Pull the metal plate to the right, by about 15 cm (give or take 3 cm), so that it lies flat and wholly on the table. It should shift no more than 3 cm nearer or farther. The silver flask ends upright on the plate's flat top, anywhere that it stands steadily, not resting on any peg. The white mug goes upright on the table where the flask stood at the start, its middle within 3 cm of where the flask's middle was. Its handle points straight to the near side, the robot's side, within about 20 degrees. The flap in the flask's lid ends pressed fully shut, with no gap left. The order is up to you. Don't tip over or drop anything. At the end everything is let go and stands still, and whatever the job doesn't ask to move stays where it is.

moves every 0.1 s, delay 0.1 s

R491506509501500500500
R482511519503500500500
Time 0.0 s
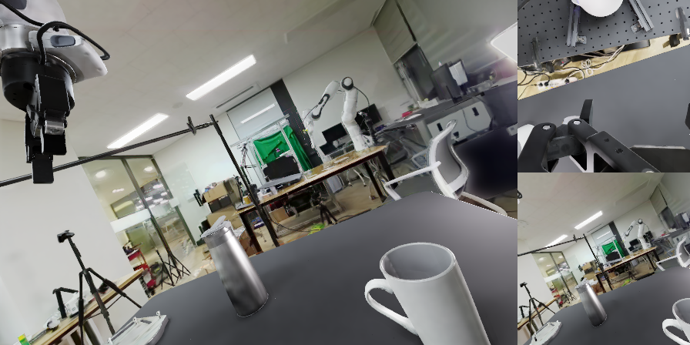C500 R436472322491596474416506554088e402411229

R466522536506501499493
R453530549507502499493
R445535556508503499489
R442538559508503499495
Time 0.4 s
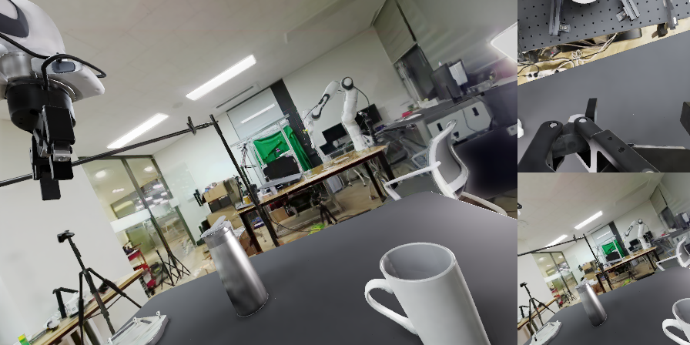C500 R426478332492598480416504553081e403410231

R442539561509503499491
R442538561509503499500
R442538562509504499491
R442539562509504500495
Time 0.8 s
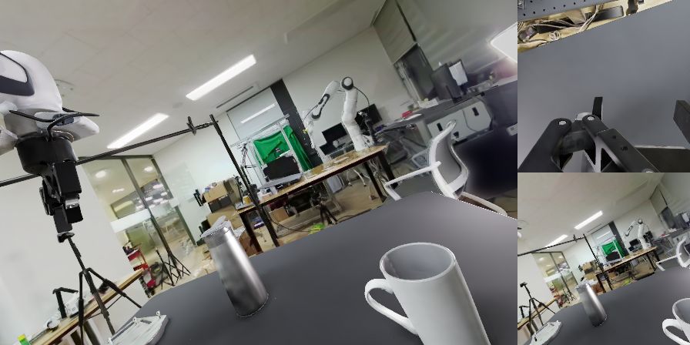C500 R408489350494599490416500554071e403409238

R442539562509504500492
R442540563509503501495
R441539564508503501491
R441539565508503501495
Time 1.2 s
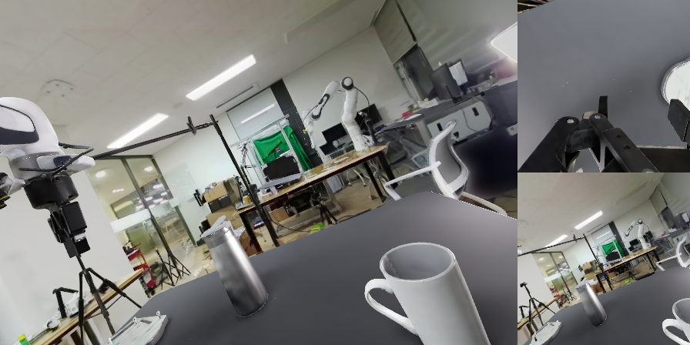C500 R388503369495600502417495556061e404407253

R442539567508503500492
R443540569508503499500
R442542569508502500493
R441543570507502500500
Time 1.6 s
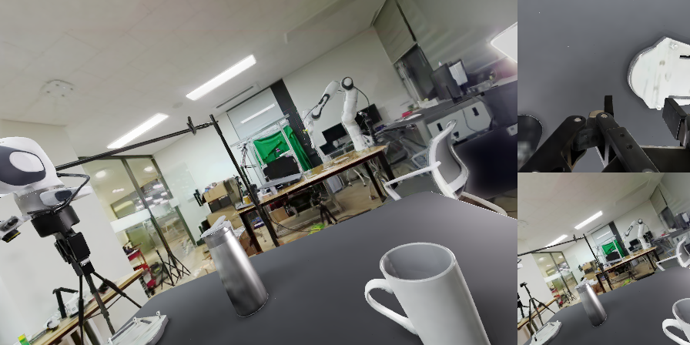C500 R371515386497599512418491556052e406409271

R440545571506502501495
R440546572506503501500
R440547572506503501495
R441548573507503501500
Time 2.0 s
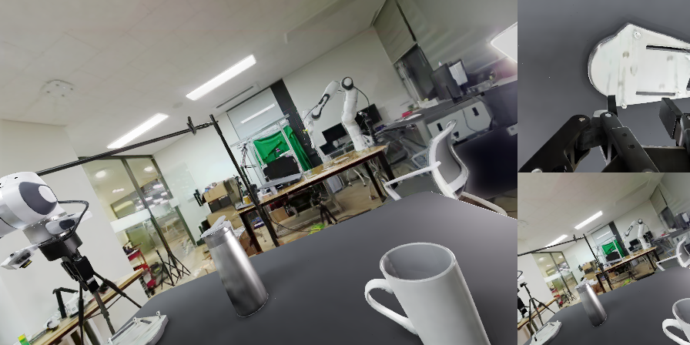C500 R354528403497598519418487556047e406417293

R442549573507503500495
R442549573508503500500
R443550574508503499494
R443550574509502499500
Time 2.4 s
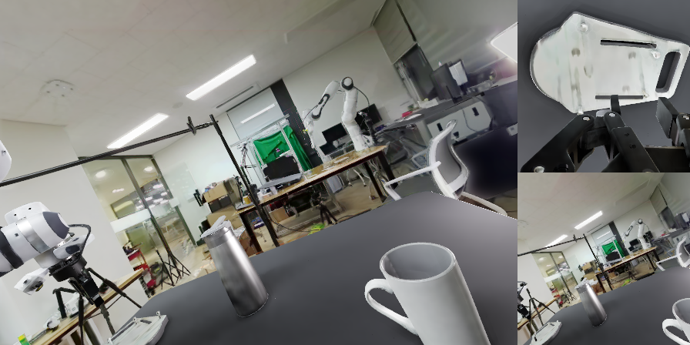C500 R339540417497597524419484556042e401430310

R445548572509502499494
R448546570508502499500
R459536559507503499500
R470527550506503498500
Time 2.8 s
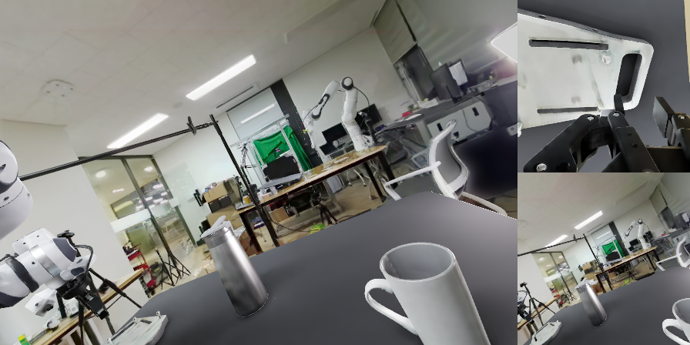C500 R321556435497595531419479555035e389452323

R484514536505503498500
R494504525503503498500
R500497517502502498500
R503494512502502498500
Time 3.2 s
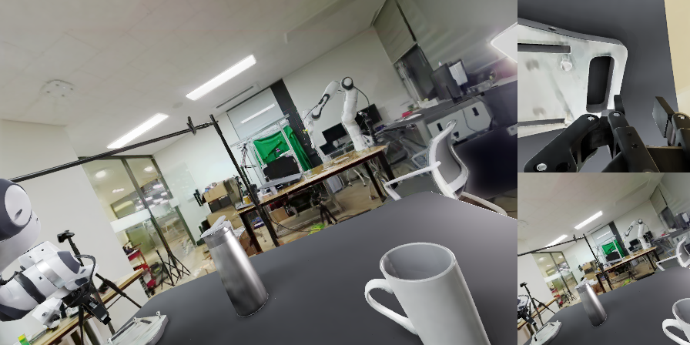C500 R316561441497594533420478555035e383464326

R503495509
R503496506
R502498504
R501500502
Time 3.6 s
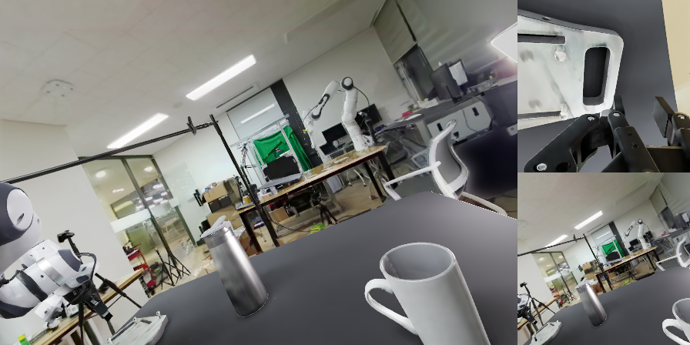C500 R317559443498594535420478556035e383466327

hold
hold
hold
hold
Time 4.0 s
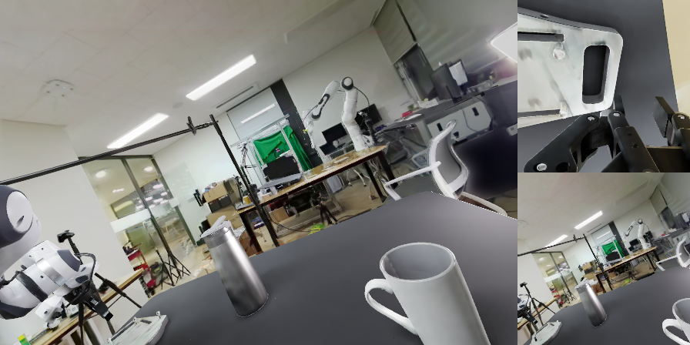C500 R317560444499594535420478556035e382467327

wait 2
R502511502
R505523505500501500500
R504532505
R502537505
R498536505
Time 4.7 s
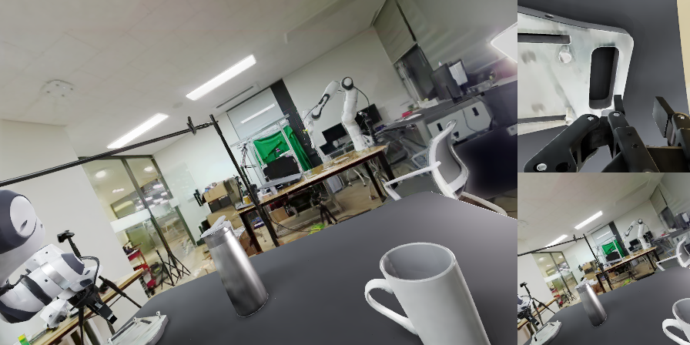C500 R319566444501594534420480557035e382470328

R495534505
R496531504
R497528502
R497518503
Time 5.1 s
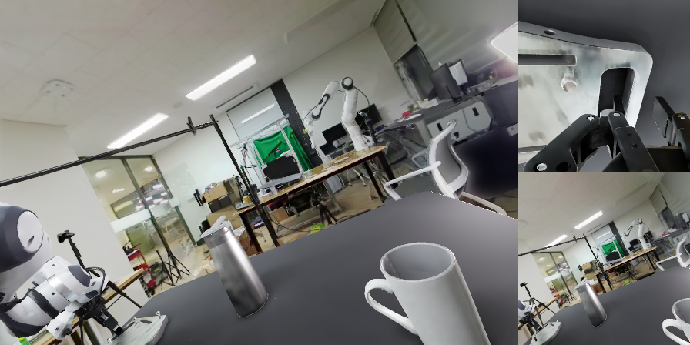C500 R319576443501594533420481558035e381476328

R497509503
R497502504
R497499504
R497499504
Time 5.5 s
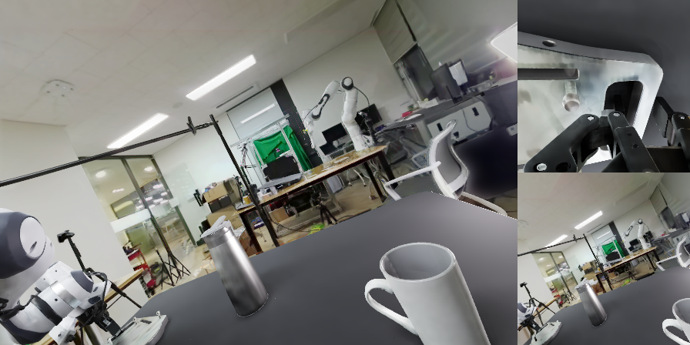C500 R319580443501594534421480557035e381479329

R497500503
R498501503
R498501502
hold
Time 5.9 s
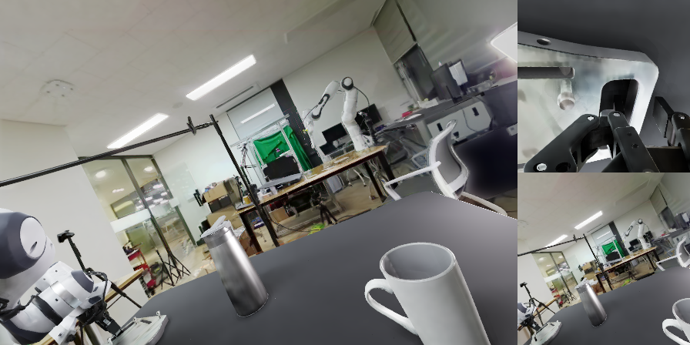C500 R319580444500594535421479557035e381479329

hold
hold
hold
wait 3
R501501499499501500465
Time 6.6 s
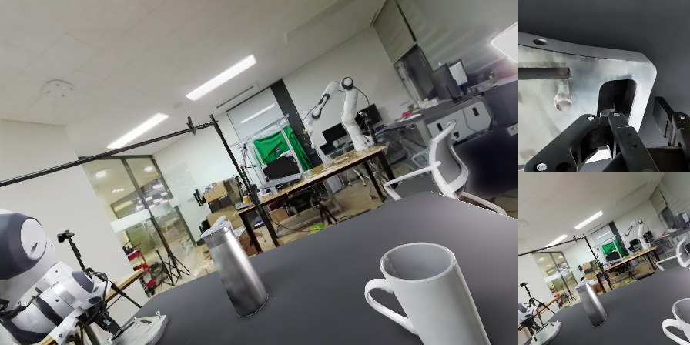C500 R318580444500594535421478557035e381479329

R501501499499501500465
R501501499499500500467
R500500499500500500477
R499500499500500500483
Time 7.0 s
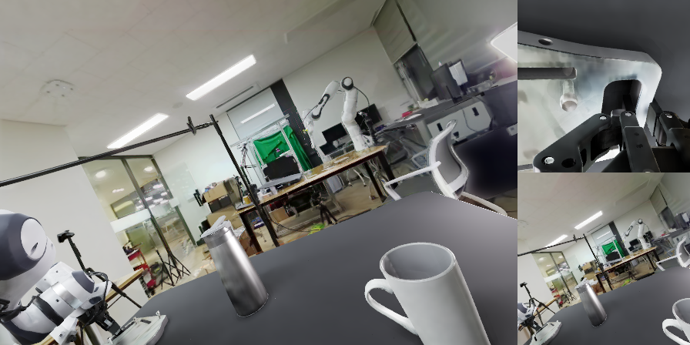C500 R319580444500594535421479557018e381479329

R499500499500500500483
R502498493500497500483
R504496487500495500490
R507496483500493500490
R510496479499491500490
R514496477499491500490
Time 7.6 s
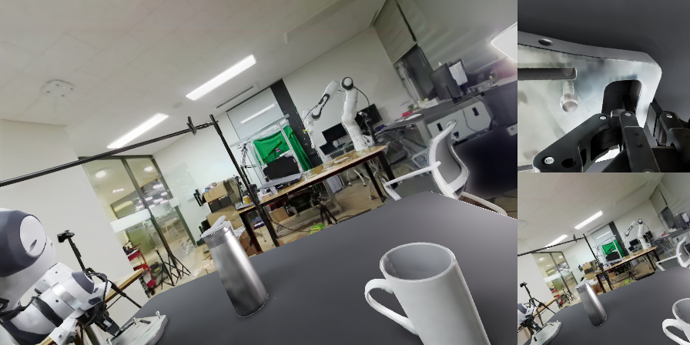C500 R318580443498593536419477555019e382477329

R518496475498491499490
R523496473498490499490
R527496470498490498490
R533496468498489498490
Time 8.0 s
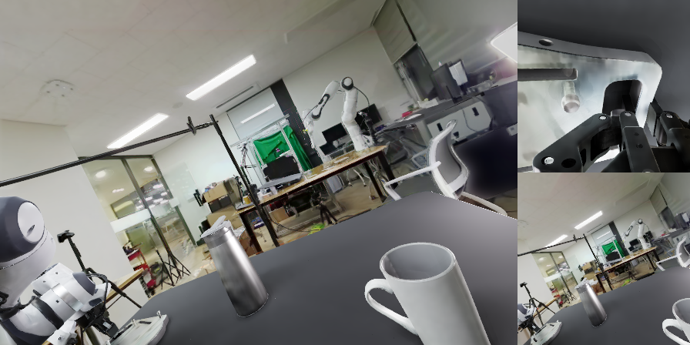C500 R319580440495593537416476549019e384471329

R537496467497489498490
R543496466497490497490
R548496466497491497490
R551496468497492497490
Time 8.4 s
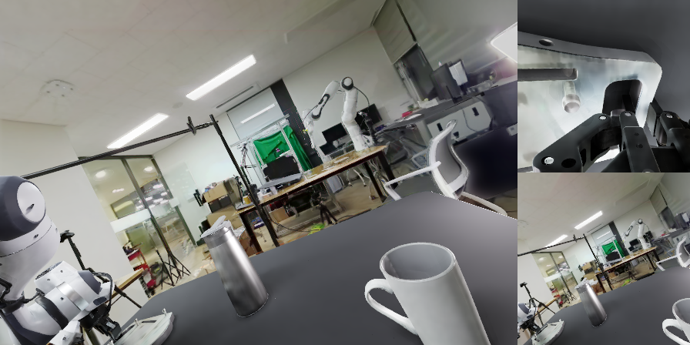C500 R325580436492593536414475544019e388465329

R553496469497493497490
R552496471498494497490
R548496473498495497490
R542496475498496497490
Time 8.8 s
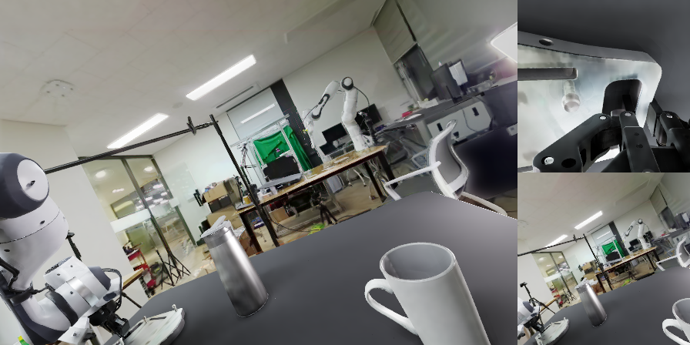C500 R336580432491593536412476541019e394458328

R533496478498496497490
R530496480498497498490
R527496482498497498490
R527496483499497498490
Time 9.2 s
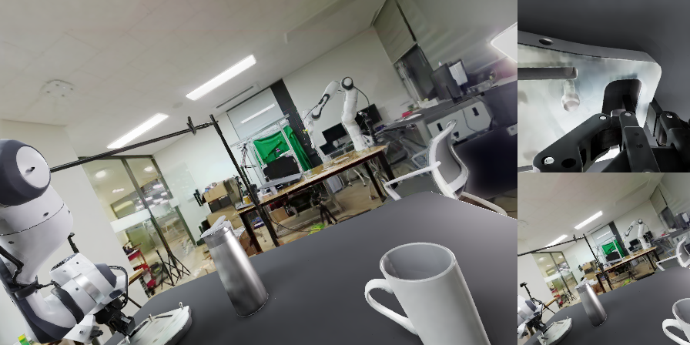C500 R341580430491593535412476540018e397455328

R527496484499497498490
R527496485499497498490
R527496485499498498490
R526496486499498498490
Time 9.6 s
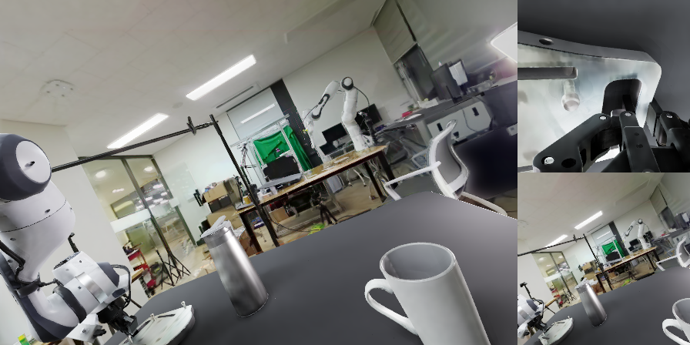C500 R344580429491593535411476540018e399454327

R524496486499498498490
R521496487499497497490
R519496487499497497490
R517496488499497497490
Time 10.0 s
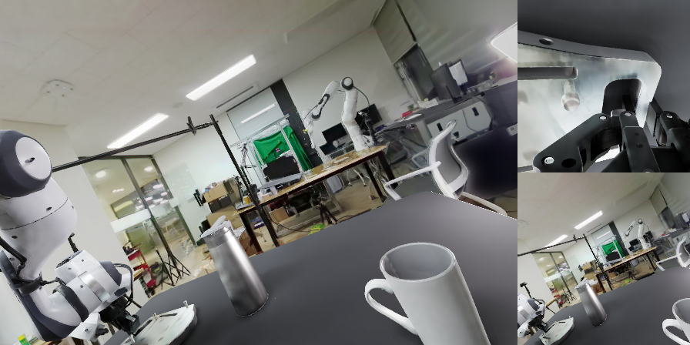C500 R346580429491593535412476540018e400453327

R517496488499497497490
R517496488499497497490
R516496488499497498490
R512496490
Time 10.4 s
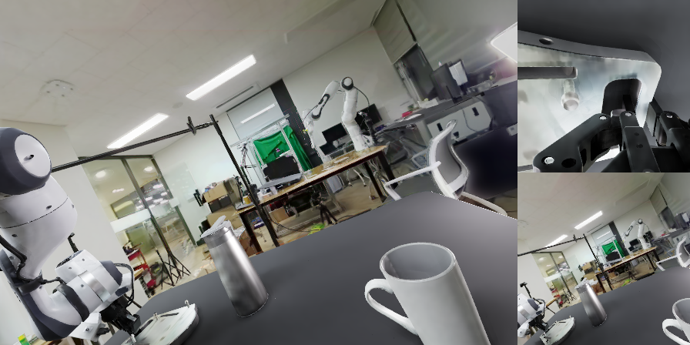C500 R348580427491593535411477539018e400452327

R506496493
R500496497
R494497500
R492497502
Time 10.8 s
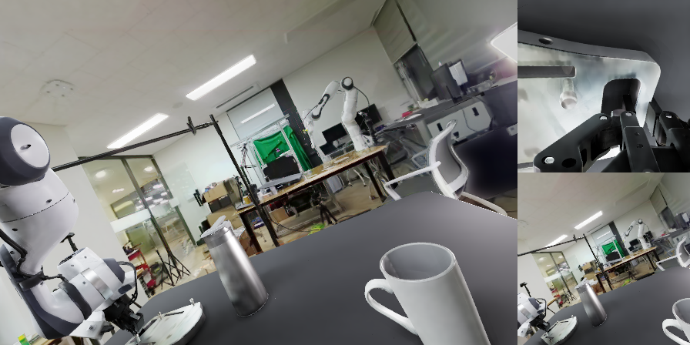C500 R352579425493594533410480538018e402450326

R492497503
R492497503
R492497503
R492497503
R492497503
R493497503
R494497503
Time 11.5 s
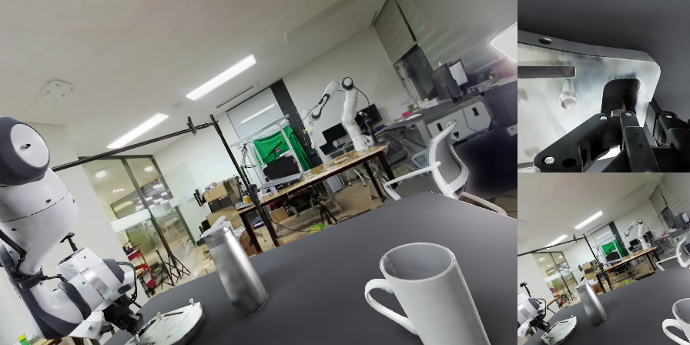C500 R351579425492594533410479537018e402449326

R495498504
R497499504
R499499504
R500500504
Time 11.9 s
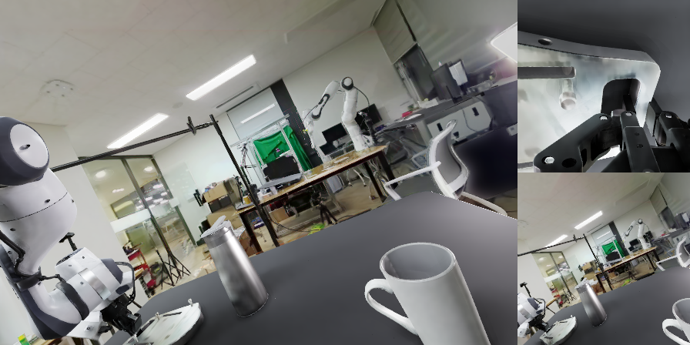C500 R350579425492594534410479538018e402449326

R500500503
R500501503
R500501502
R500502502
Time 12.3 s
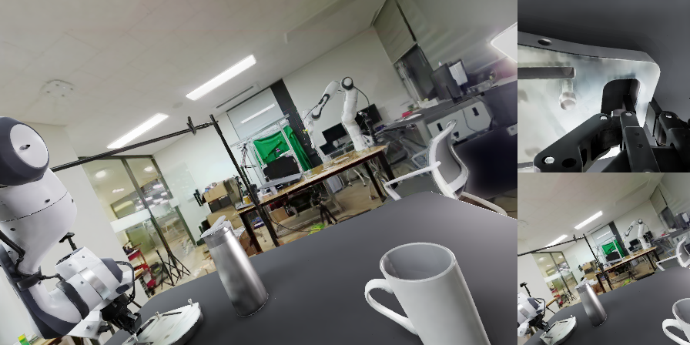C500 R350578425492594534410478538018e402449326

R500502501
R500502501
R500502501
R500502501
R500502501
R500502500
R500502500
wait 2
R500501500500500500517
R501500500500500500517
R500500500500500500517
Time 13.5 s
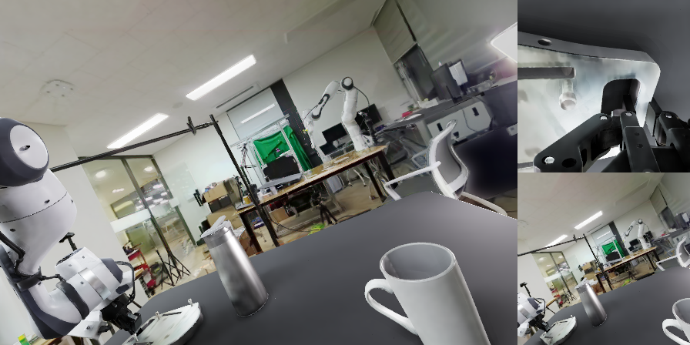C500 R350578426491593535410477538025e401450326

R503504497499500499510
R505508492
R506509491
R506494491
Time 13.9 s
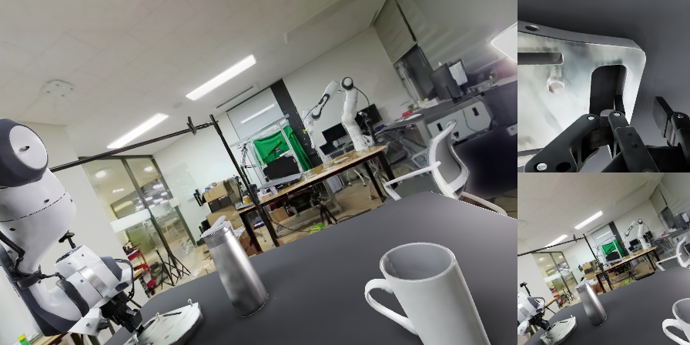C500 R349576428491593536410477538035e401449326

R506479491
R515452490497498498500
R524430487496496497500
R544420481494492496494
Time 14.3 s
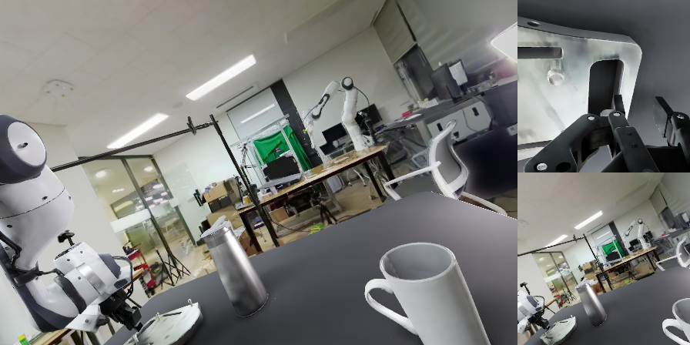C500 R349569428490593535410477537035e405445323

R562422473493488494494
R575431466491486493490
R580438462491484493495
R579442461491483493491
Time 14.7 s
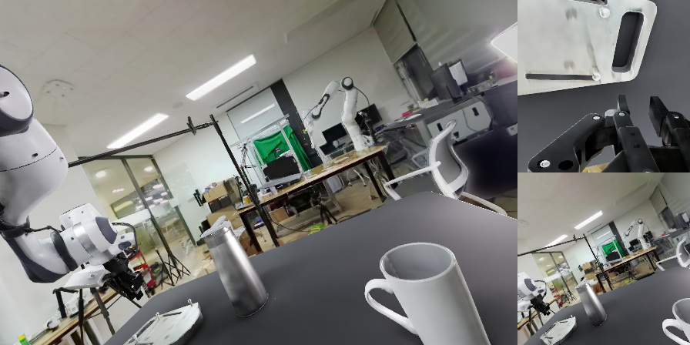C500 R364549427490595529406481530025e414433315

R576443461491483493495
R574443462491483493492
R573442463491483493495
R574443464491483493492
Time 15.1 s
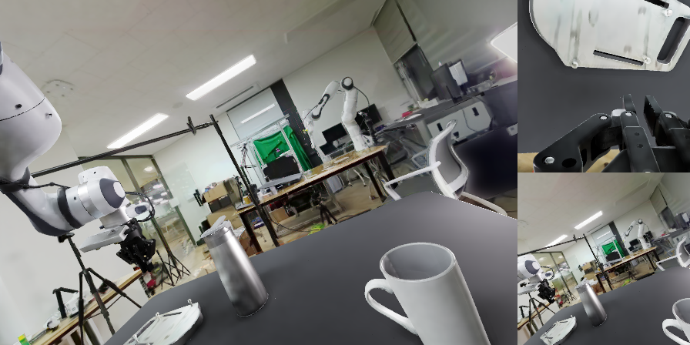C500 R387532420491598520402488516016e423423303

R575445466491483493495
R579452470492483493492
R582457475492483494495
R586469480492485495494
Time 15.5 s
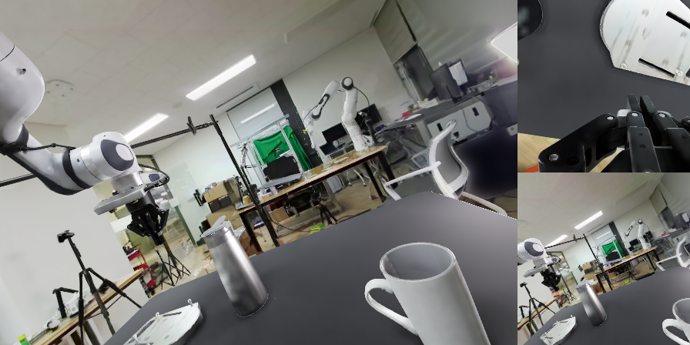C500 R410516413494599511400494500007e425416293

R589479484493487496500
R588491488493489497500
R586500491494490497500
R570504496495491498500
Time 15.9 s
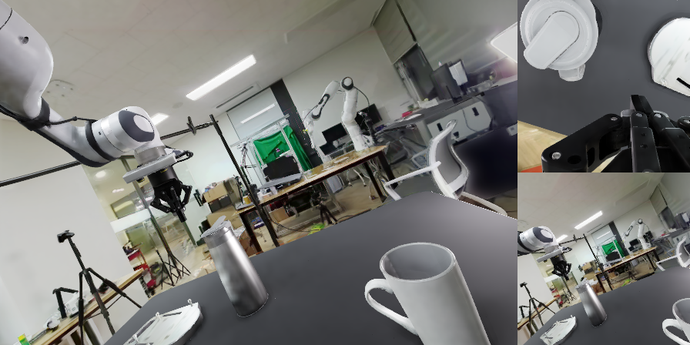C500 R439510409498600504401498487003e430416290

R556507499496493497500
R534505501496495498490
R519502501497497498498
R511499500498498498498
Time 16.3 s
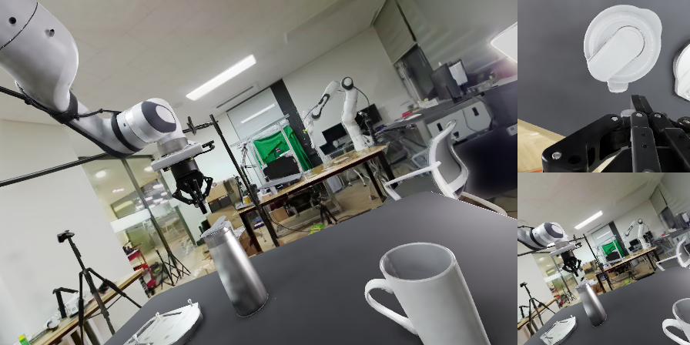C500 R451512408498600502402498482001e434418292

R509498499498498497500
R509498499498498497500
R509498498498499497500
R506499500
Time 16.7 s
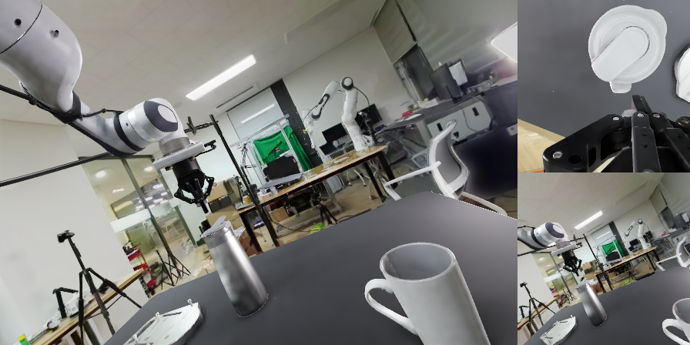C500 R452512408498600501402499481000e435418292

R504500500
hold
hold
hold
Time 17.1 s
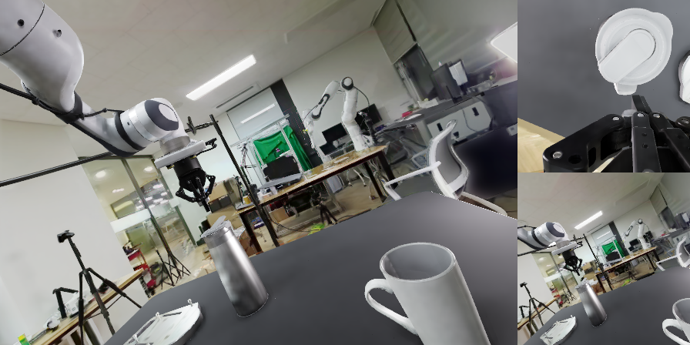C500 R453512408500600500402500480000e435419293

hold
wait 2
R509505490500503500500
R519511481500506500500
R521517478500507500500
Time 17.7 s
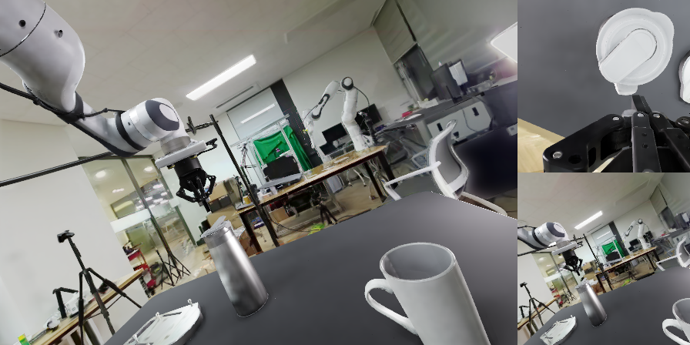C500 R454512408500600499402500481000e435419293

R519521478501507500500
R510523485502505499500
R502523490502503499500
R498523493502502499500
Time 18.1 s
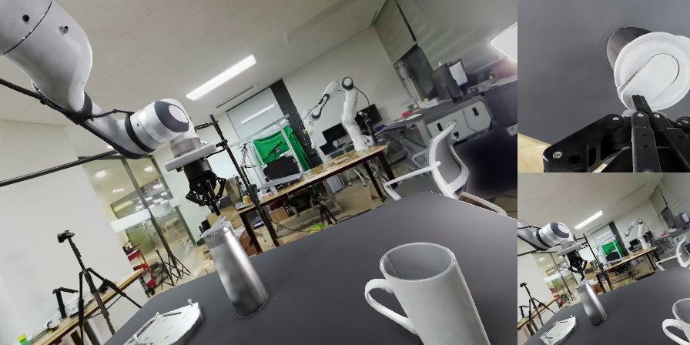C500 R460518404499600498401499485000e437419292

R498523496
R500517497
R501512498
R501510498
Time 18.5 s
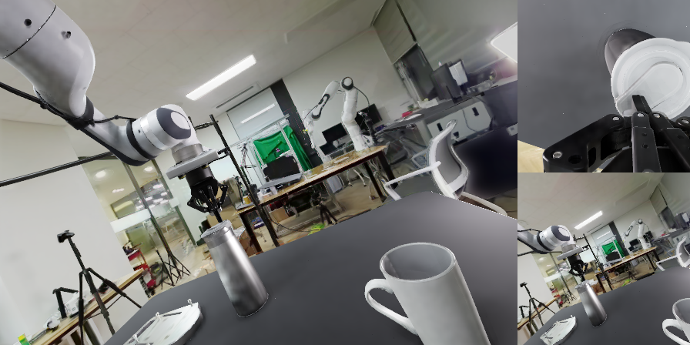C500 R460522403499600498401498486000e438419292

R501510498
R501498500
R499486500
R495485506495501499518
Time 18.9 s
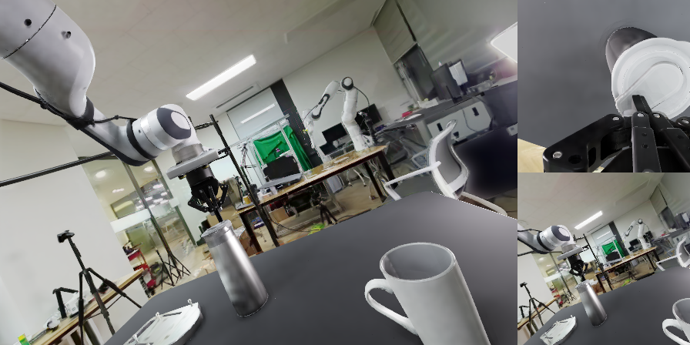C500 R460522403499600499401499486000e438419292

R492483513488501500518
R490487522483501500533
R489494532480502501523
R490503535479502502532
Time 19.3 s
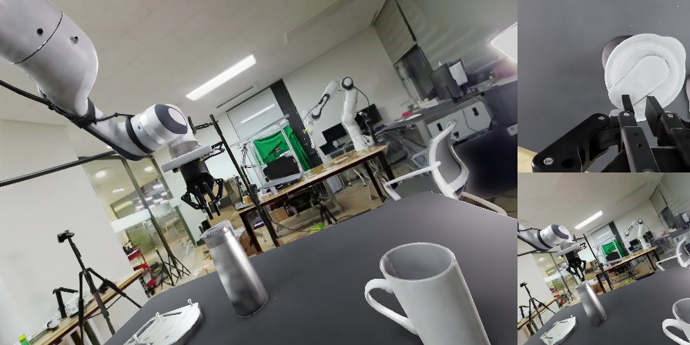C500 R457517404501599487401499486025e438423298

R492510534479502502523
R495519527485502502516
R496525520492502502507
R499518513497502502500
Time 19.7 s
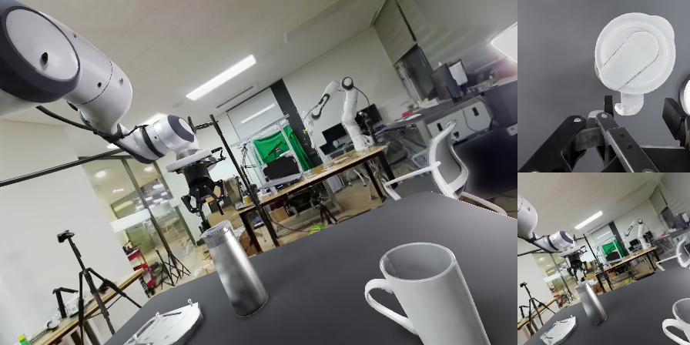C500 R454522411500595468401496487053e440439315

R501506507
R501495504
R499491502
R498492501
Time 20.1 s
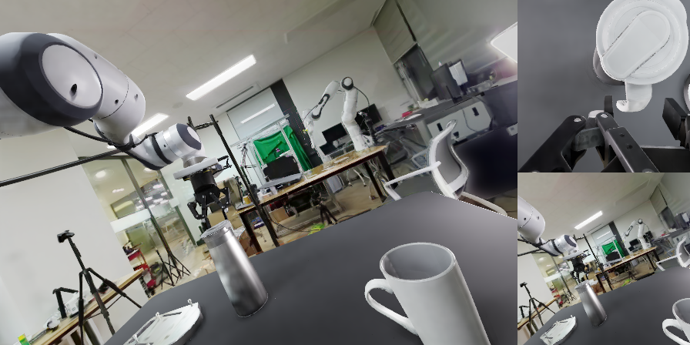C500 R454525413499595467401495489053e440444318

R497493501
R497495501
R498497501
hold
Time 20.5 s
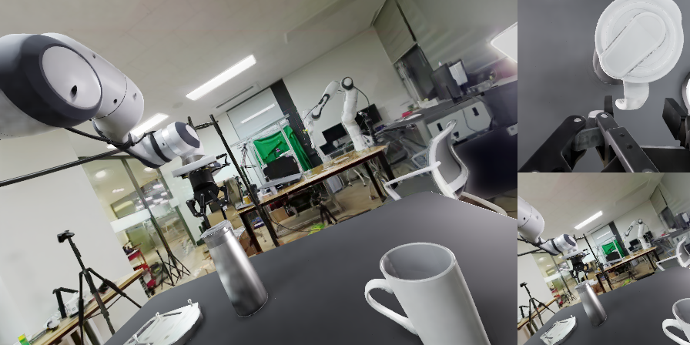C500 R454523413499594467401495488053e440444318

hold
hold
hold
hold
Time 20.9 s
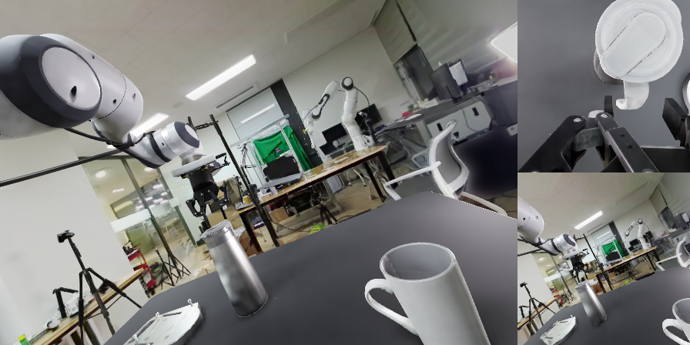C500 R454523413500594467401496489053e439444319

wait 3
R498510496
R499520493
R499531489
R500537487
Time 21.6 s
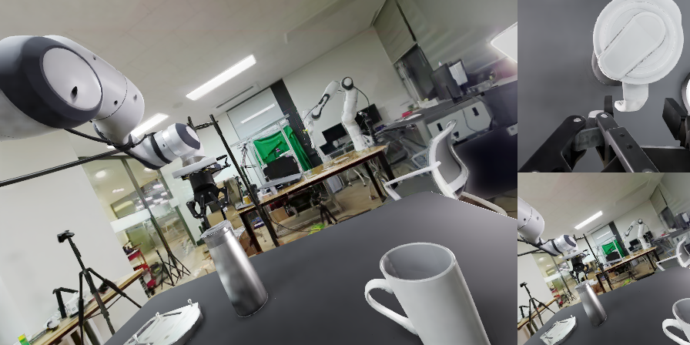C500 R454526412499594466401495489053e440444319

R500537485
R500534484
R499522487
R499511490
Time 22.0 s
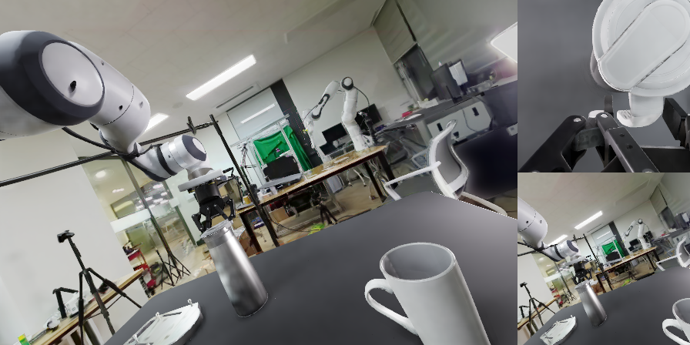C500 R454537409498594466401494488053e441444318

R499503493501501499460
R500499494502501499460
R500498495502501499460
R500498495502500499460
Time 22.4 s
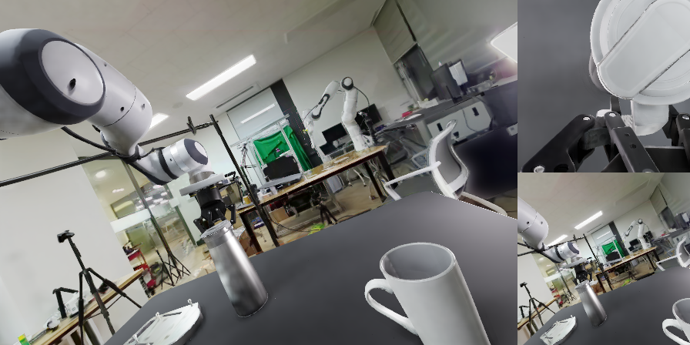C500 R454538409498594466401493488037e442444318

R499499493501500499469
R499500492500500499474
R498489493499500499474
R497478495499500500474
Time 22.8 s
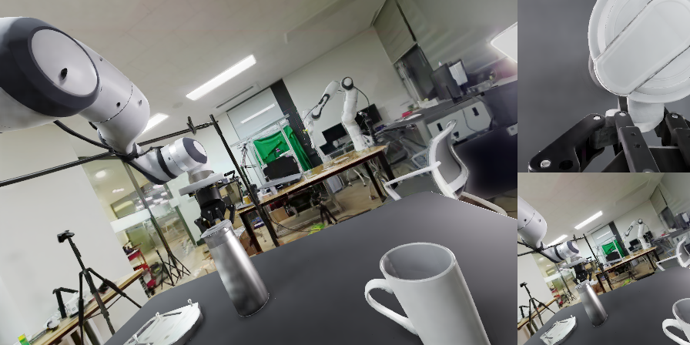C500 R454538409498595467401494489027e442442316

R488465500
R480454502
R476456502
R476462504
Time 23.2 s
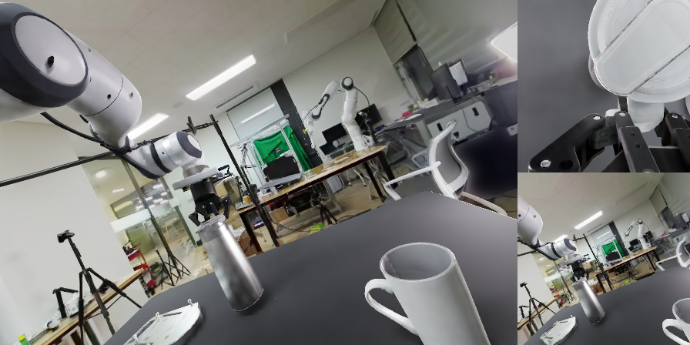C500 R451531408498595468401495489027e440439314

R484475504
R491486504
R497493503
R499495503
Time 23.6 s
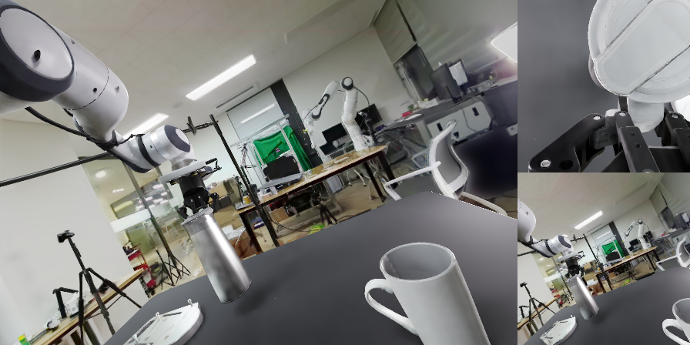C500 R446524409499595469401495489027e437436313

R499495503
R499495503
R499495505
R499496507
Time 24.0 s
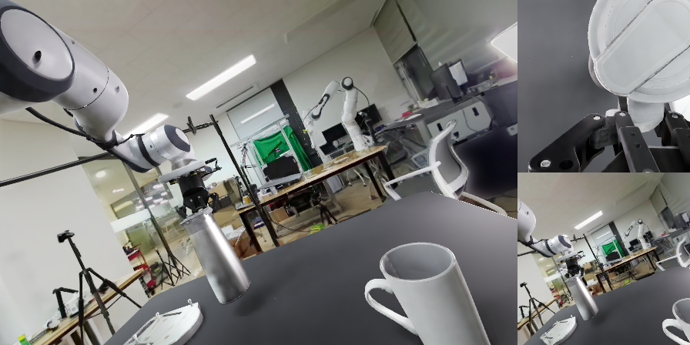C500 R446524407499594466401495489027e437436314

R500497508
R501498507
R502498504
R502499502
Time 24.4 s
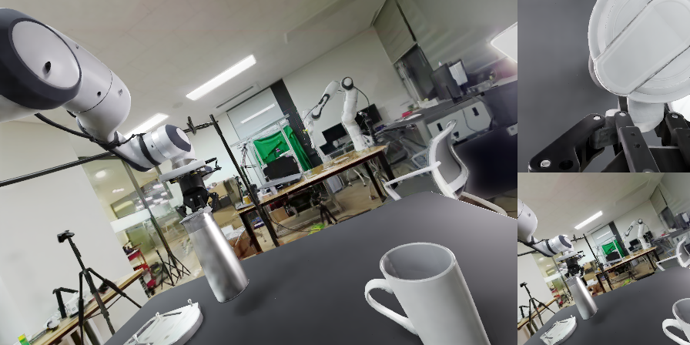C500 R446523409498594467401494489027e437438315

hold
hold
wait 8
R487499499500493499490
R474498500500486499490
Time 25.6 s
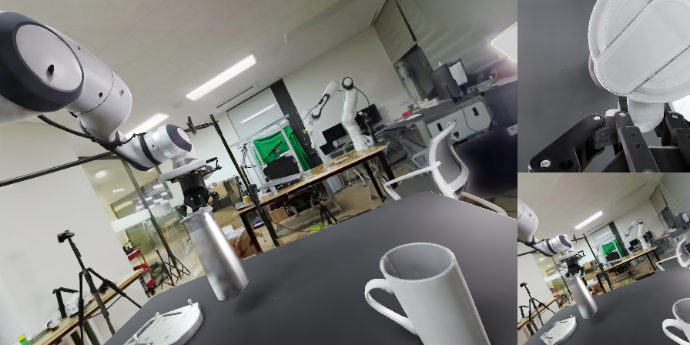C500 R446523410498594467401494488027e437438316

R452497501500476499490
R437496501500469498490
R428494501501464497490
R426493500501461497490
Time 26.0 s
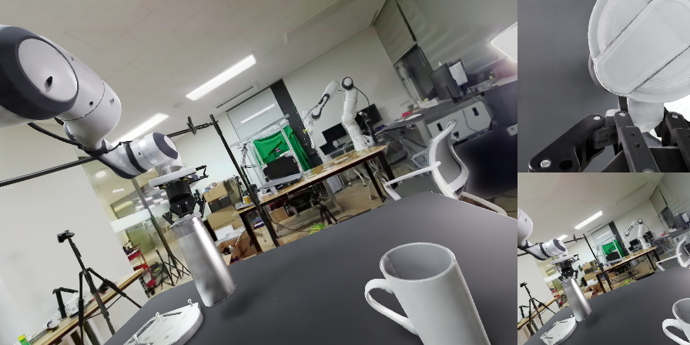C500 R431523411503594466406492468027e432438317

R428493501502460497490
R430494502502460498490
R432495503502460498490
R432495505503460499490
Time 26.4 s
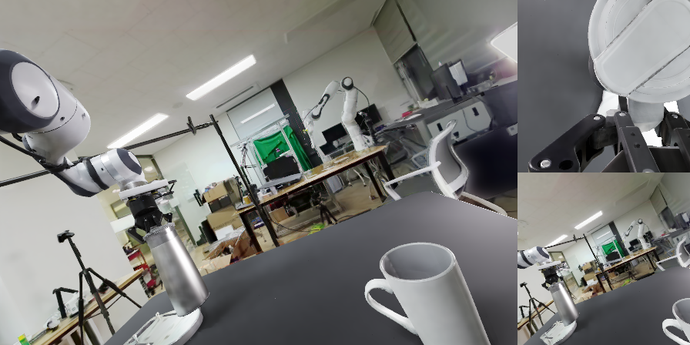C500 R406522411517594470426492434027e422436317

R432495507503460499490
R431495508503460499490
R441501509503463499490
R451507510503467500490
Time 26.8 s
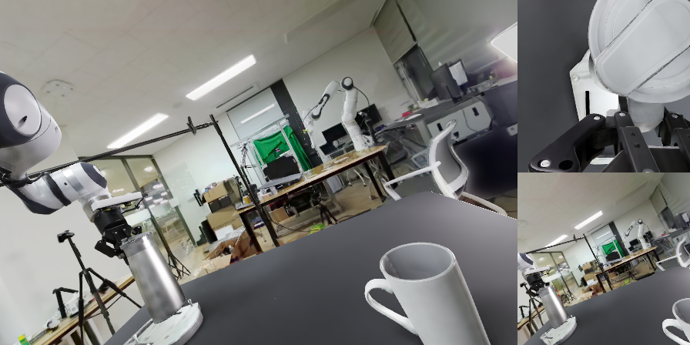C500 R380520411528594481462493408027e412436318

R468521510502478500490
R481532510502487501490
R492536510502493501490
R498536510502496501490
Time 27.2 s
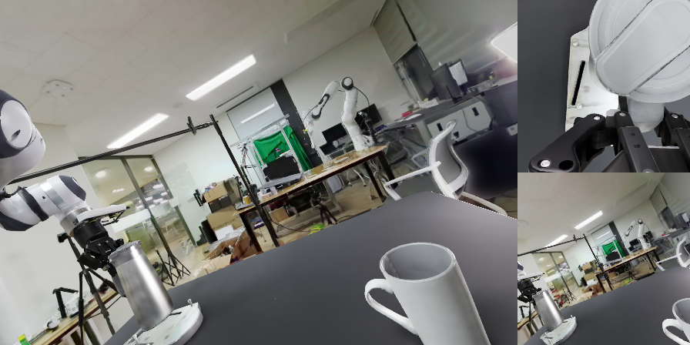C500 R371526411531594486478492403027e408438319

R501529509502497501490
R501522508503498500490
R501513508503498500490
R500506507504499500490
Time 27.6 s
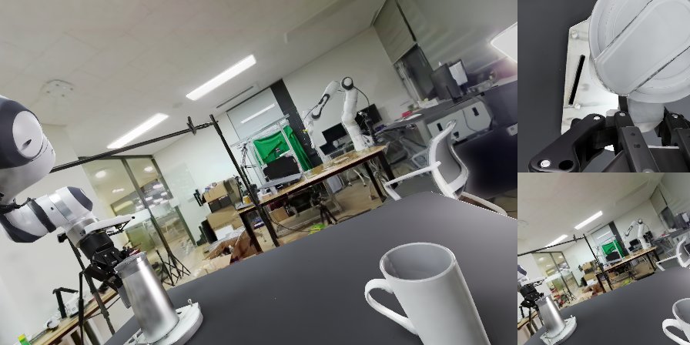C500 R371533411531594485479491403027e408440321

R500506507504499500490
R500506507504499500490
R500506507503499500490
R500506507503499500490
R500506505
R500506503
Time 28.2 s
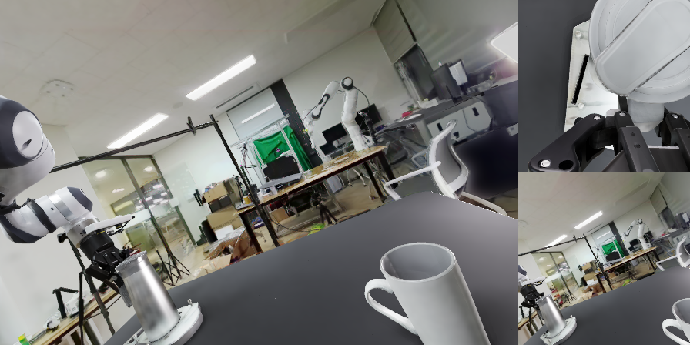C500 R371533412531594487480493402027e408440321

R500505502
R500505501
R500505500
R500505500
R500505500
R500505500
R500505500
R500505500
R500505500
R500505500
R500505500501500500527
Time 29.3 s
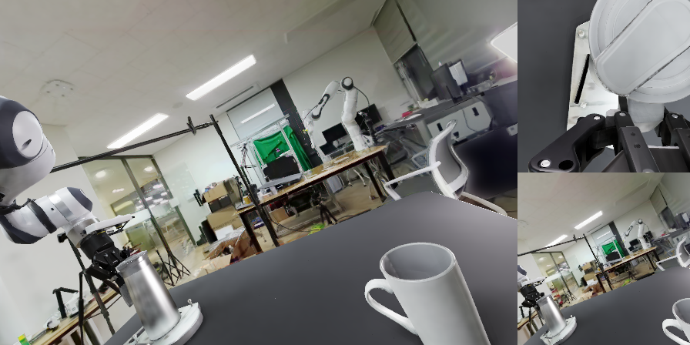C500 R371533413531594488480494402027e408440321

R500505500501500500527
R500505500501500500527
R500502498500501500519
R500498498499501500510
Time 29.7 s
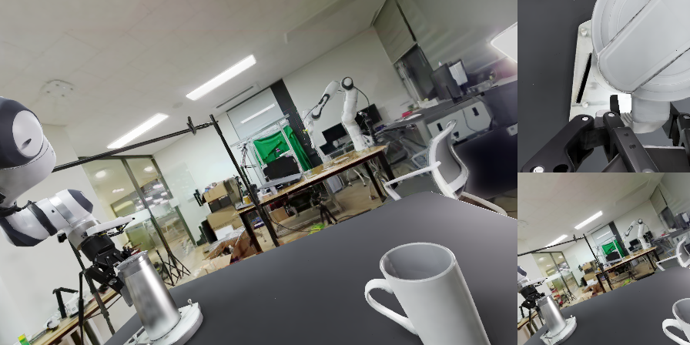C500 R371535413532594489481495402051e408440321

R499496499
R493483501
R486469502
R482445501
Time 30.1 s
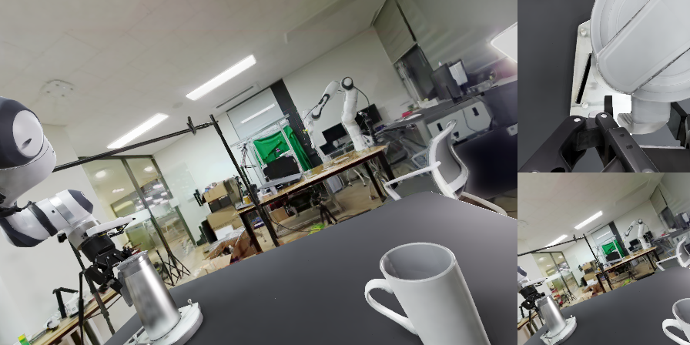C500 R371533414531594489481496402053e407440320

R481425500
R494424494499503501500
R508430488499505502500
R535453477499512503500
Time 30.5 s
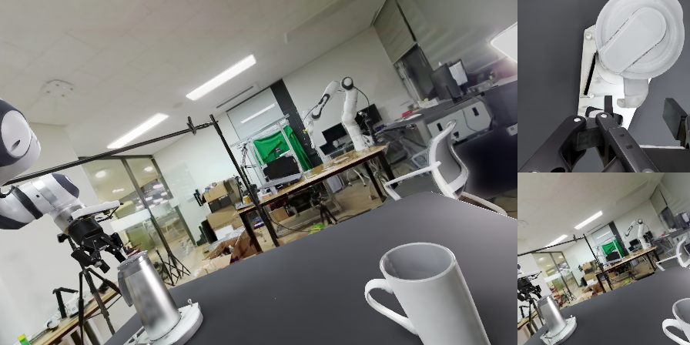C500 R368513415532594491477499403053e407436317

R557473468500518504500
R575488459501524504500
R583497453502527504500
R584500447504528503500
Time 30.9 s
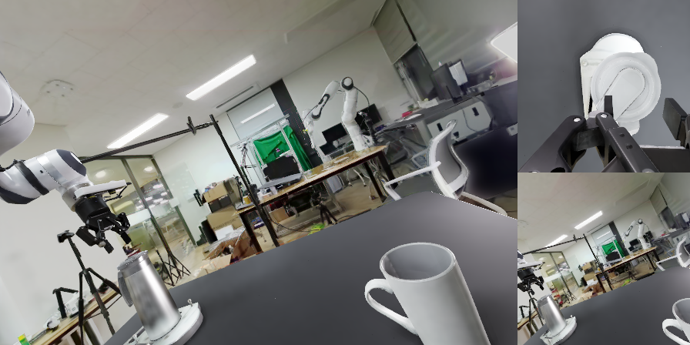C500 R387507409526596486458498409053e413427308

R582501444505528502500
R579502442505527501500
R577503441505526501500
R574505441505525502500
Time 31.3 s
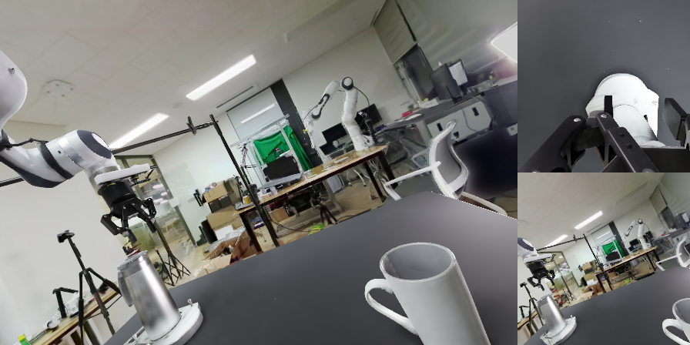C500 R414508397519597484434500425053e419416293

R573507442506524502500
R571508442506524502500
R569509443506523502500
R567510444506522503495
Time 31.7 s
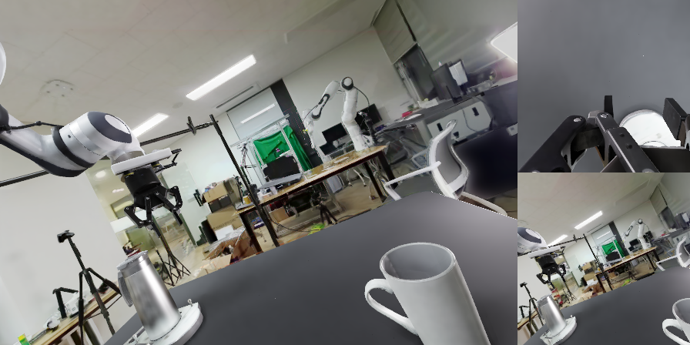C500 R436512384515598483419502442053e419411281

R566510446506521503495
R565510448506520503495
R565510450506520503500
R565510452507520504500
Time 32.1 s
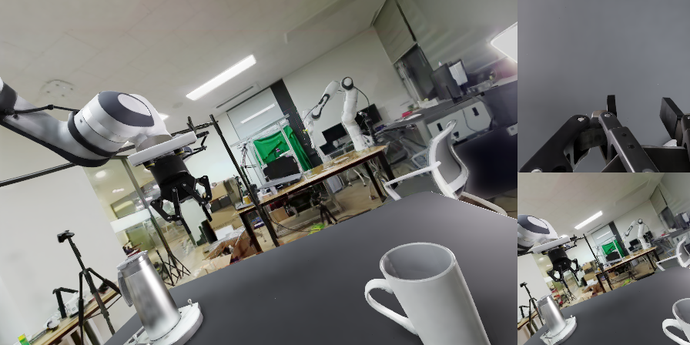C500 R463517366510598485406504467047e418408272

R565510454507520504500
R566510455507519504500
R566511457507519504500
R566511459507519504500
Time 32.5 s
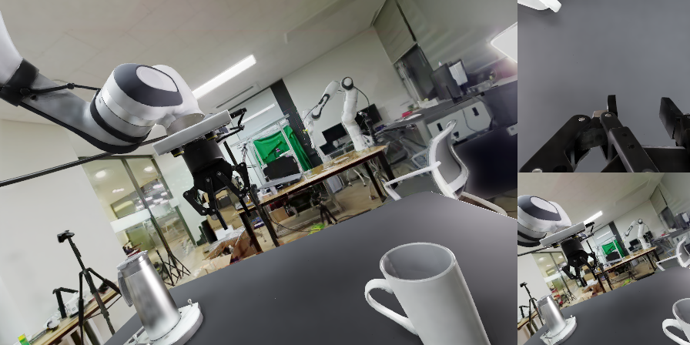C500 R483521352505599488401504487047e420407268

R567512461507520504500
R569513463507520504494
R571515464507519504494
R573516466506519504494
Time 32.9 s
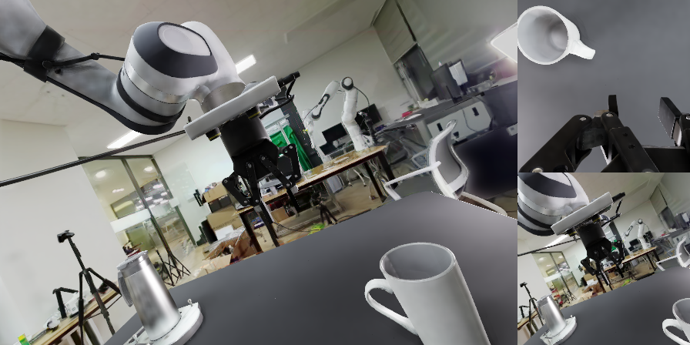C500 R505524337502600492401503511043e425408267

R576516468506519504500
R576519471507521504500
R575523474507521504500
R565531480506516504500
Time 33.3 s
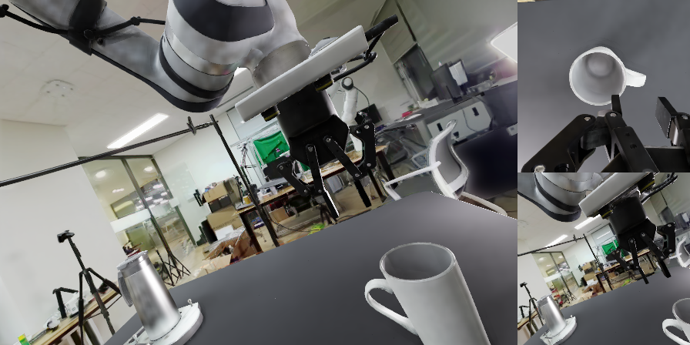C500 R526529322499600497406500535040e435410269

R555537487505511503500
R539540497503505503500
R527539505503501502500
R517526510503498502500
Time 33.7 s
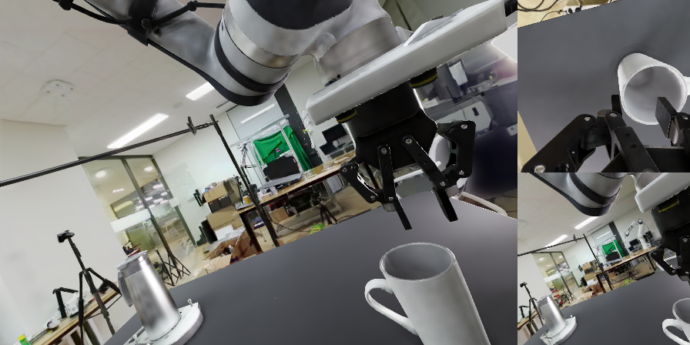C500 R540540314496600500412497548040e447415271

R511513512503497501500
R509503511502497501500
R508497510503497500500
R507497510503498500500
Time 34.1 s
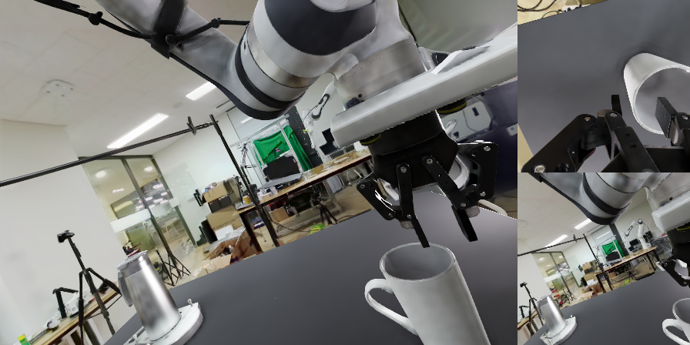C500 R542545314496600500412496548040e452418274

R506498510502498501500
R505499508
R503501506
R500501504
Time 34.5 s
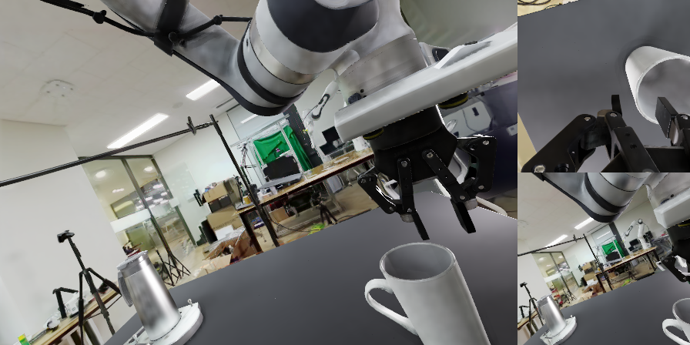C500 R544544316496600502412496547040e452418274

R498501502
R497500501
R498499500
R498499499
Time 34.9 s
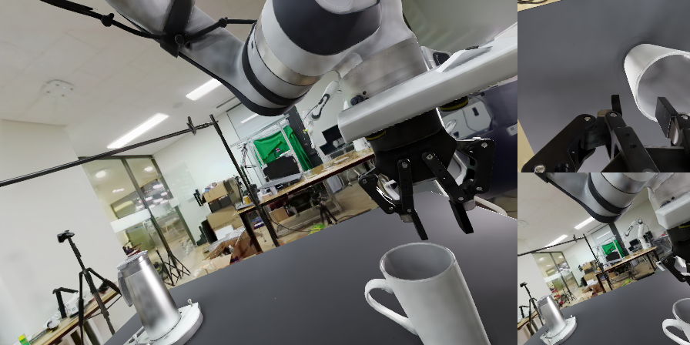C500 R544545317495600502411495546040e453419275

R499499498
R499499498
R499499498
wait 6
R495507498
R491516497
R491525497
R494532498
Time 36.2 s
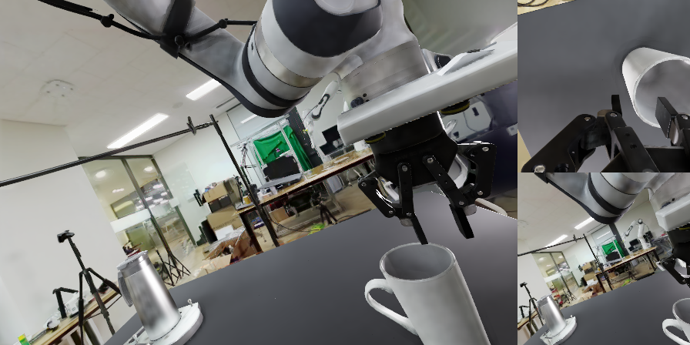C500 R542546316494600501412494546040e453419275

R499534500
R502534502
R503525503
R504516504501498498500
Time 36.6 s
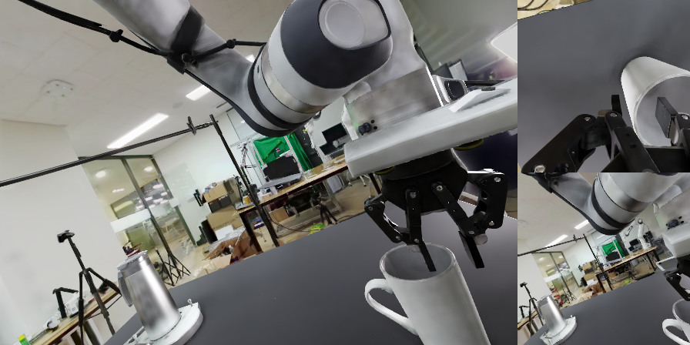C500 R540555315493600501412494547040e455421276

R504509504502498498461
R504505505502498498461
R504504504502499498463
R503505504501499498473
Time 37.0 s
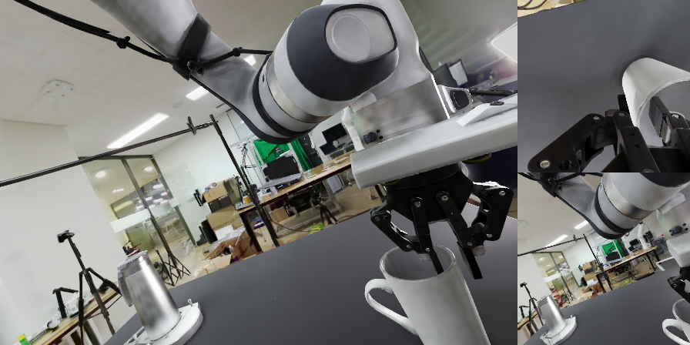C500 R541556315494600502412494546018e457421276

R502505503501499498482
R501505502501499499491
R498492501500500499493
R497478503500500500493
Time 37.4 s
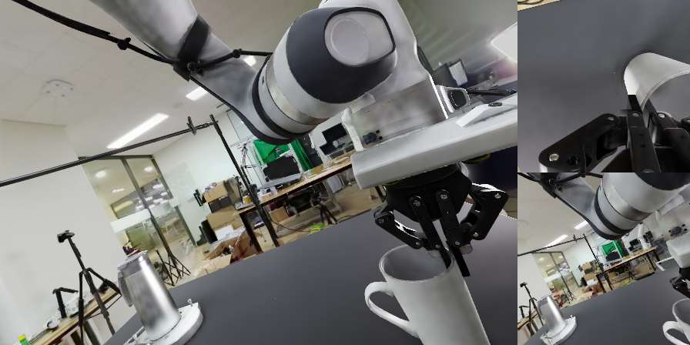C500 R541556316495600502411494546008e456421277

R491471508500500500493
R486465513
R486466511
R487471506
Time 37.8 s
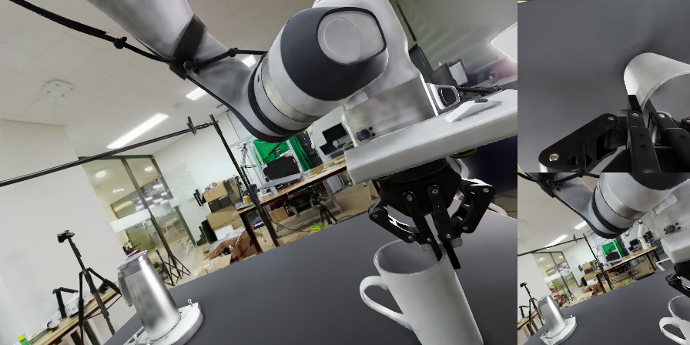C500 R541554319495600503411495544008e455421276

R489477500
R492482497499503501493
R493483496499503501493
R495485497
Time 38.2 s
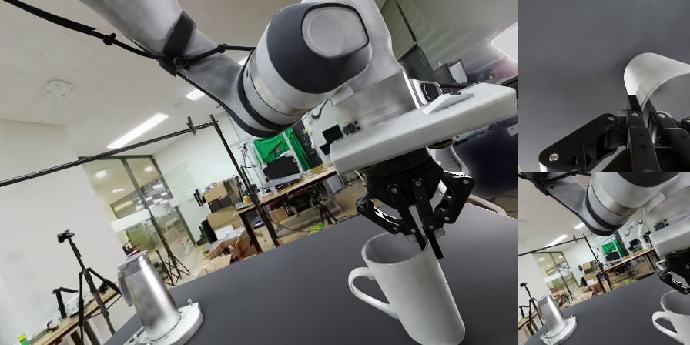C500 R539550320495600503411494545008e453419276

R496488498
R498493498
R500499498
R501502498
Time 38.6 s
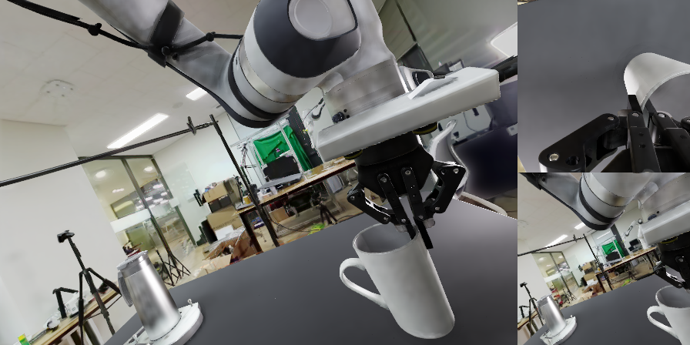C500 R537547320495600504412494546008e450417275

R502504499
R502503500
R503502500
R503502501
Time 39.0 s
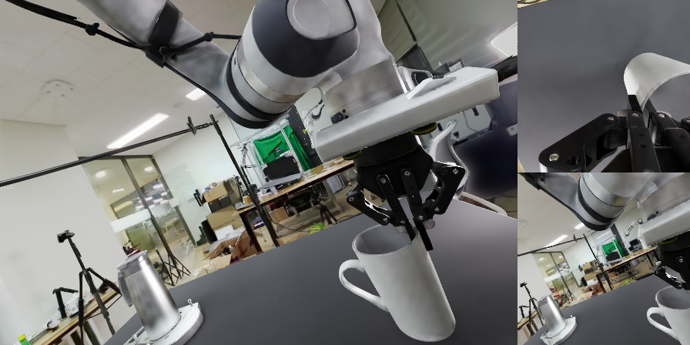C500 R537547319495600503411494546008e450417275

R503502501
R503502501
R503502501
R503502502
R494501513500494500493
R484500524500488499493
R468499542500478499493
R454498556501470500493
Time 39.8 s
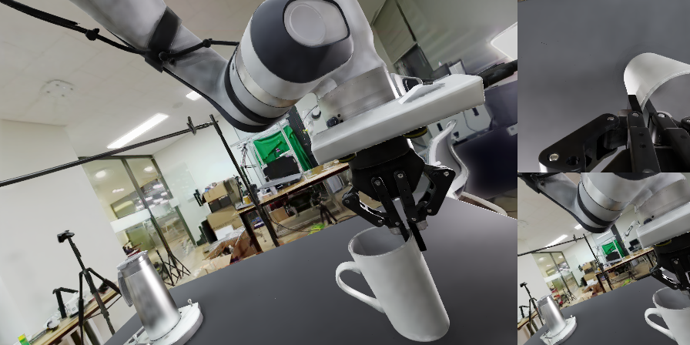C500 R535547322495600501409495541008e450417276

R444497564501464500493
R439495565501461500493
R438493563501460500493
R438491561501460500493
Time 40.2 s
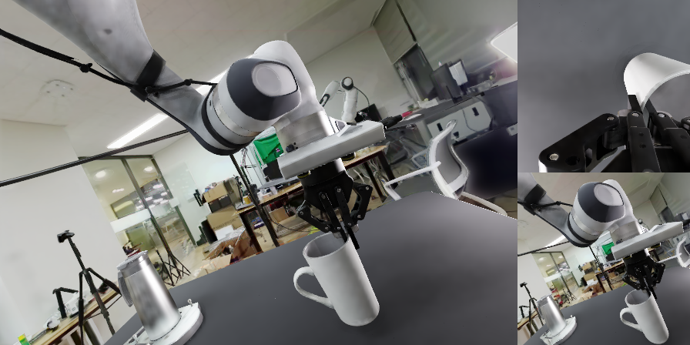C500 R517548346494600499400494504008e446417281

R439491560501460500493
R440491559501460500493
R442491561501460500493
R443492563500460501493
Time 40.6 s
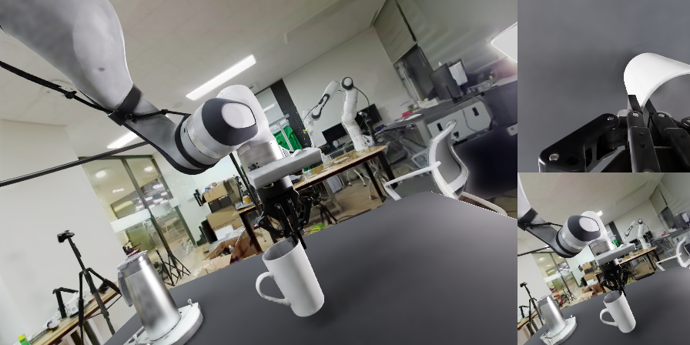C500 R500547363496600498405495470008e442417285

R445495565500460501493
R446498567499459502493
R446501568499459502493
R447502570499460502493
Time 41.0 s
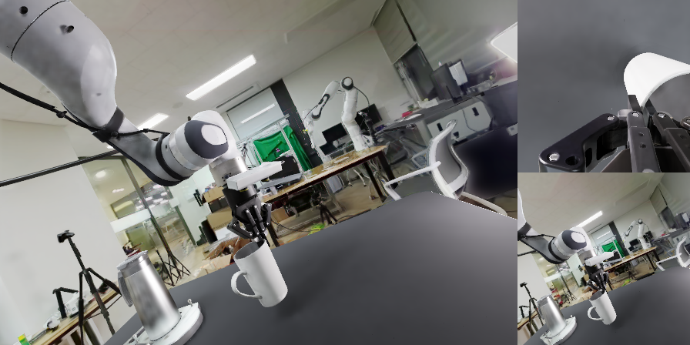C500 R478545385498600497427496431008e439420292

R450503568499462502493
R452503566499463502493
R464509553499470503493
R475515541499476503493
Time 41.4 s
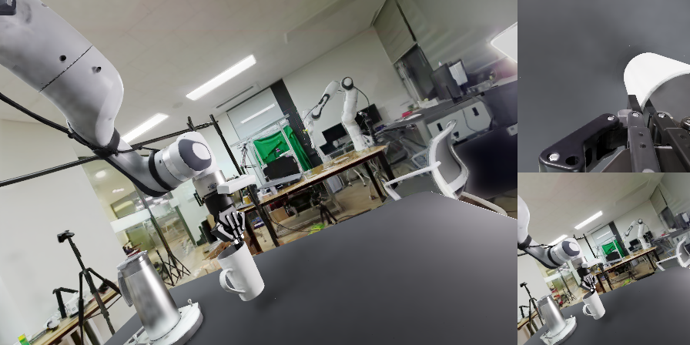C500 R462546403500600496456496410008e439426301

R488524525499485503493
R496530515499491502493
R500528508499495502493
R501523507500496502493
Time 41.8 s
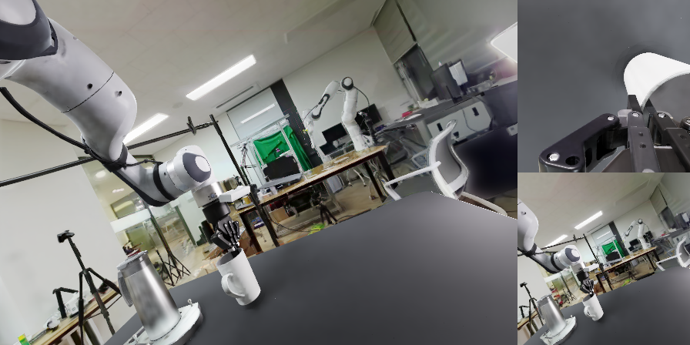C500 R458553408500600494465495407008e440431307

R501512508501497502493
R501504508502497501493
R499504505501497501493
R499504505501497501493
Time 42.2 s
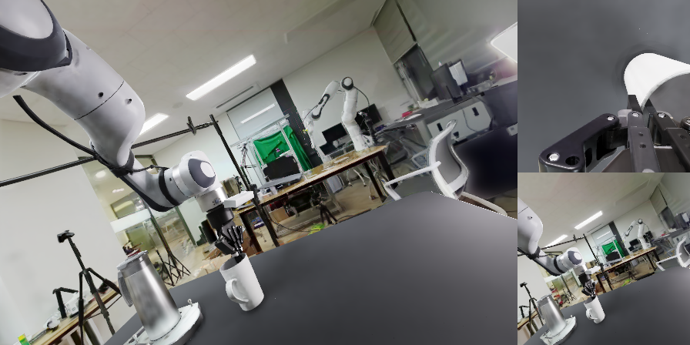C500 R459556408499600494465494406008e441433309

R499504505501497501493
R499504505501497501493
R499504504
R499504504
R499504503
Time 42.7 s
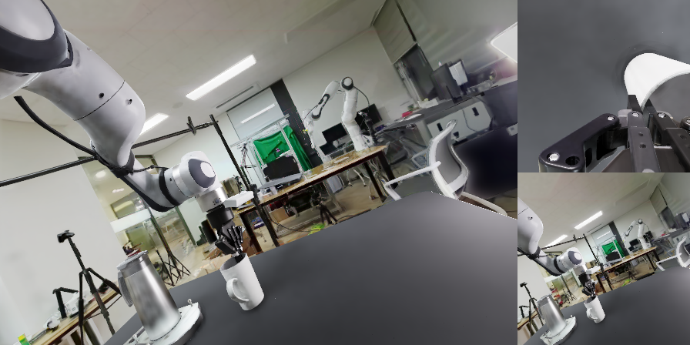C500 R459556409499600494468494406008e441434309

R499504502
R499503501
R499503501
R499503501
R499503501
R499503501
R499503501
R499503501
R499503501
R499503501500500501530
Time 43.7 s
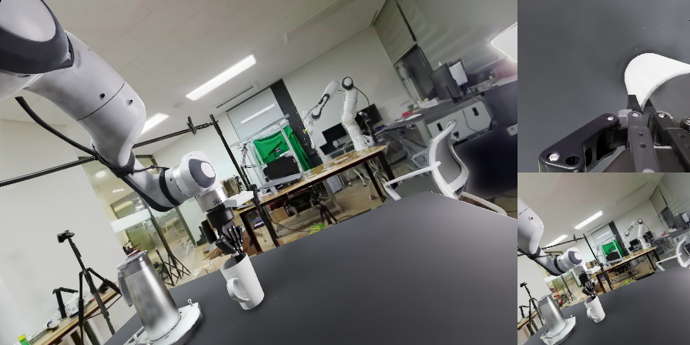C500 R459556409499600494468494405008e442434310

R499503501500500501530
R499503501500500501529
R499500499500500501520
R500495498500501500511
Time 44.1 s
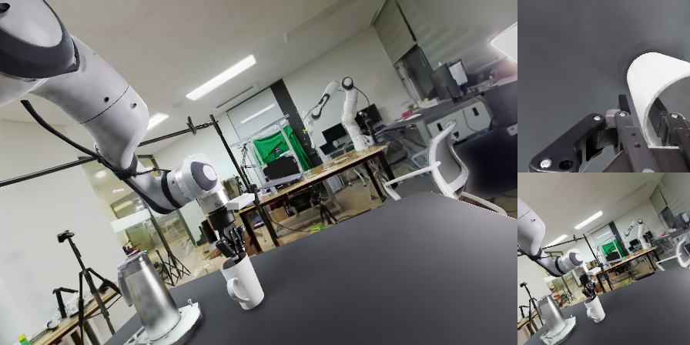C500 R459559410498600495468495405031e442435310

R500492497
R500480497
R499468496
R498450494
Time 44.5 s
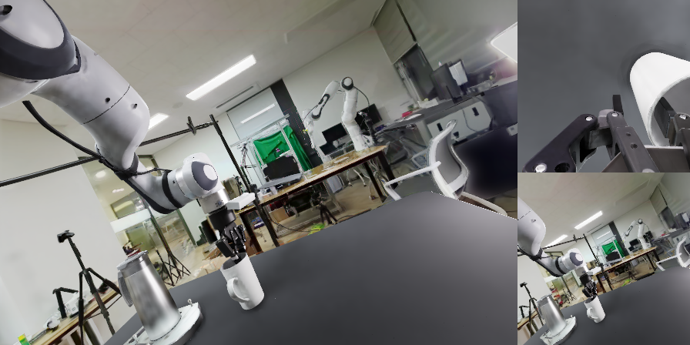C500 R459557411499600496468496405038e442435310

R497436492
R497439490
R498448489
R498469489
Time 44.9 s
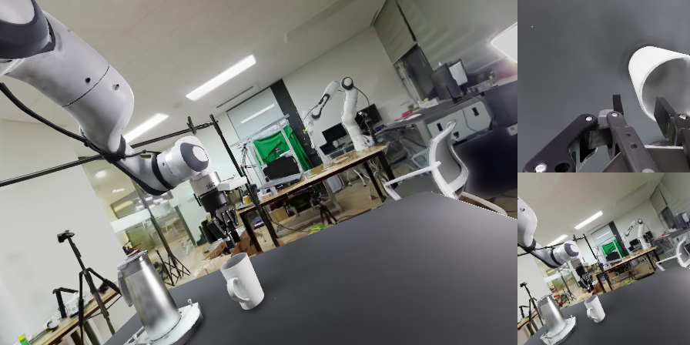C500 R459540412500600497468497405038e439429306

R497485489
R497496490497500502500
R497499491497500502500
R497499492
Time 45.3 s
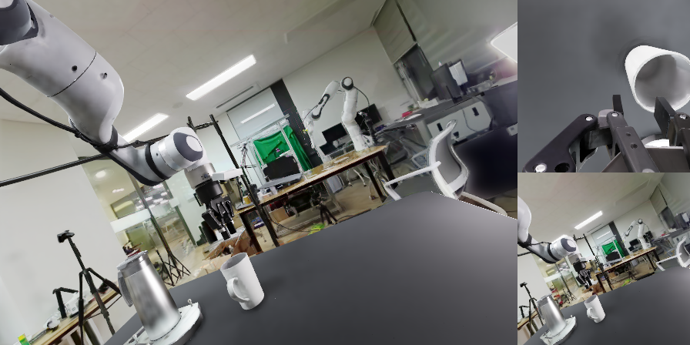C500 R459536412500600497468497405038e438427304

R497499493
R498498494
R499498496
R500498497
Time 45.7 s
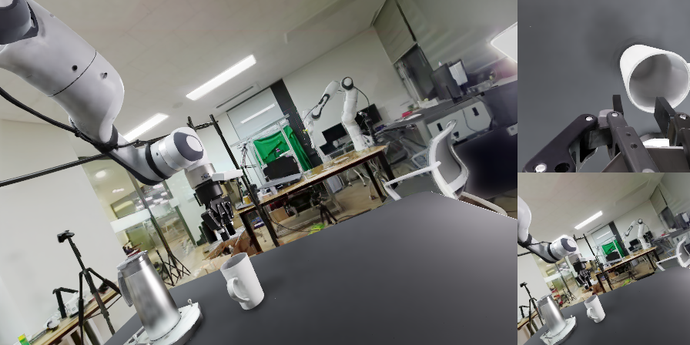C500 R459536410498600495468494406038e438427304

R500498498
R500498499
hold
hold
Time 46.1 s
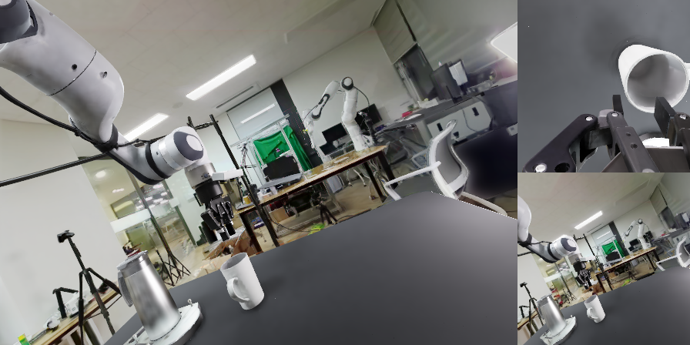C500 R459536410498600494468494406038e438427304

hold
hold
hold
hold
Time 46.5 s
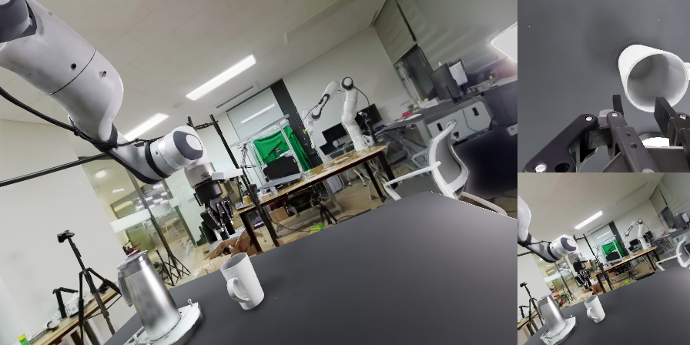C500 R459536410498600494468494406038e438427303

hold
hold
hold
hold
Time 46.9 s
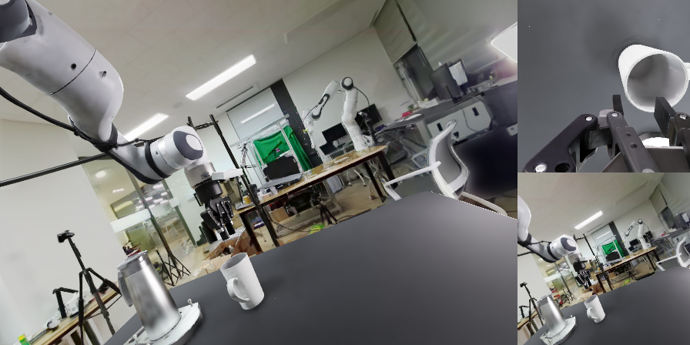C500 R459536410498600494468494406038e438427303

hold
hold
hold
hold
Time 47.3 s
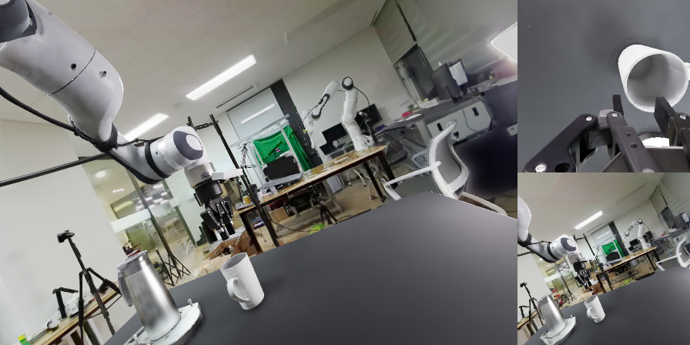C500 R459536410498600494468494406038e438427303

done
